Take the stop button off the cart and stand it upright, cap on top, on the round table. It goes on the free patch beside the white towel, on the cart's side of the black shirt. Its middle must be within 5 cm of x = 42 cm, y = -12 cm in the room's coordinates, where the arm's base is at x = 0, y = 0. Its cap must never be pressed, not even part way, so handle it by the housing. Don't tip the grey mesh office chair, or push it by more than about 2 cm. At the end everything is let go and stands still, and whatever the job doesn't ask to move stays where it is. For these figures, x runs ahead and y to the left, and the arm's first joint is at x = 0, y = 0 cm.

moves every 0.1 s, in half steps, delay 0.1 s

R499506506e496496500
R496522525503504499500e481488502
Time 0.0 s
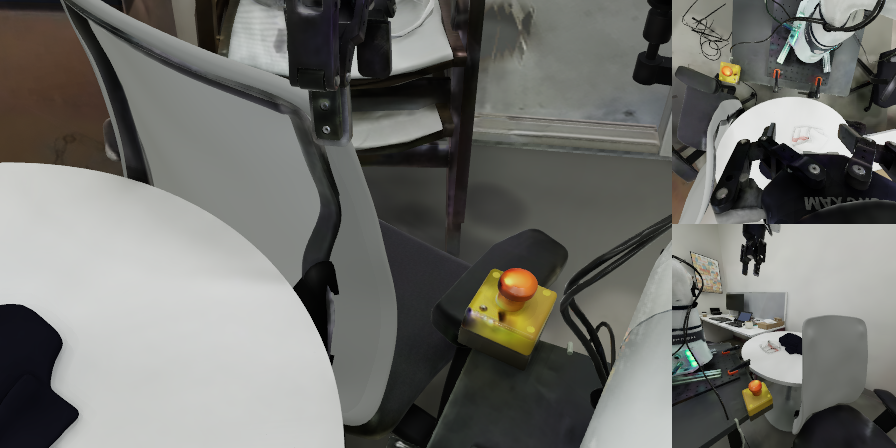C544 R501588362506598482472484405088e590525299

R495548555504508497500e461476503
R498582590506512496500e434462507
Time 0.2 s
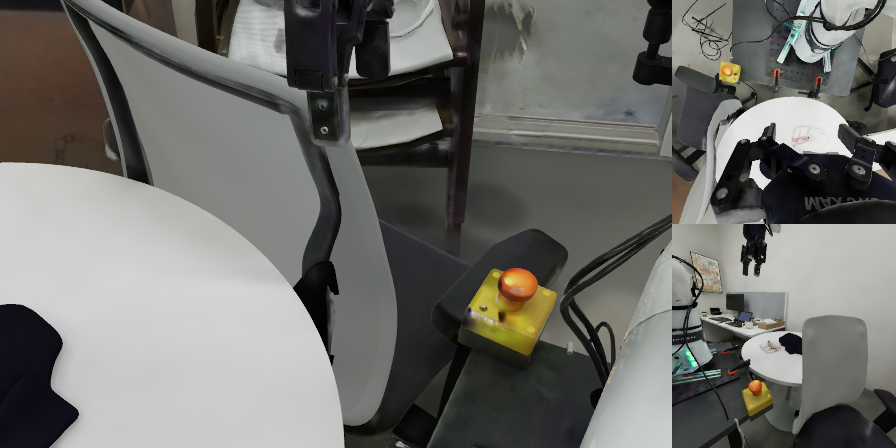C544 R500589363506598482471485406088e589525299

R510614619507516495500e410450515
R529642639509516491500e388442527
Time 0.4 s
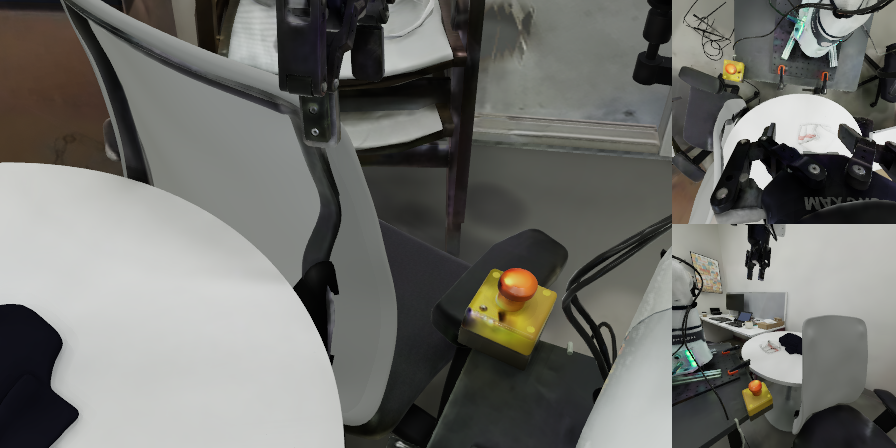C544 R499594369505599484467486407088e586522300

R551664648508514488500e376442543
R576678645508514488500e369446562
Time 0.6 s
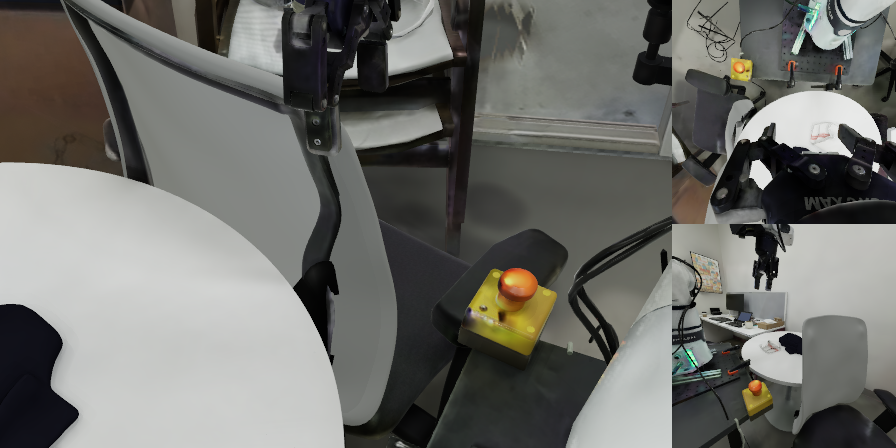C544 R501604379506599486462489408088e578519301

R597688633506512487500e369454580
R617688616506510487500e378466593
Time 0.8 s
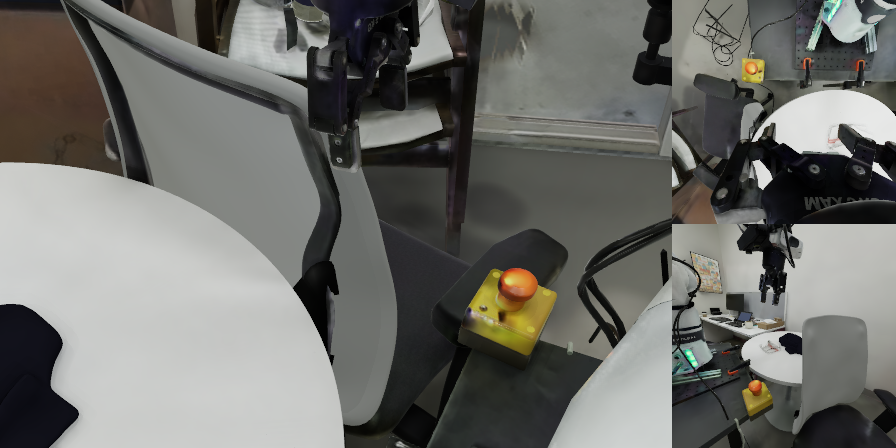C544 R506617390507599488458493410088e569515305

R628682593504508488500e390478604
R632670568504506488500e406488608
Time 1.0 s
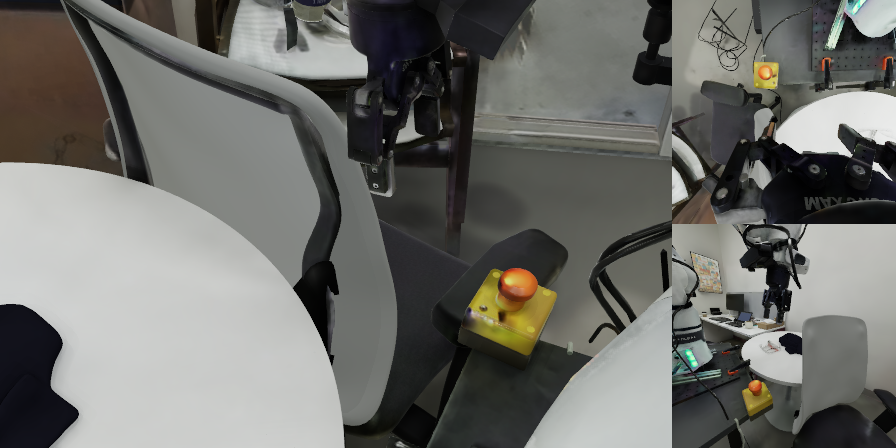C544 R515632399510599490454495411088e561512312

R625650544503504490500e424498603
R611626524502502492500e443504592
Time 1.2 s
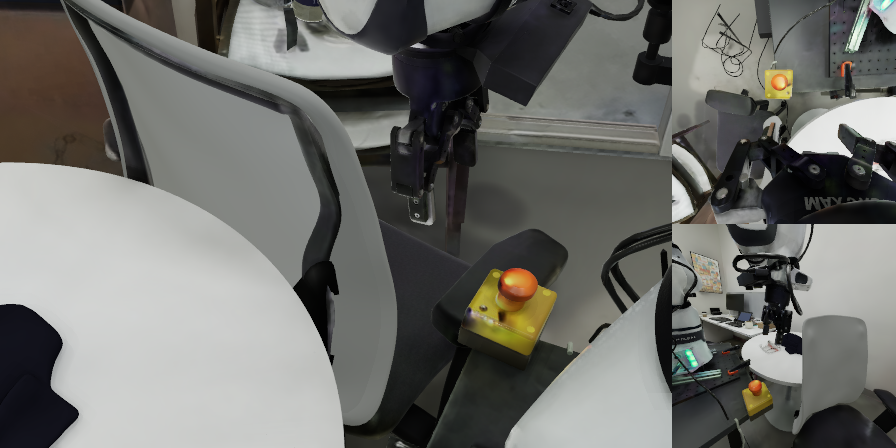C544 R525644403512599490451497413088e554511319

R589598511e461508574
R562564506e477508551
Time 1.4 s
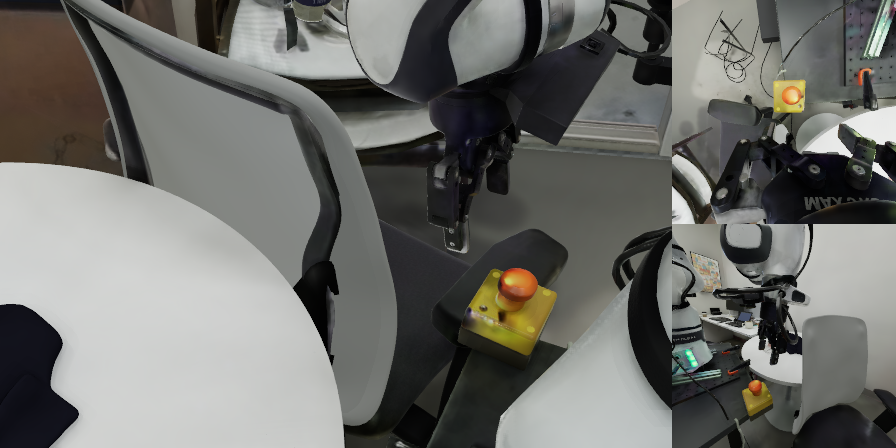C544 R533654405514598490450498414088e549511326

R536534504e489504526
R518512504
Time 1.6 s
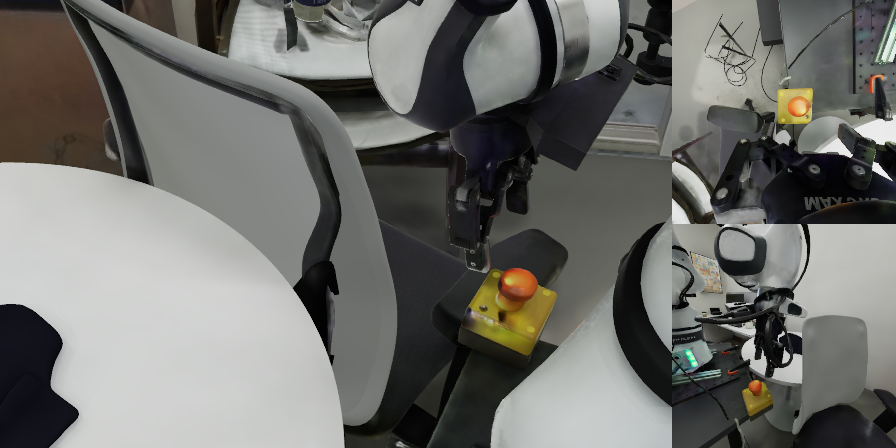C544 R537659405515598489449498414088e547512331

R509500504
R506496505
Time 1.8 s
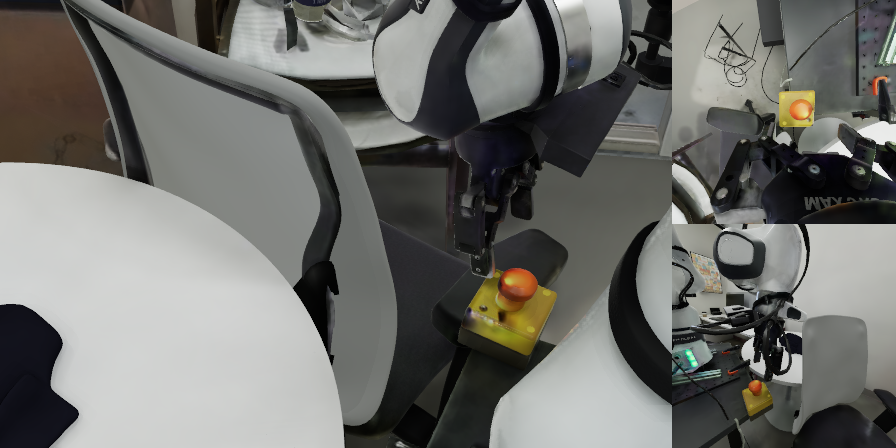C544 R538661405515598489449498414088e546512332

R507496504
R505496503
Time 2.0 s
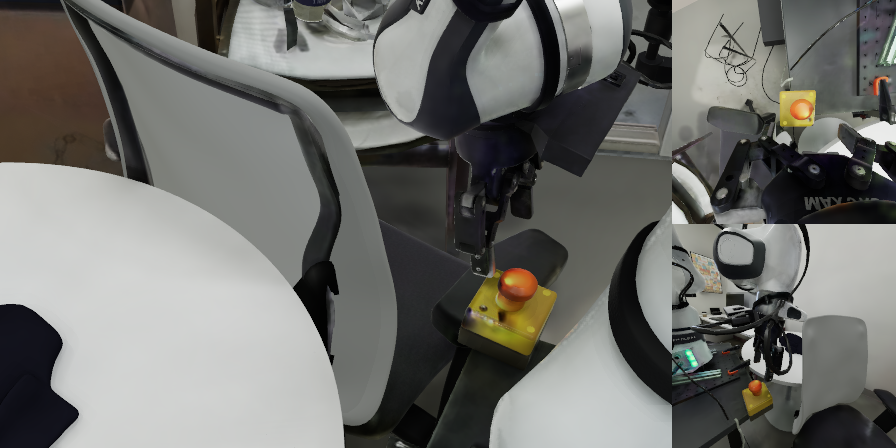C544 R538661406515598490450499413088e546512332

R504496500
hold
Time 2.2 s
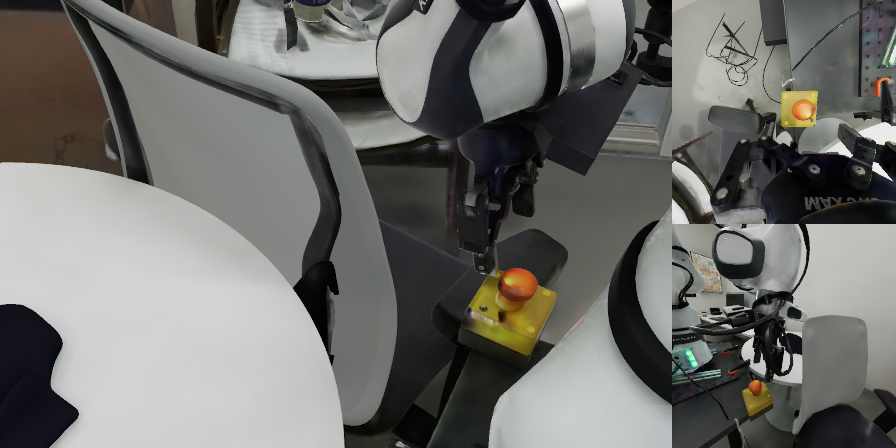C544 R539661406515598490451499413088e546512332

R499498497
R497498496
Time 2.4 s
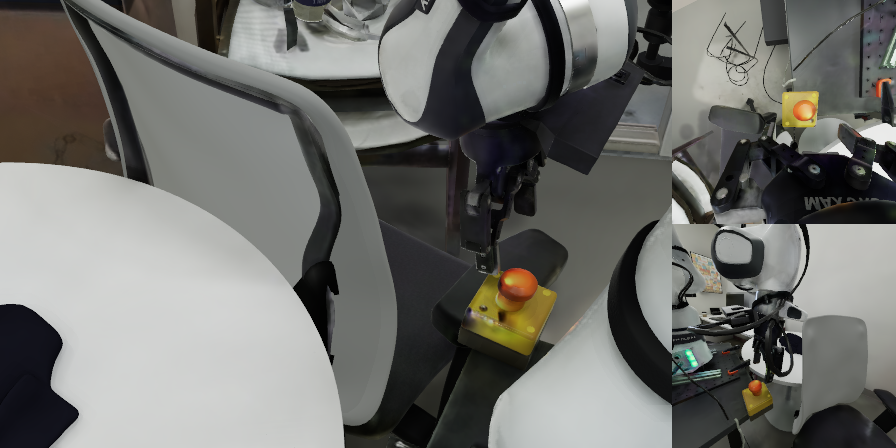C544 R539661406515598490451499413088e546512332

R497498496
R497498496
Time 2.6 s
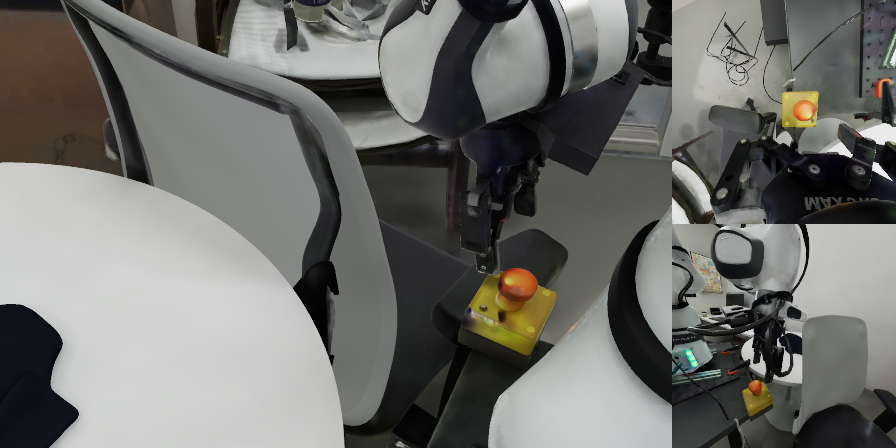C544 R539661406515598490451499413088e547512332

hold
hold
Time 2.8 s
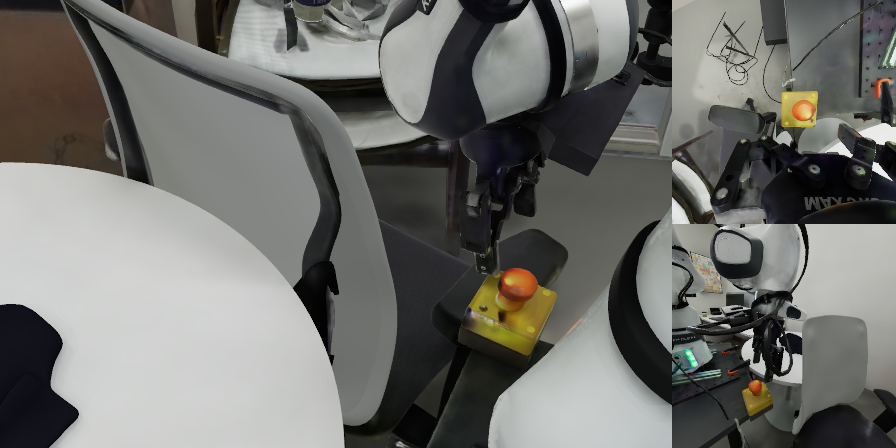C544 R539660406515598491451499413088e547512332

hold
hold
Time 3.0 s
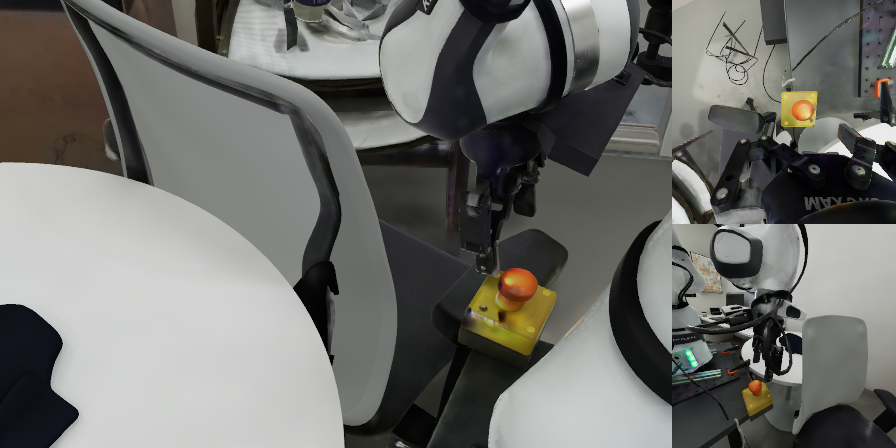C544 R539660406515598491451499413088e547512331

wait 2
R504524500
R507548499
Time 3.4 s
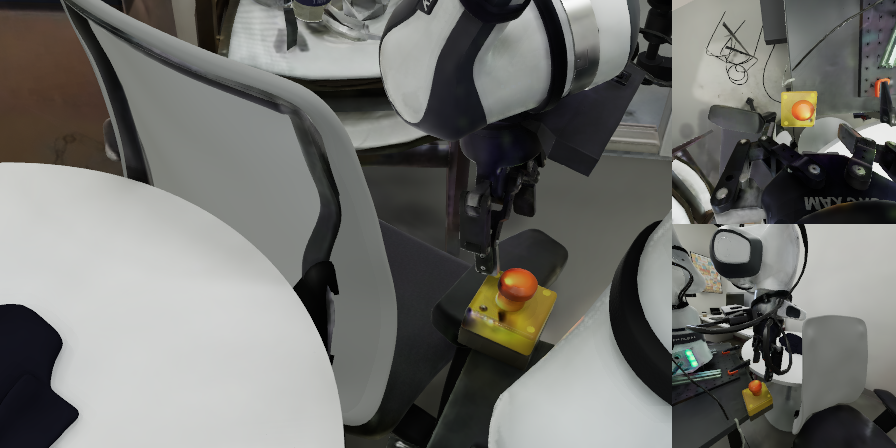C544 R539660406515598491451499413088e547512331

R513568497
R517582497
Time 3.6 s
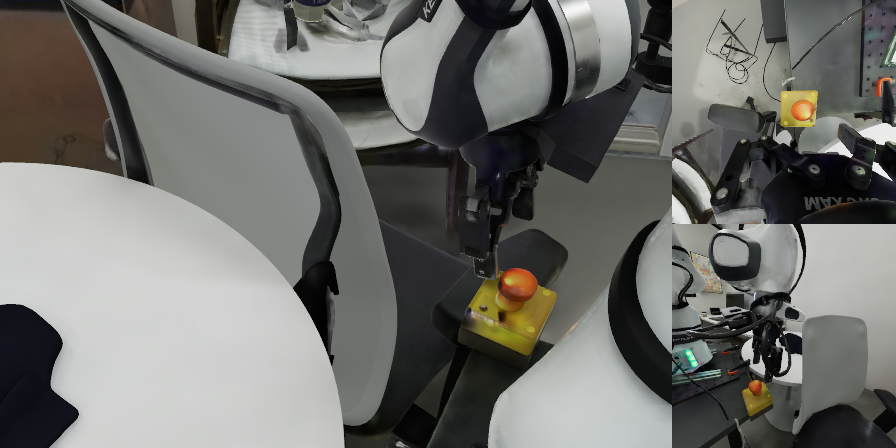C544 R539662405514599492451500413088e546512333

R519582498
R518578500
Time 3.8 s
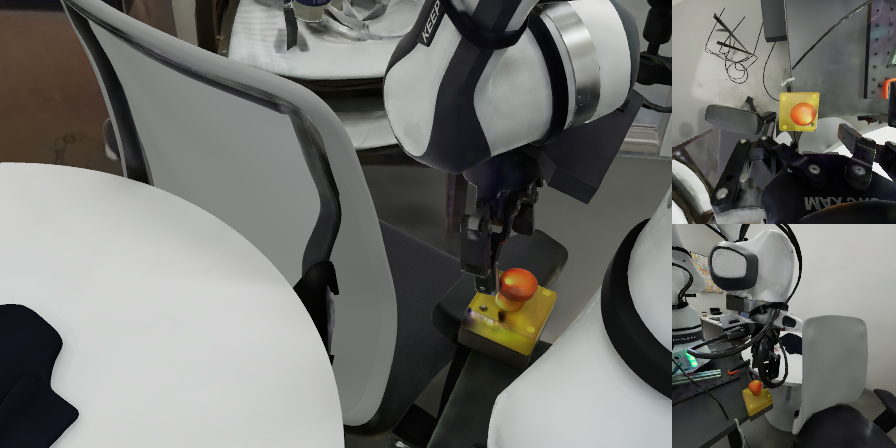C544 R539667404514599492452500412088e544513337

R514568503
R512560504
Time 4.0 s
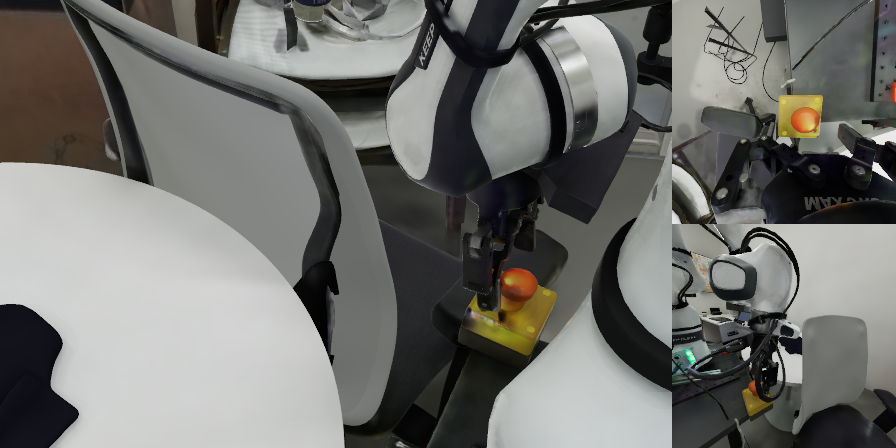C544 R540672404515599492452500412088e542515341

R511552505
R510548507
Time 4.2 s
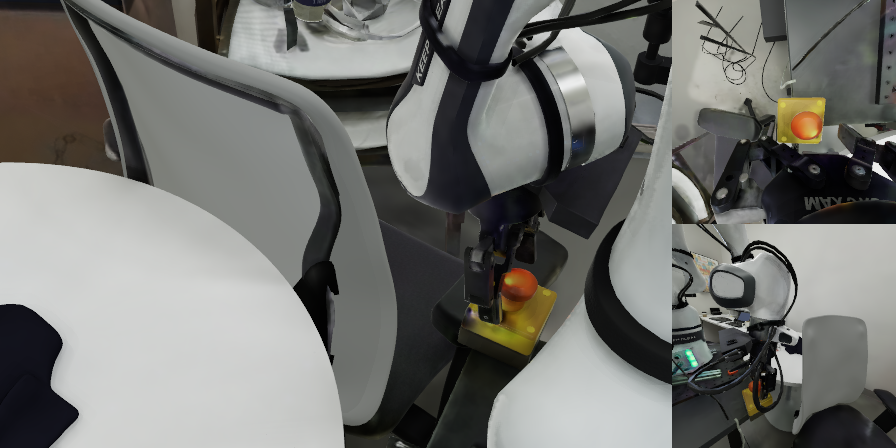C544 R541676403515599492452500412088e540516345

R508542506
R507538508
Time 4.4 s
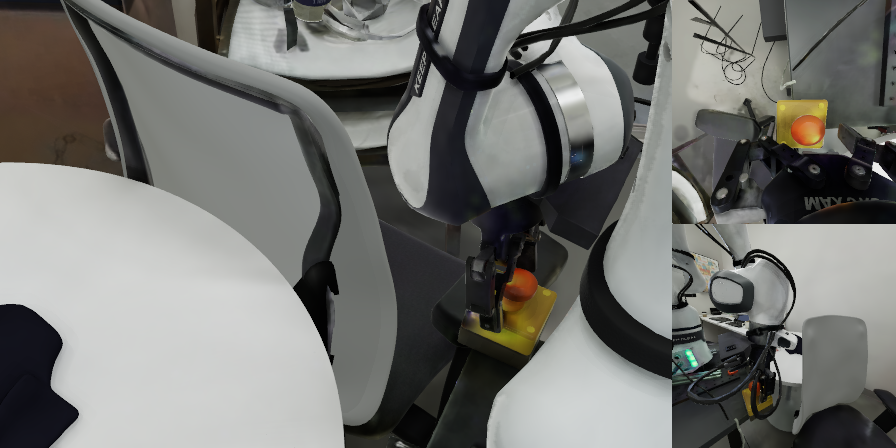C544 R541678403514599492452500413088e538517348

R506530510
R505524512
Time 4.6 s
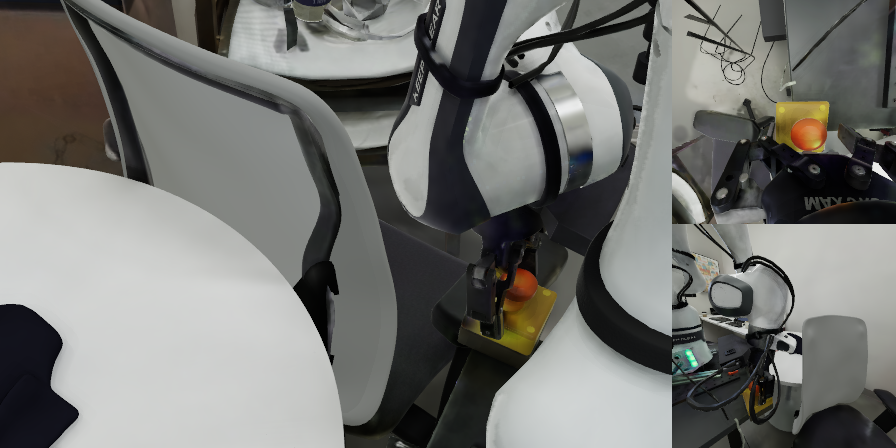C544 R542680403515599492452500413088e538518349

R503518513498502499493
R503514513498502499493
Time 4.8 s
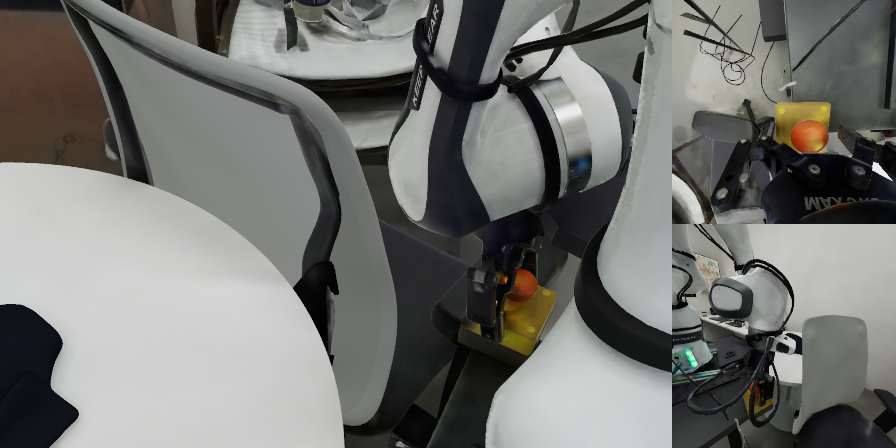C544 R542681403515599491452500413087e537519350

R504512511498500499494
R503514508
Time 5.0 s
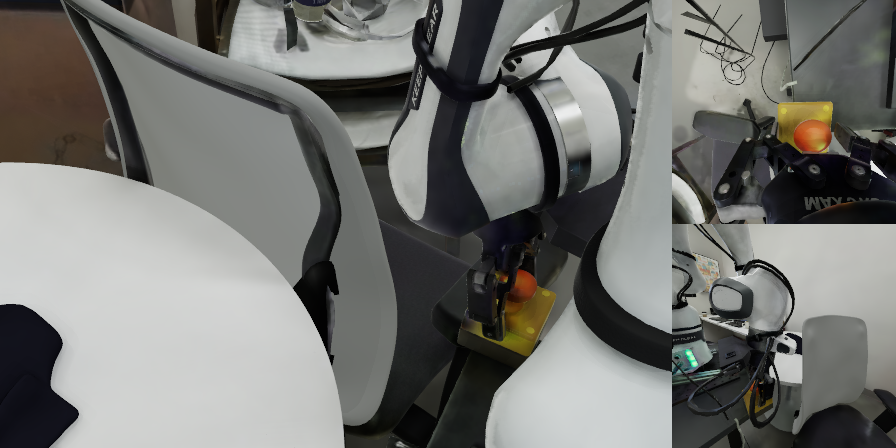C544 R542681403515599492452500413081e537519351

R503512508
R502510505
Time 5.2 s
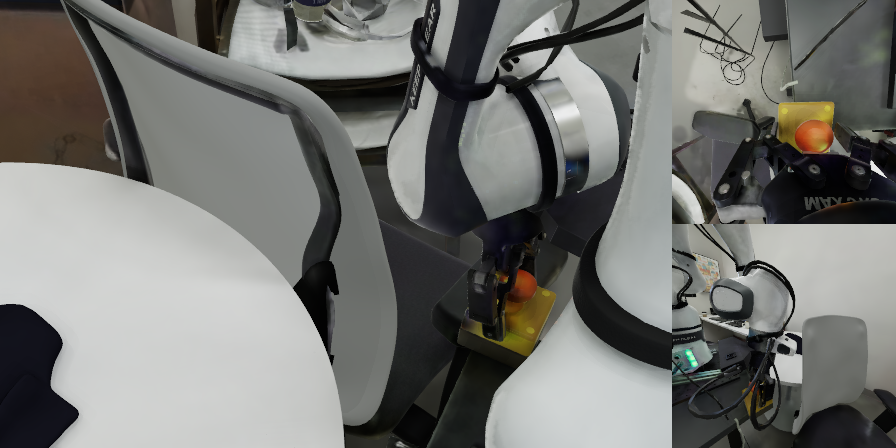C544 R542681403515599491452499413081e537519351

R502506505
hold
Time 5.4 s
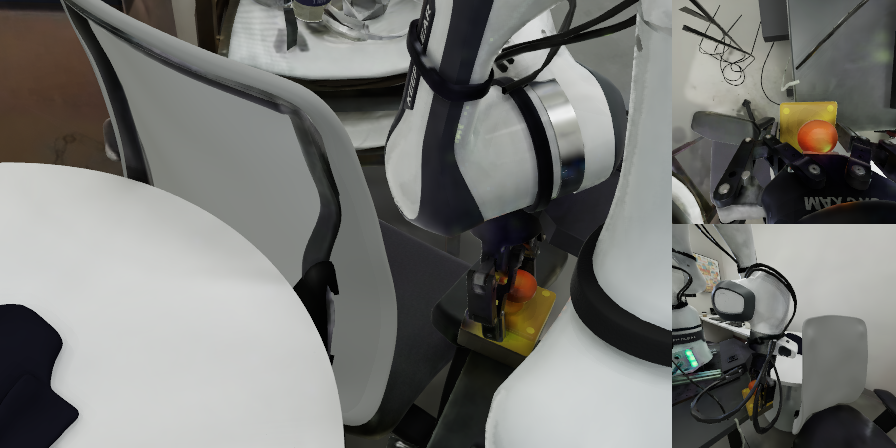C544 R542682404515598491452499413081e536520353

hold
hold
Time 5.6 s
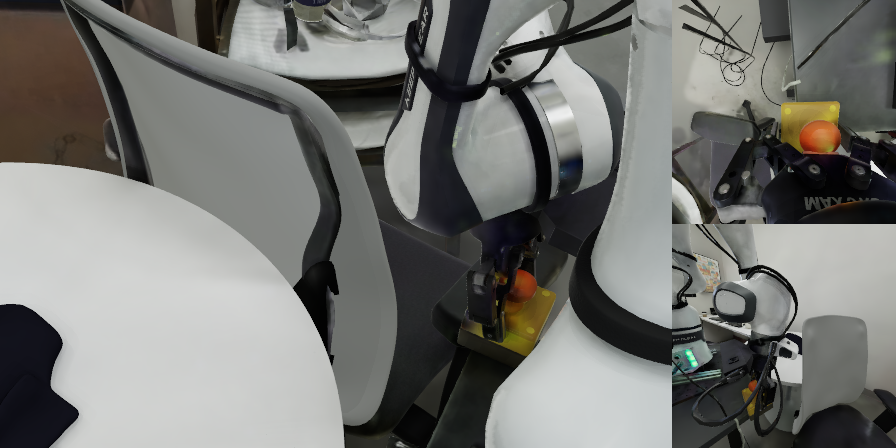C544 R542683404515598490452499413081e535521353

R499496497502502501490
R499494497502502501490
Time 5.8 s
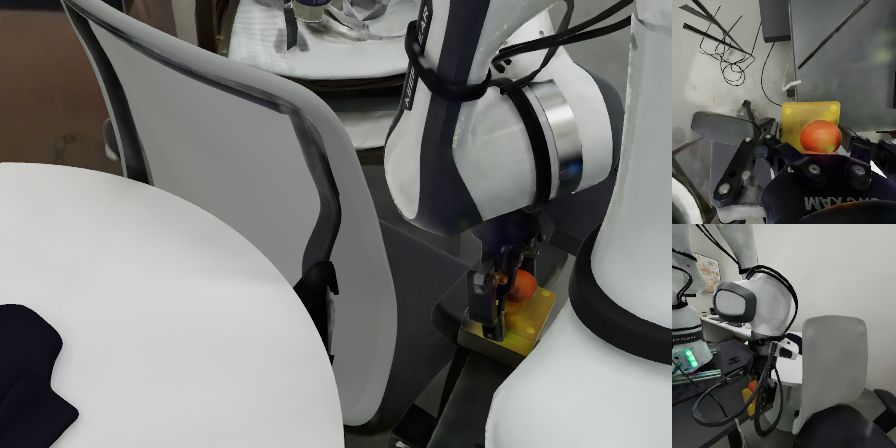C544 R542683404515598491452499413080e535521354

R499492497502502501481
R497492496500500500487
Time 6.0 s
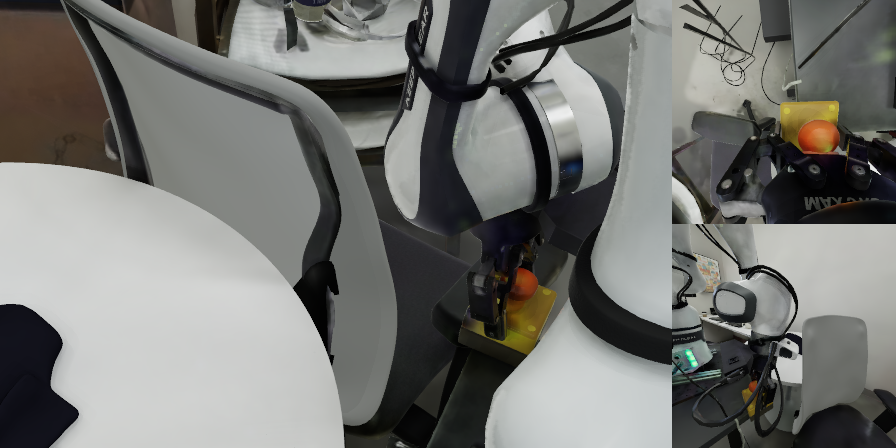C544 R542683404515598491452499413073e535521354

R497482496500500500487
R496470496500500500487
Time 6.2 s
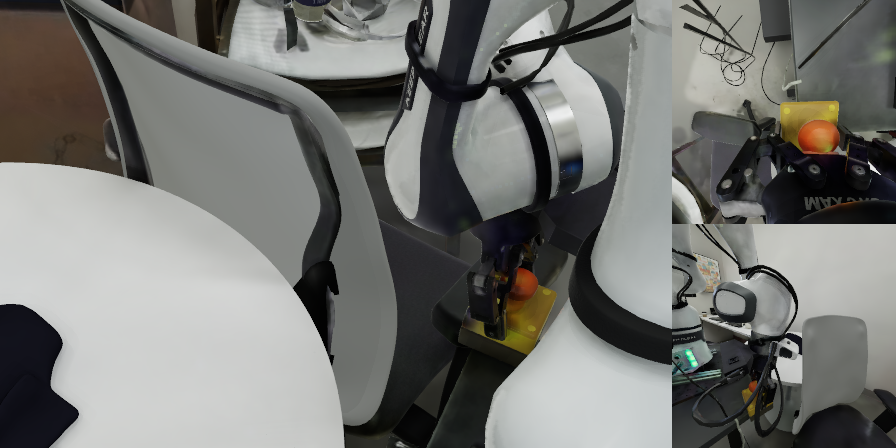C544 R542683405515598491452499413073e536521353

R492446489
R487422482
R478396471
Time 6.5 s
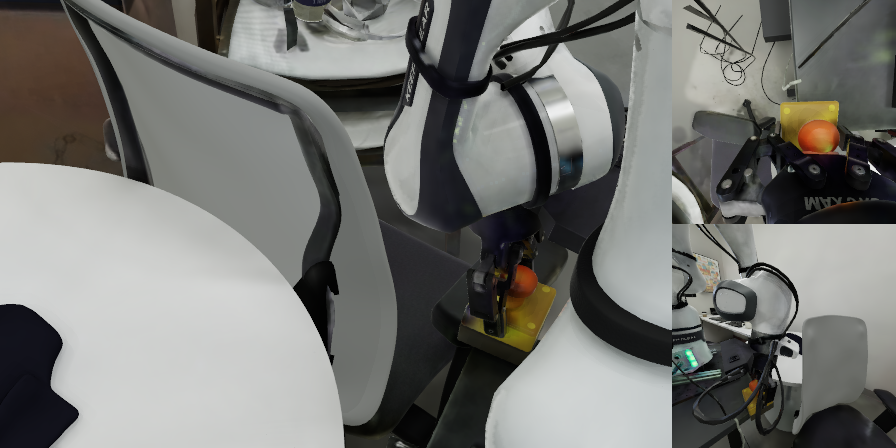C544 R542681405515598491452499412073e536520352

R469378460
R472400462
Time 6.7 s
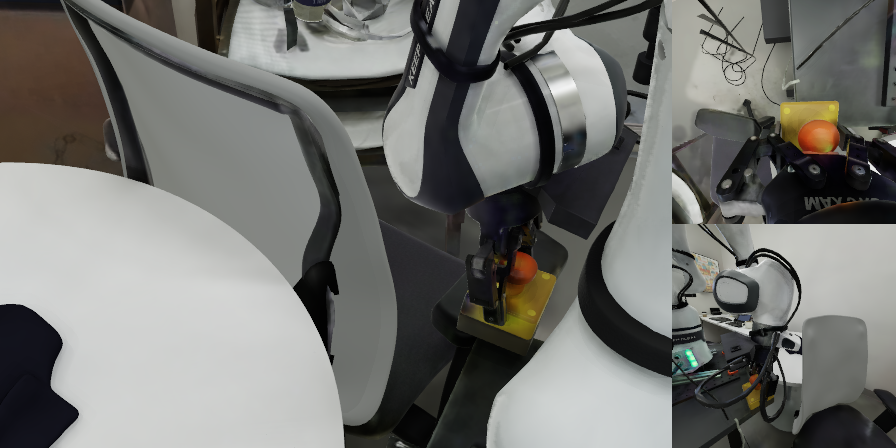C544 R541676404516598490453499412073e539517346

R481430466504504502490
R493460474
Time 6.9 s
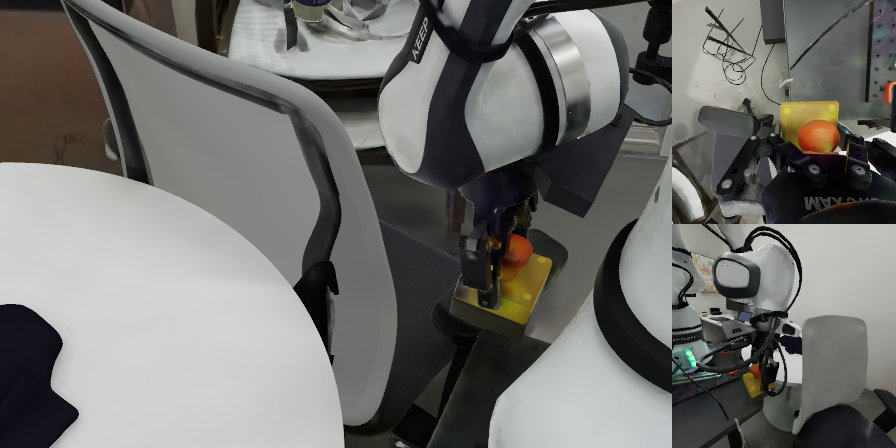C544 R539669403515598490453499412073e543514338

R500480478
R504488484
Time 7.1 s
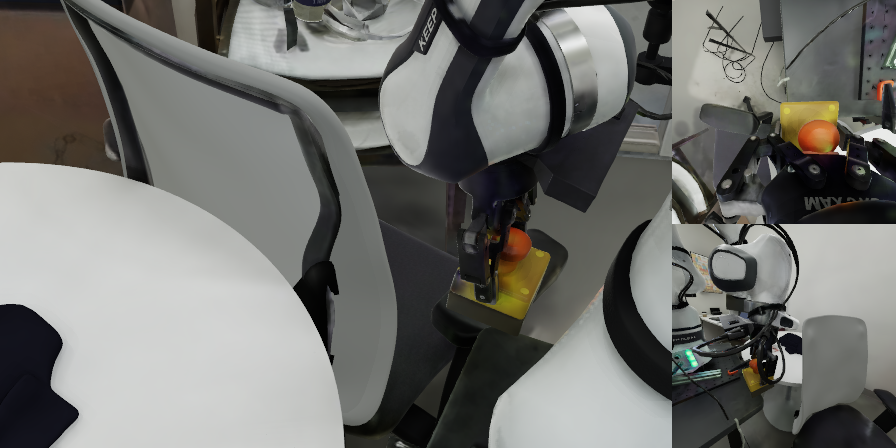C544 R538666402514599491453499412073e545513334

R502490487
R500488491
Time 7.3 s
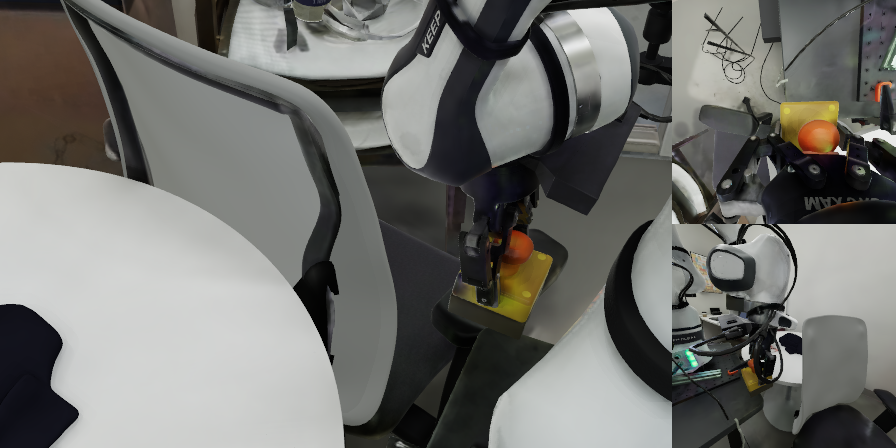C544 R538666401514599491453499412073e546513334

R498490495
R499492497
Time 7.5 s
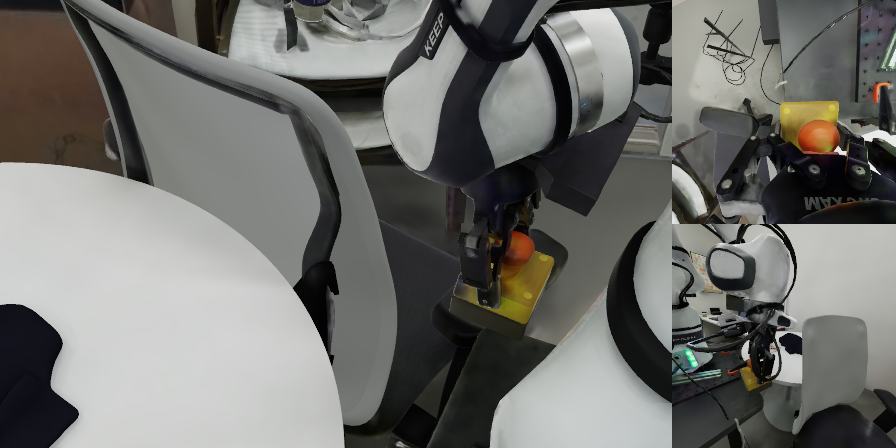C544 R538666400515598491452499412073e546512333

R500496500
hold
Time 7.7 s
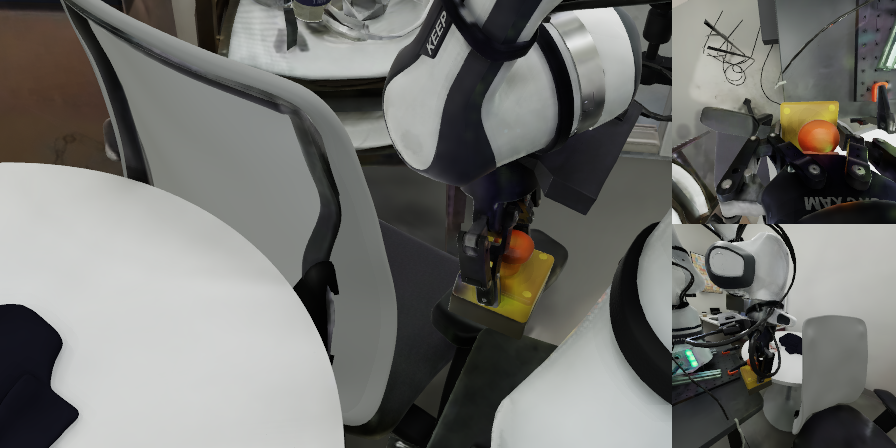C544 R538665400515598491452500413073e547512332

hold
hold
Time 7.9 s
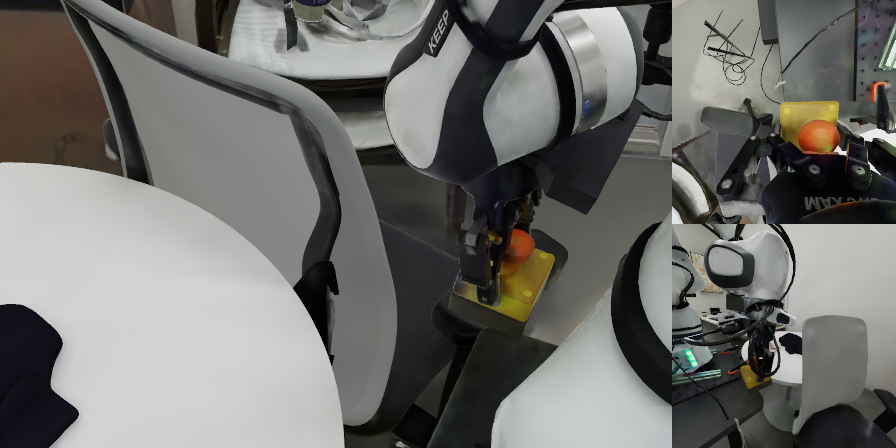C544 R538665400515599491451500413073e547512331

hold
R474496489498496499490
R447488476498492499490
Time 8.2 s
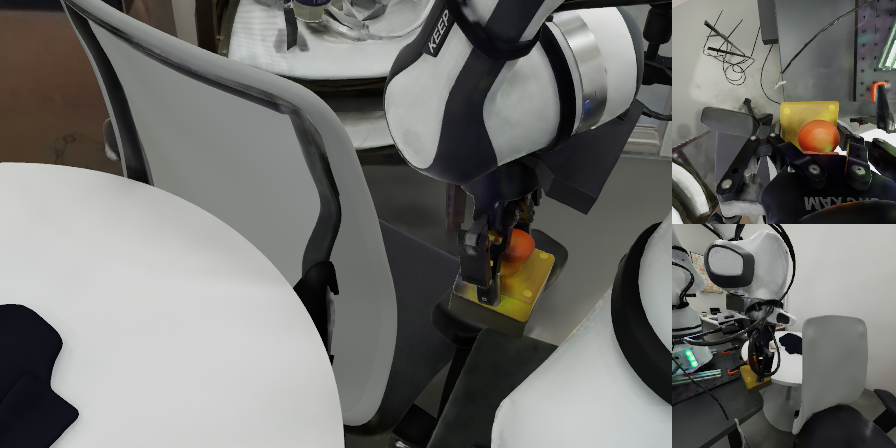C544 R538665400515599491451499413073e547512331

R444486474500490500490
R428480469502488501490
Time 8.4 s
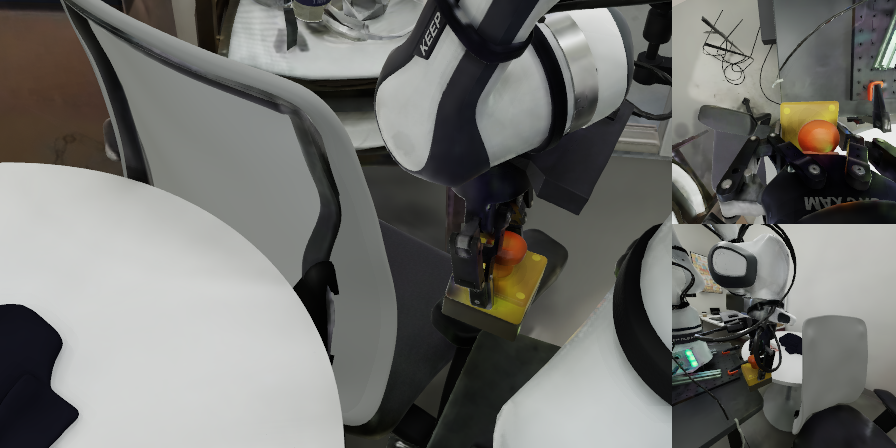C544 R535664398516598491453499412073e547512331

R424478464502488501490
R417476461499486502490
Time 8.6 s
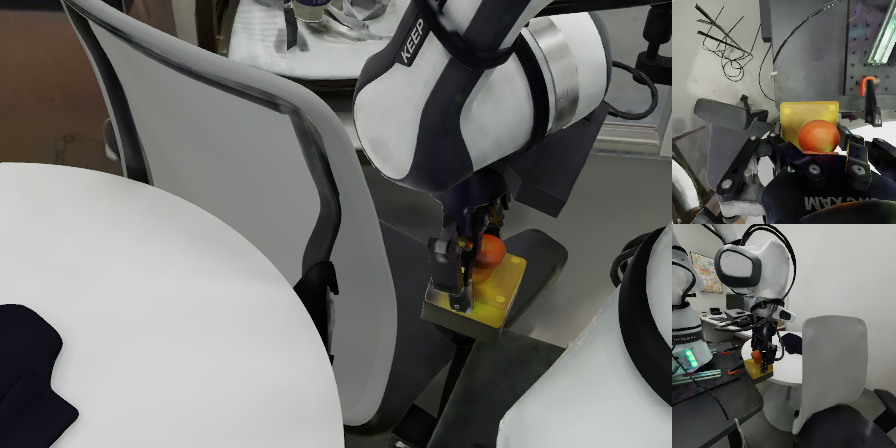C544 R530663396516598492456499410073e547512329

R436482471499490502490
R432484471499490502490
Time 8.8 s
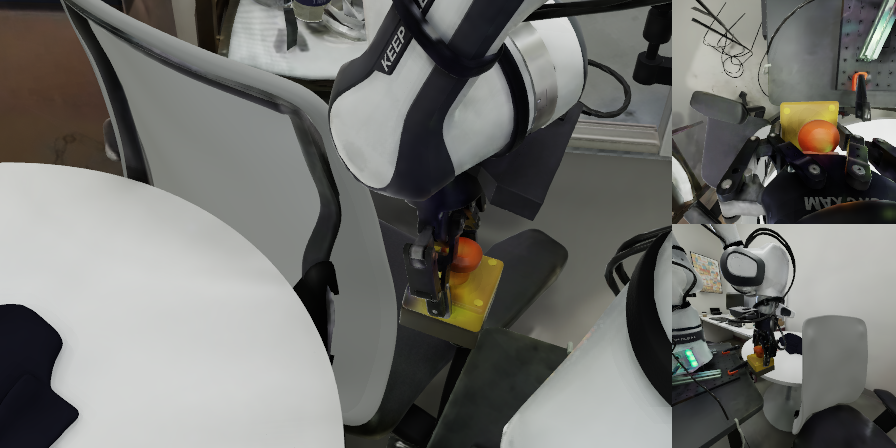C544 R524662394517598492460500408073e547511327

R425486472499492502490
R411486467499490502490
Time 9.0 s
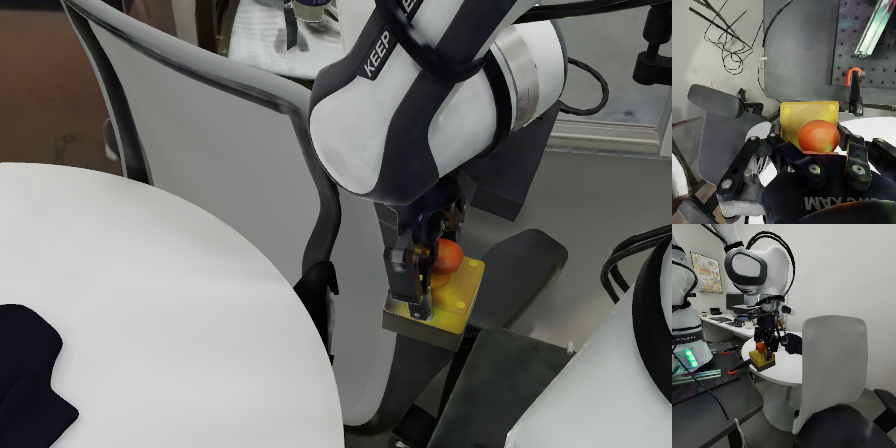C544 R520661392517598493463500407073e547511325

R428490473499492502490
R424490478499492502490
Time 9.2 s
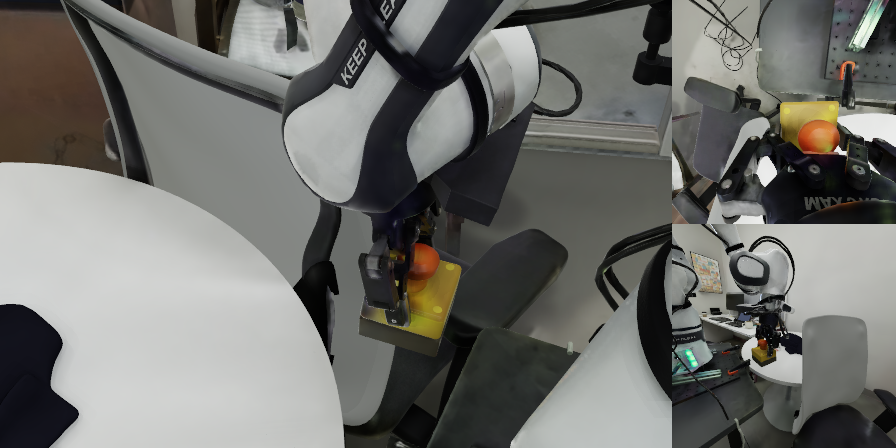C544 R514660389517598494466500406073e547511324

R419492482499490502490
R408492483497488501490
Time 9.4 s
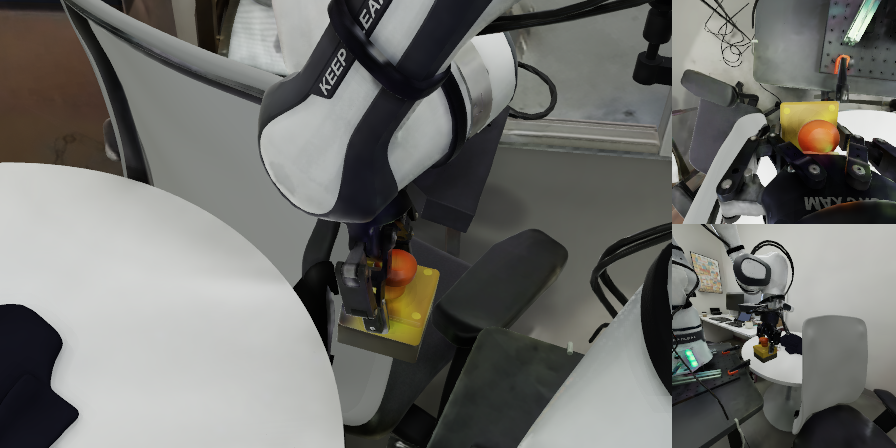C544 R510660388517598495468500405073e546511324

R426494488497492501490
R419502491497492501490
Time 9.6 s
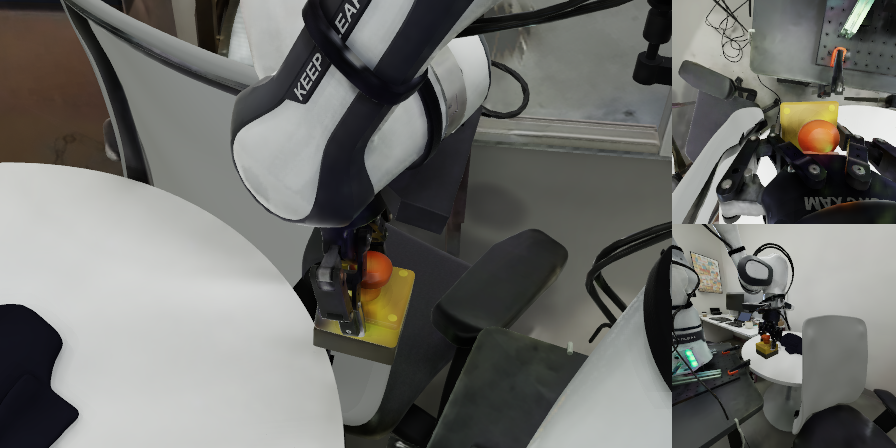C544 R503658386517598496472501404073e545511324

R414510493497492501490
R402514494496490500490
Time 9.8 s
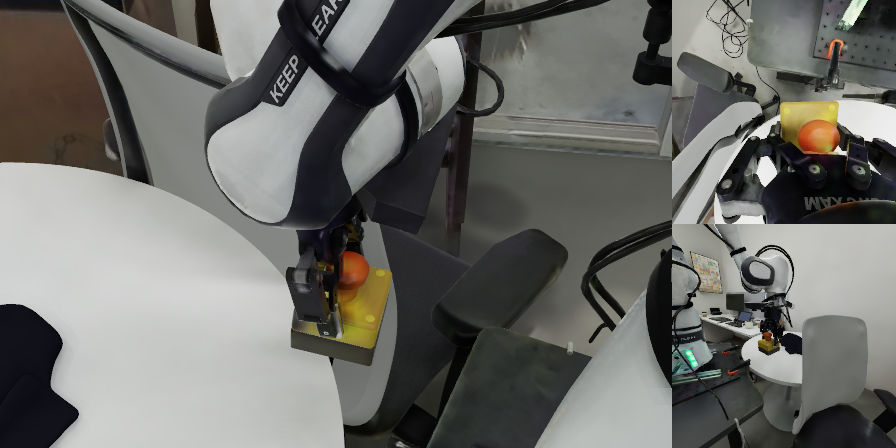C544 R498657385516599497474501403073e544511324

R419516496496492498490
R416524498495492497490
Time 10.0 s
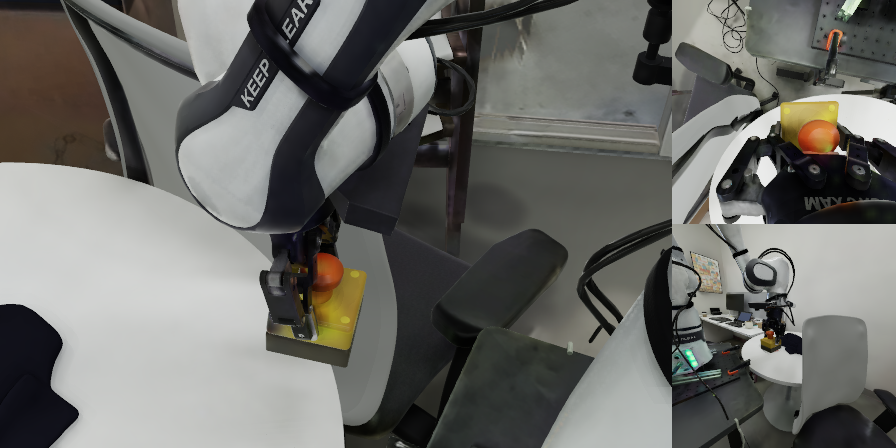C544 R493657384516599497477501403073e542511325

R411532500495492497490
R399536501495490497490
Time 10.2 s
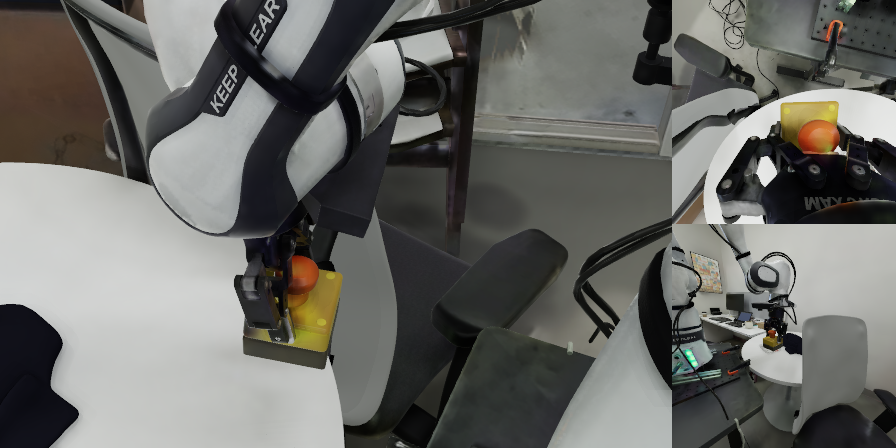C544 R488658384516599498480501402073e539512326

R417534501495494497490
R419548502
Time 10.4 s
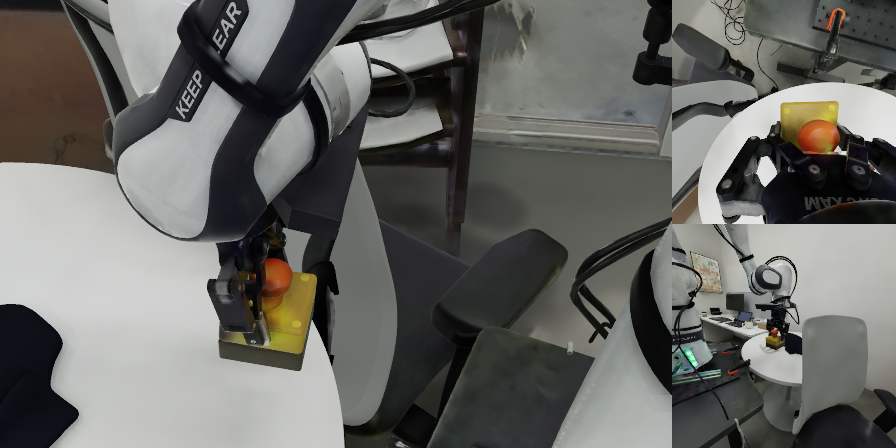C544 R482659384517599498483501402073e535512328

R420562503
R413572504
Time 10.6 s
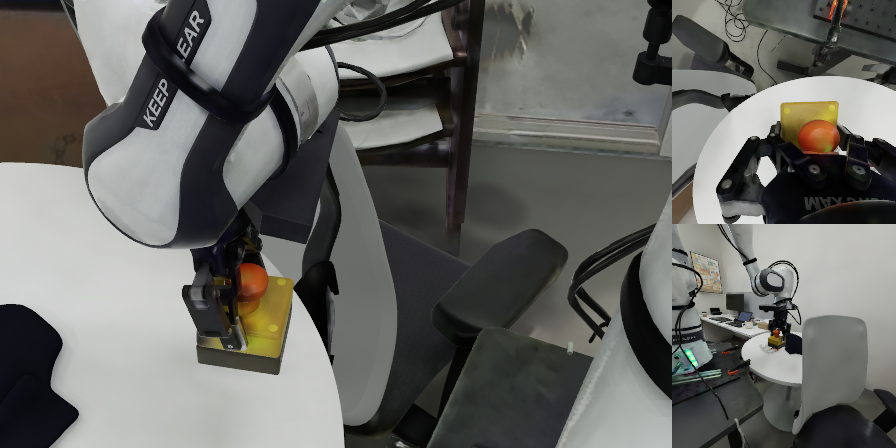C544 R477661384517598498484501401073e530514331

R428564502
R439580506
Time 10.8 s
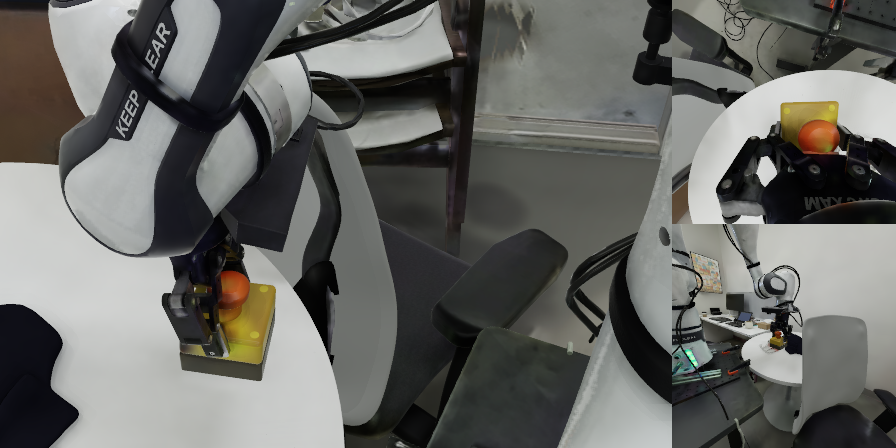C544 R473664384518598498484501401073e526515334

R451594509
R454608511
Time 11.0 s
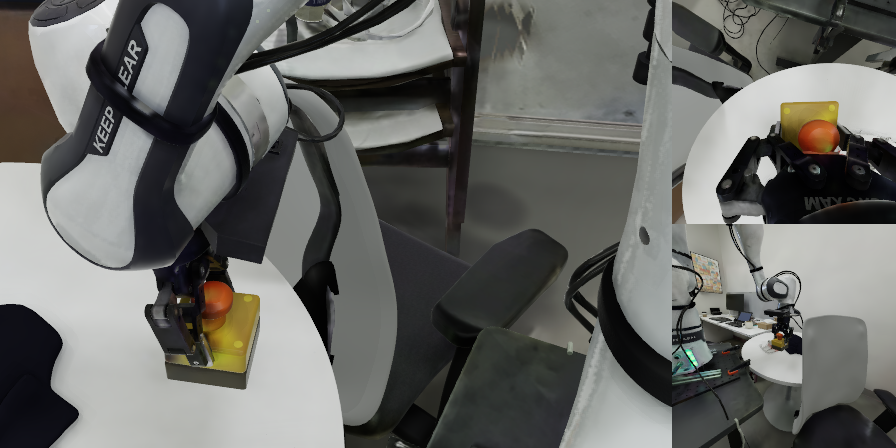C544 R470668384519598498484501401073e521517336

R462590508
R467596508
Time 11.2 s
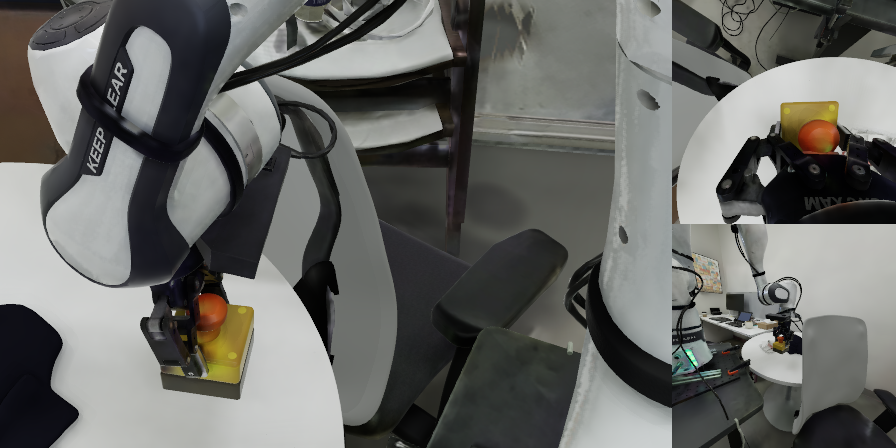C544 R468673385518598498484501401073e517520340

R470594505
R472592506
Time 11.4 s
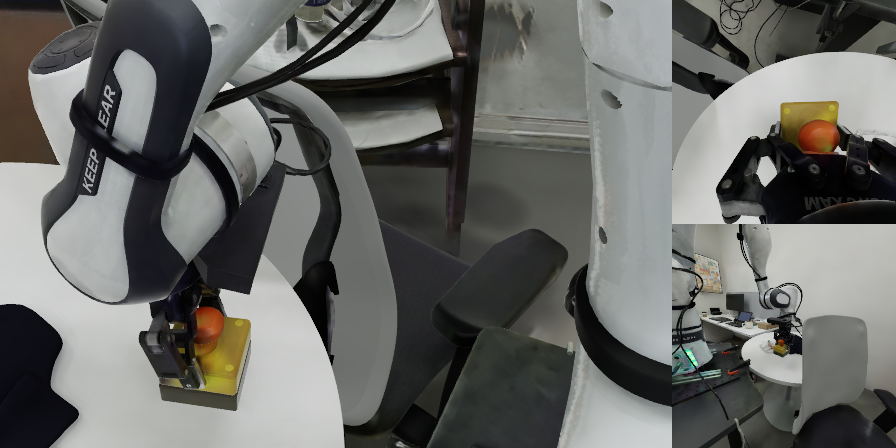C544 R467678386519598497484500401073e513523343

R478588505
R480570504
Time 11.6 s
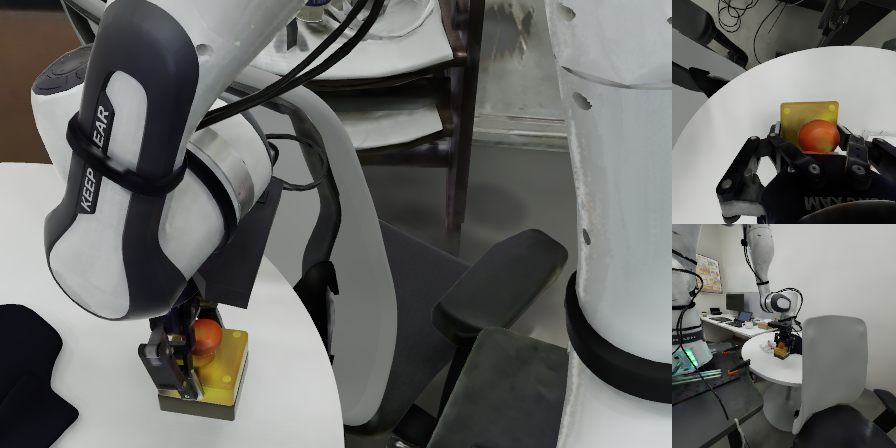C544 R466683386519598497484500401073e509526345

R483560503
R483554503
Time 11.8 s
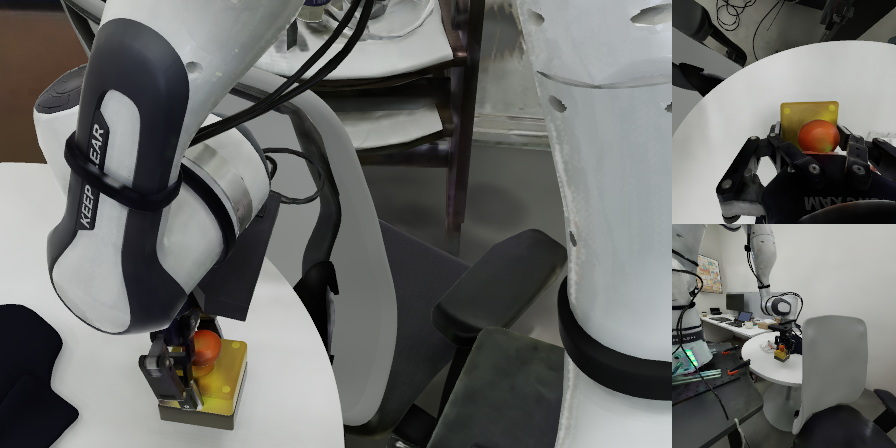C544 R466687387519598497484500401073e506528347

R486550502
R487548500
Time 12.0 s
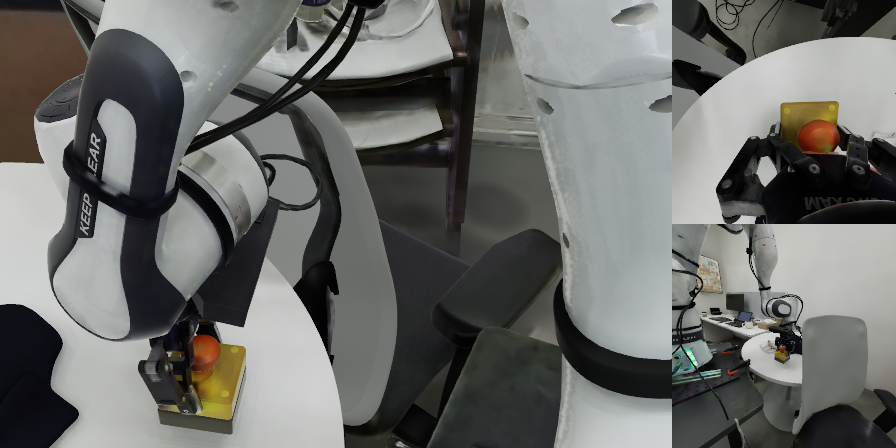C544 R465689387519598497484500401073e505530348

R489548499
R489546499
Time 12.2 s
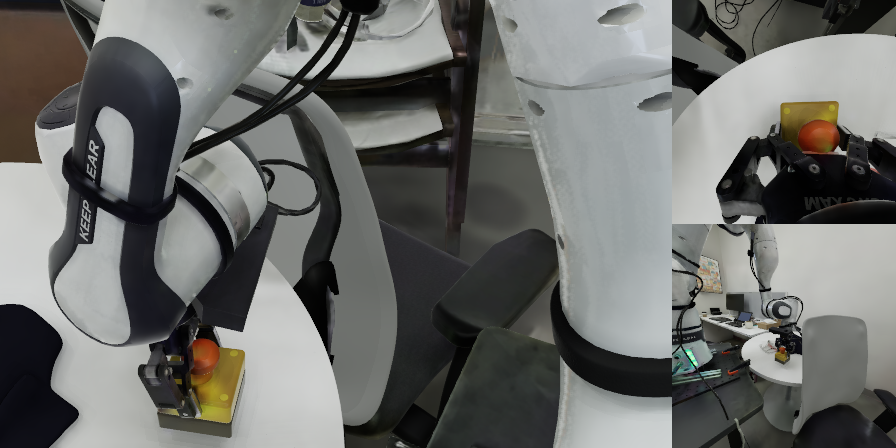C544 R465691387519598497484500401073e504531349

R489546499
R489544499
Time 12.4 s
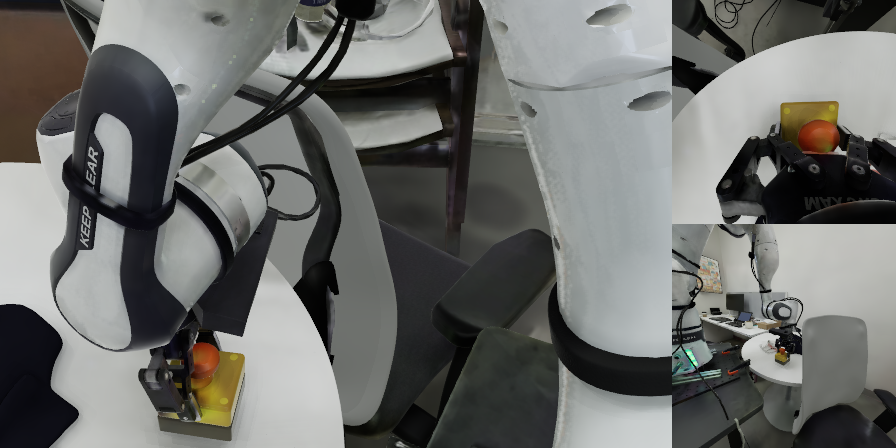C544 R465693387519598497484500401073e503532350

R492538498
R492534498
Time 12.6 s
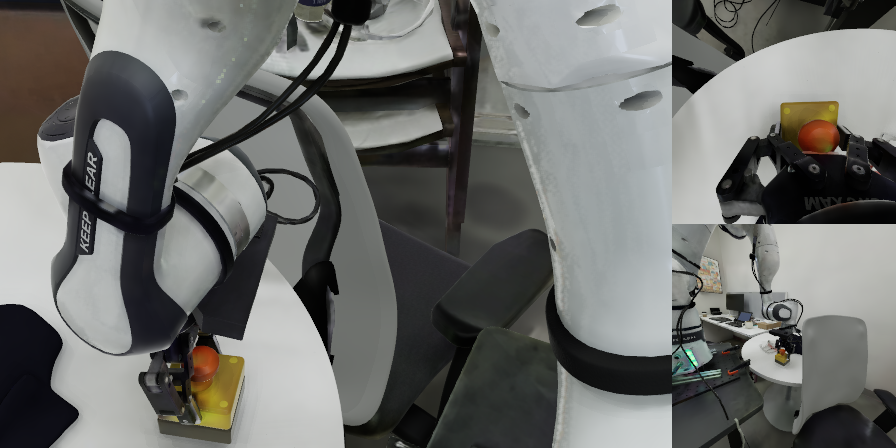C544 R465694387519598497484500401073e502533350

R492528498
R492526498
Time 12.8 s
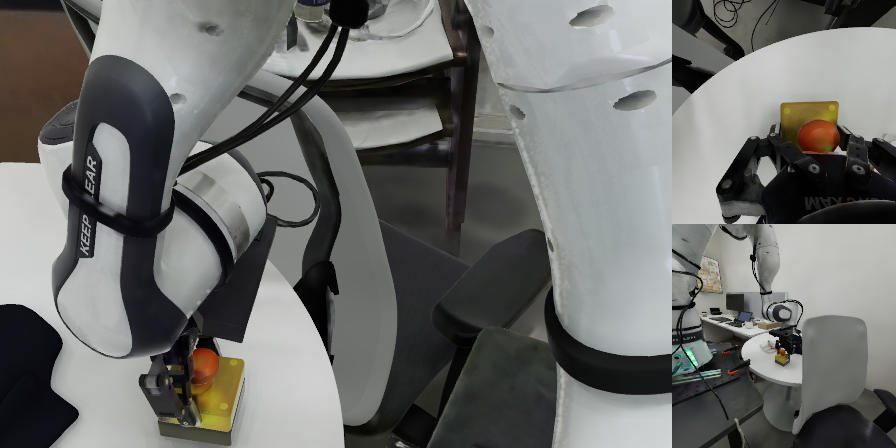C544 R464695387519598497484500401073e502534351

R492524498
R495524497
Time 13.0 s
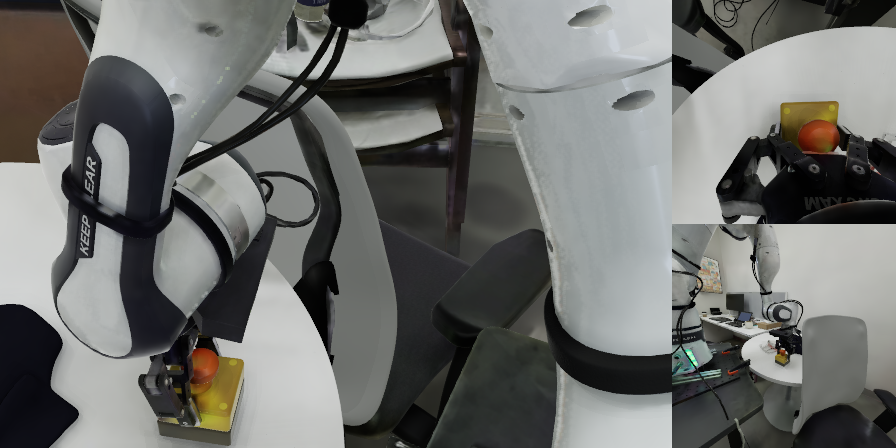C544 R464695388518598497484500401073e501534351

R496524496
R496518496
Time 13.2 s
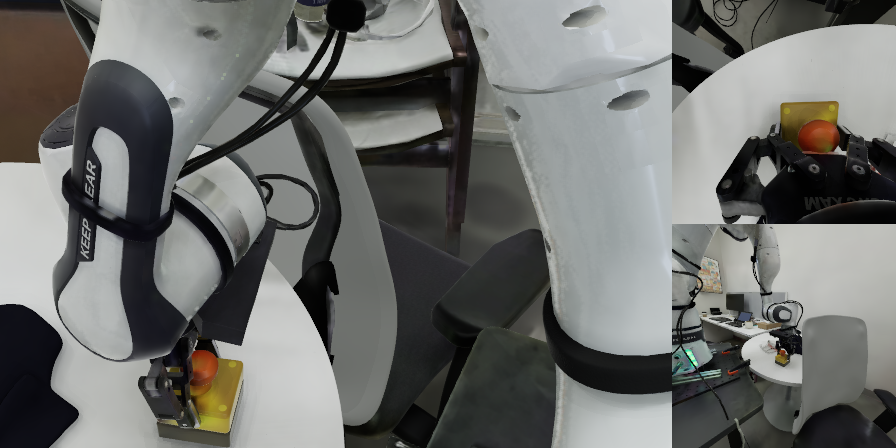C544 R464696388518598497484500401073e501535351

R495510497
R496504498
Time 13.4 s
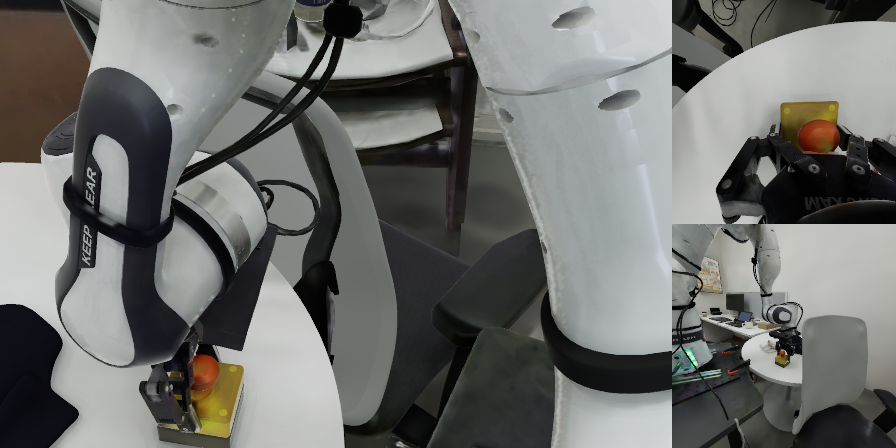C544 R464697387518598497483500401073e500535352

R497504496
R497504496
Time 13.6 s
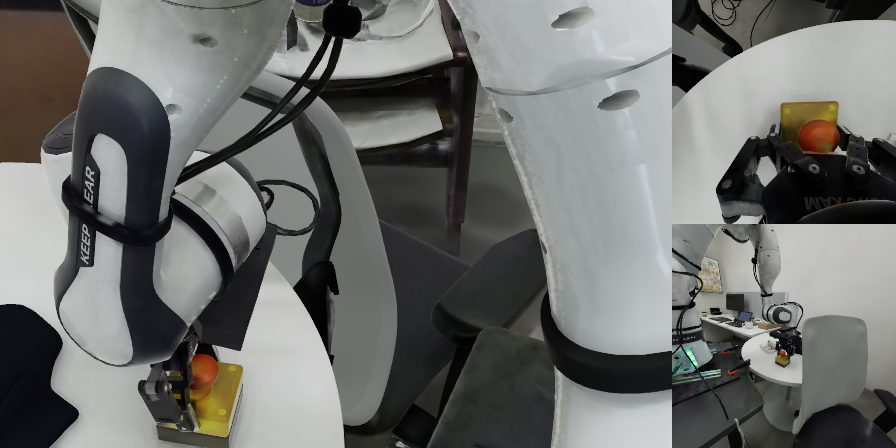C544 R464697388518598497483500401073e500536352

R497504496
R497504496
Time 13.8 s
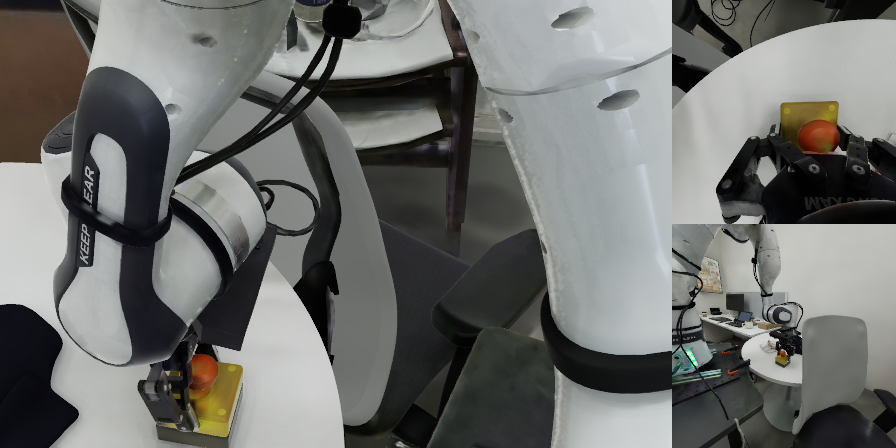C544 R464697388518598496482500402073e500536352

R500504496
R500504496
R500504496
R500504496
R500504496
R500500496499498502515
R499494497499498502515
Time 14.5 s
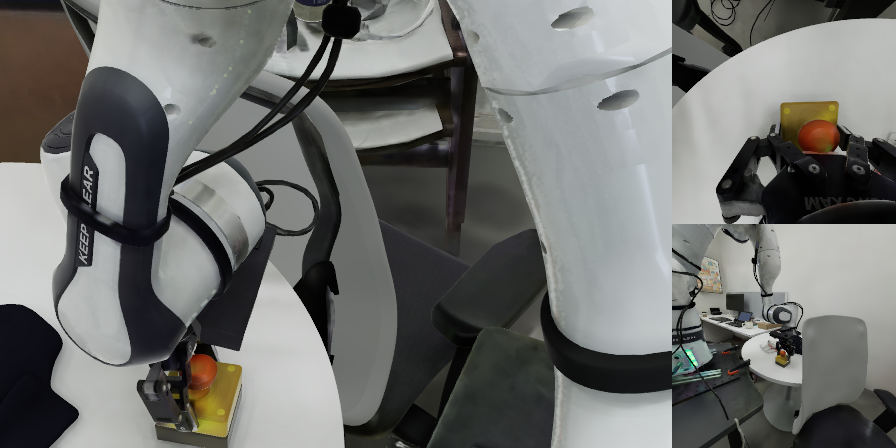C544 R464697388518598496482500402073e500536352

R497486496499498502515
R500474500500498500507
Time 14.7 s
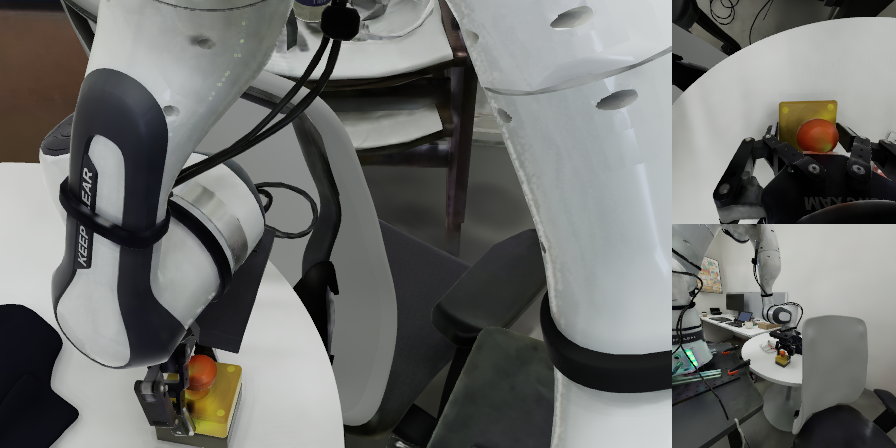C544 R463698387517598496483499402084e500536352

R499454506
R500436509
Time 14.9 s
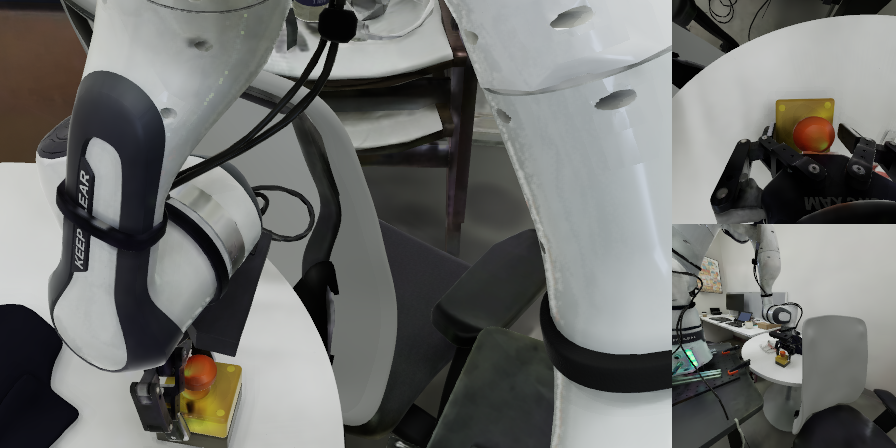C544 R462698386517599496483499401088e500536352

R498406508
R499378506
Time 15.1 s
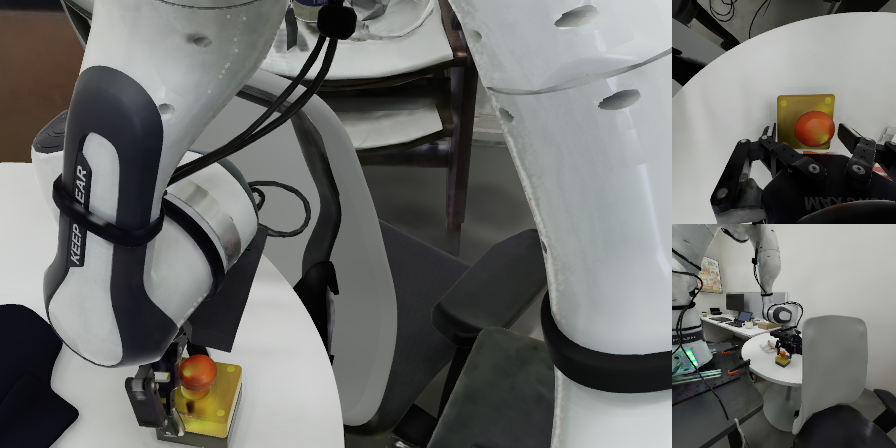C544 R461696387516599497483499401088e501535351

R496348504
R496328504
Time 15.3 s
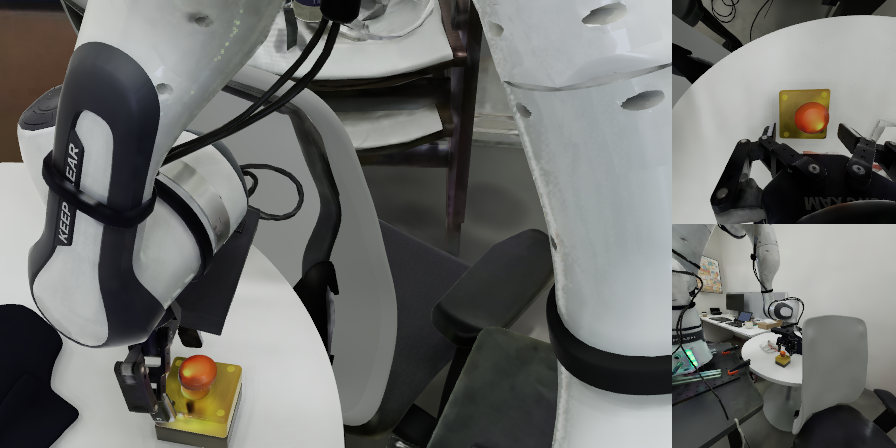C544 R459690388516599497483499402088e503531349

R504362500
R514404498
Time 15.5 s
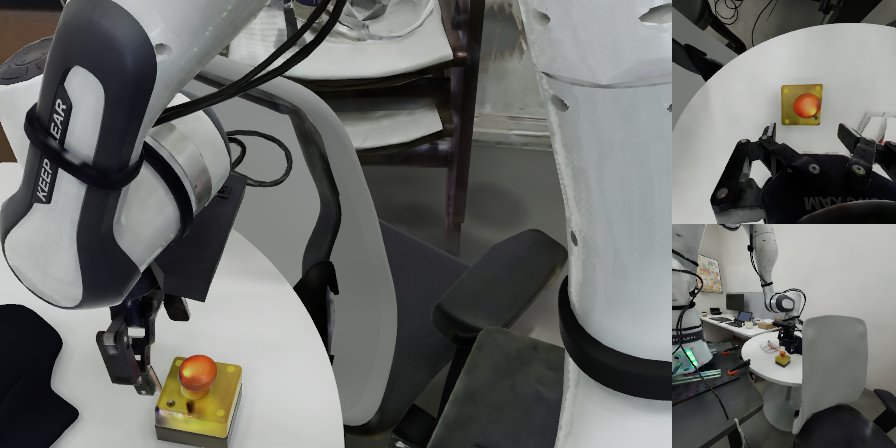C544 R456679388516599497483500402088e508527345

R523446494
R529474492
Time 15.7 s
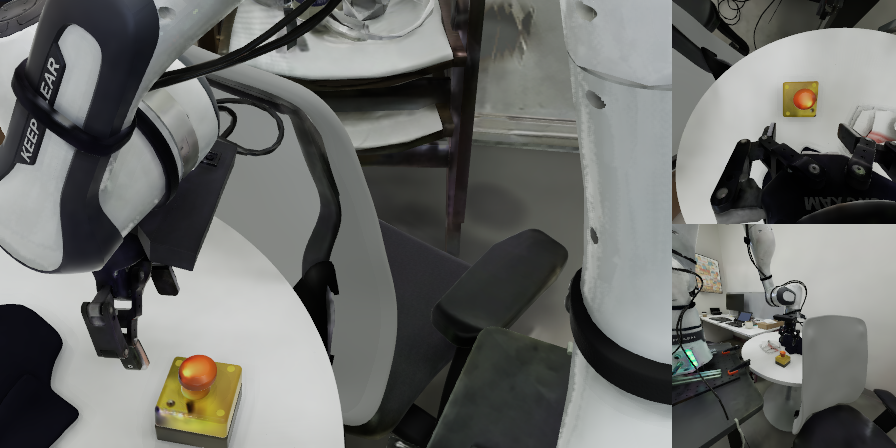C544 R455673389516599497483500402088e511524343

R529484492
R528482494
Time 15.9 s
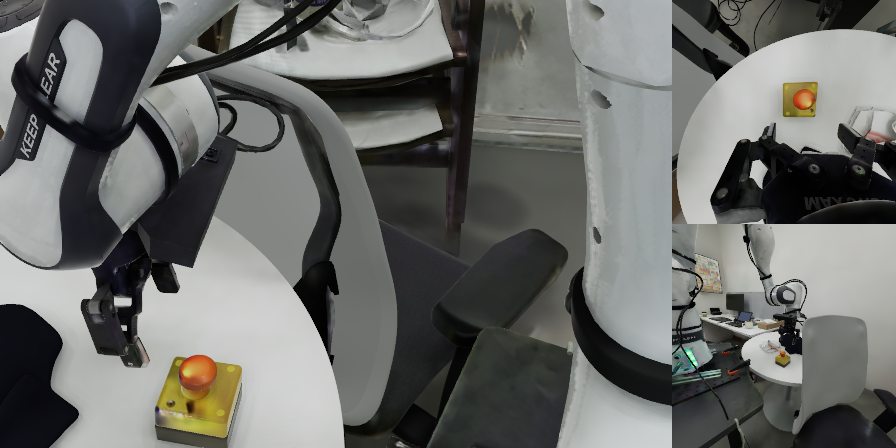C544 R456672389516599497483500401088e512523342

R522480495
R516480499
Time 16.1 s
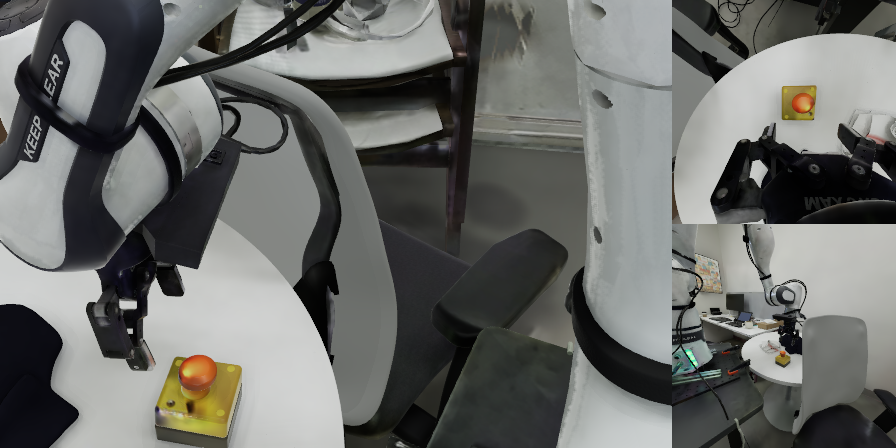C544 R457672388517598496483499401088e512523342

R509484500
R504490500
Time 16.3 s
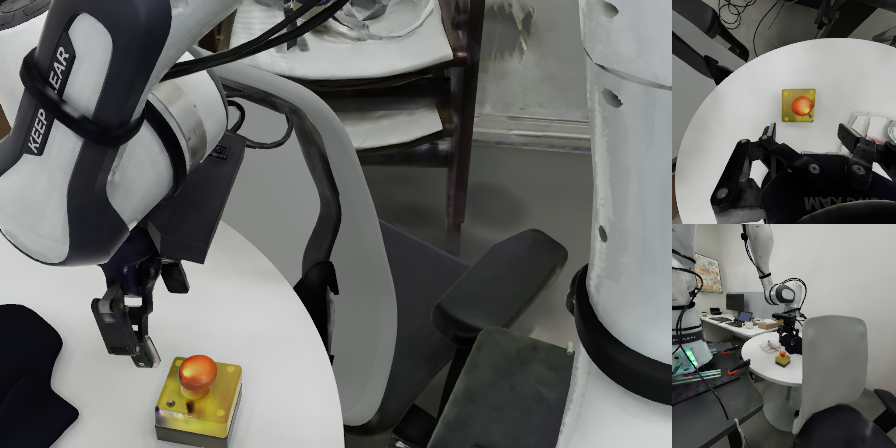C544 R458671388517598496483499401088e514522341

hold
hold
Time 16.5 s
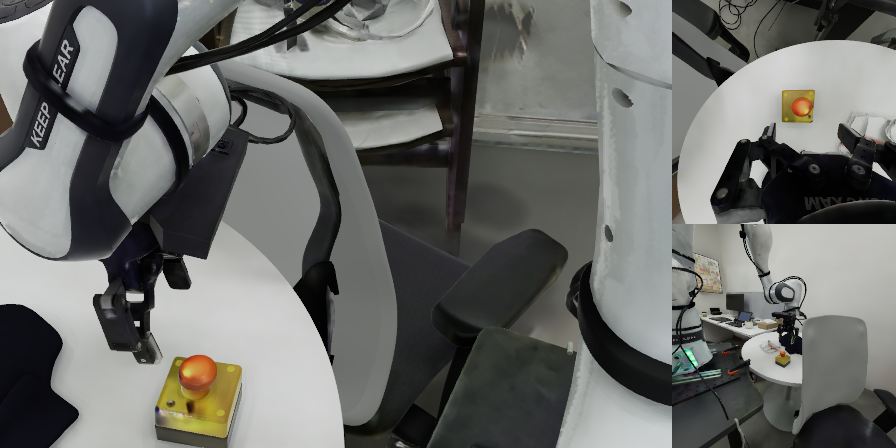C544 R459670388517598496484499401088e515521341

R499506502
R497506501
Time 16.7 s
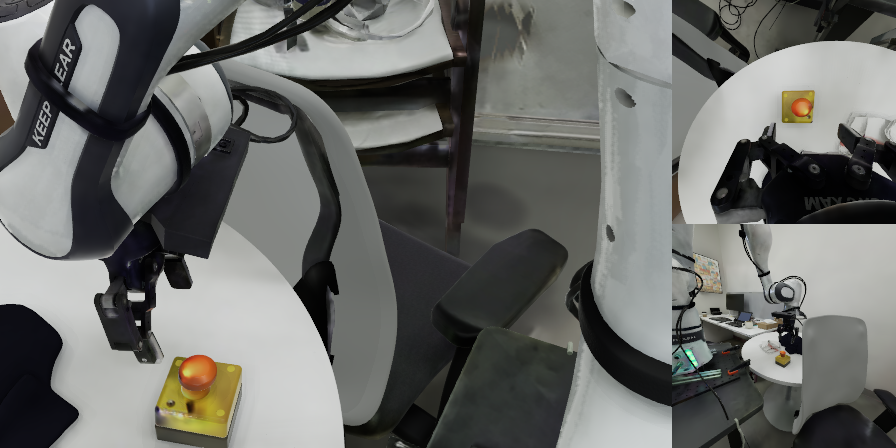C544 R459669388517598496483499401088e515521340

R496504503
R496504503
R496504503
R495504502
R496504500
R496504500
R496504503
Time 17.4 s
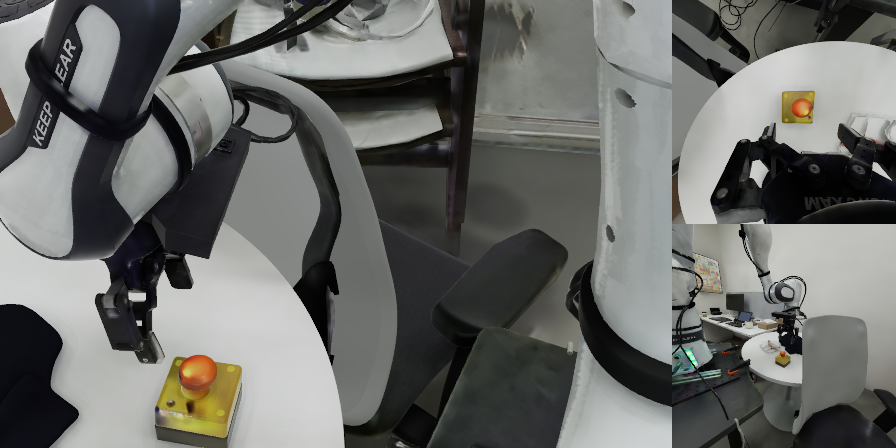C544 R459670388517598496484499401088e515521340

R496504503
R496504503
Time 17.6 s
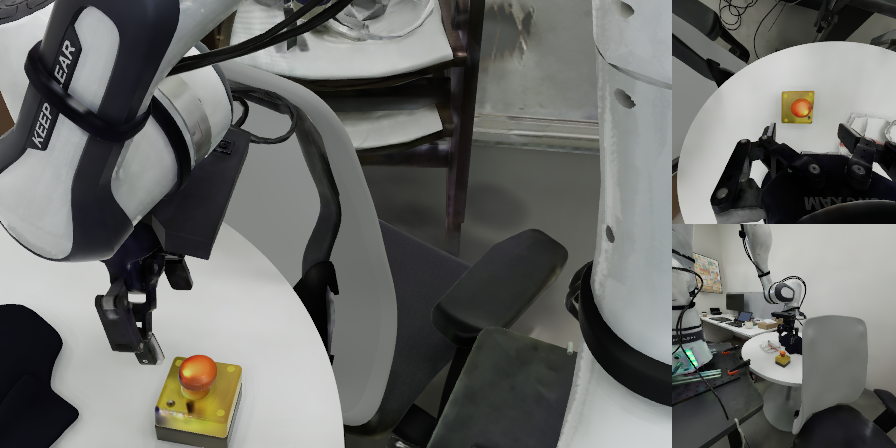C544 R459670388517598496484499401088e515521340

R496502504
R496500503
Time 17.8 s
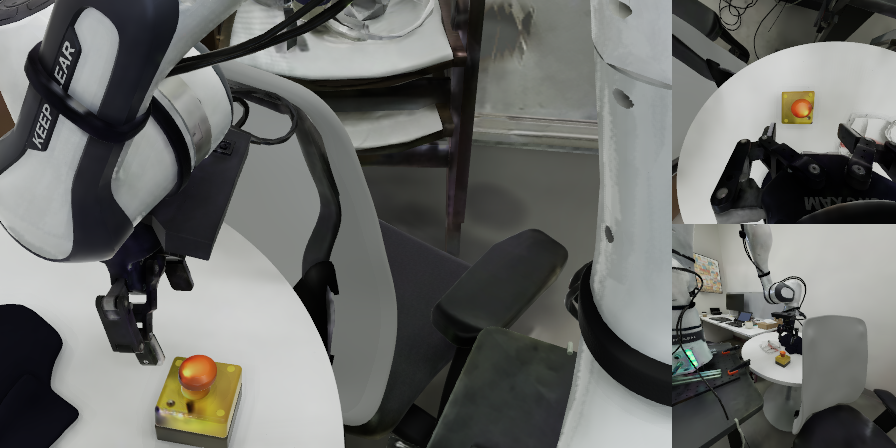C544 R459670388518598496484499401088e514521341

R496500503
hold
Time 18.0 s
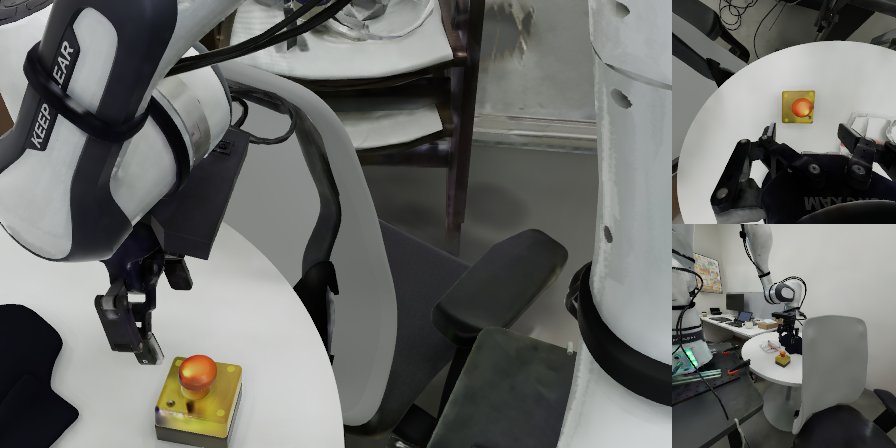C544 R459670388517598496484499401088e514522341

hold
hold
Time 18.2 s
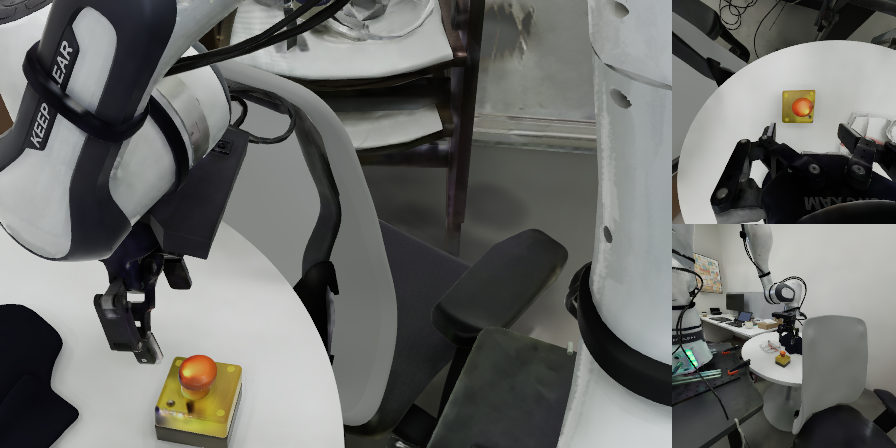C544 R459670388517598496484499401088e514522341

hold
hold
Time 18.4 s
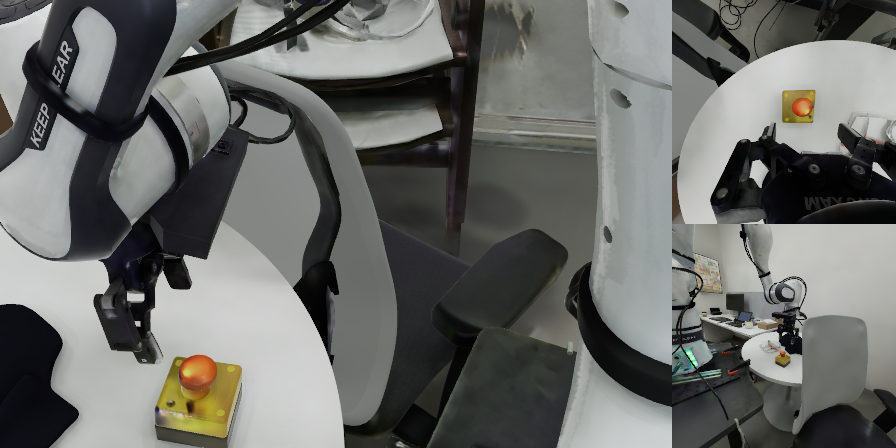C544 R459670388517598496484499401088e514522341

hold
hold
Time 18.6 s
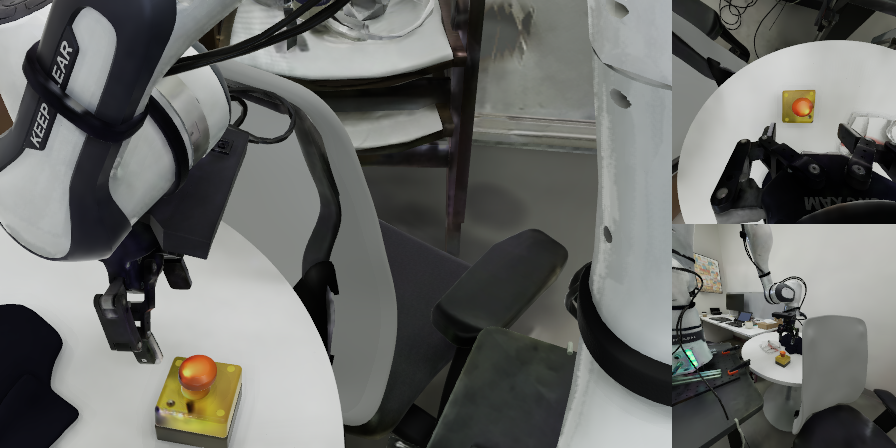C544 R459670388517598496484499401088e514522341

hold
hold
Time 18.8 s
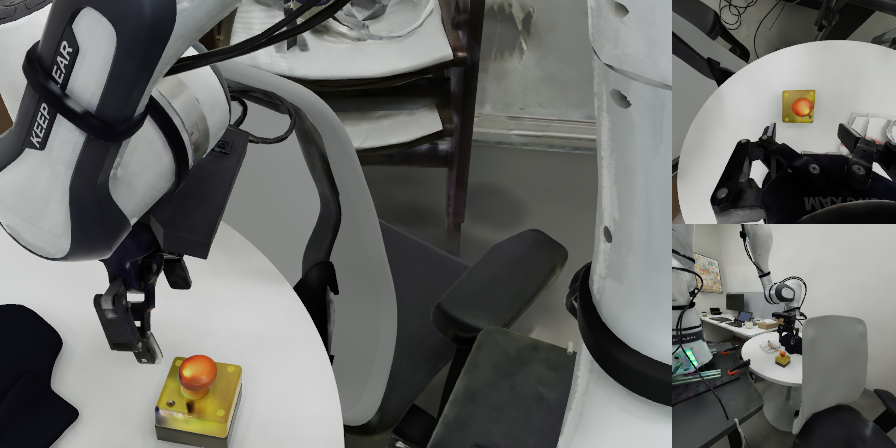C544 R459670388517598496484499401088e514522341

hold
hold
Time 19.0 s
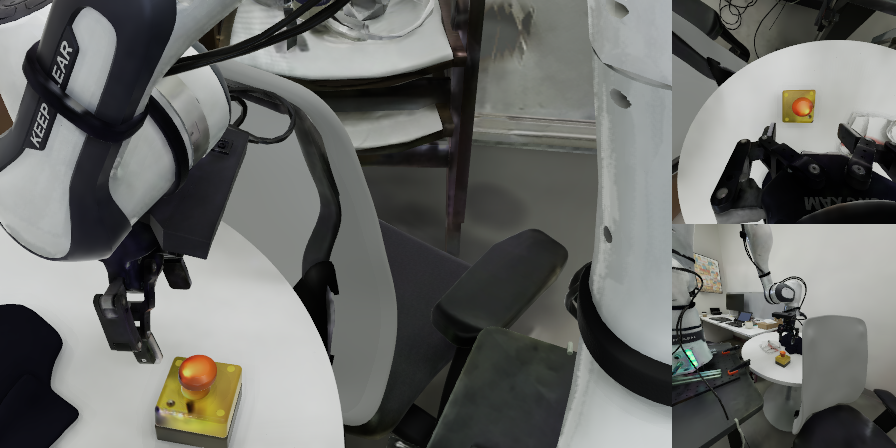C544 R459670388517598496484499401088e514522341

hold
hold
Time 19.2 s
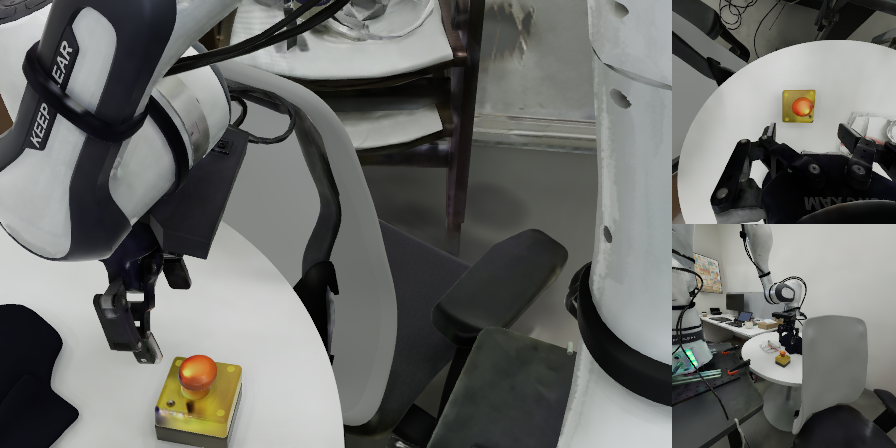C544 R459670388517598496484499401088e514522341

done
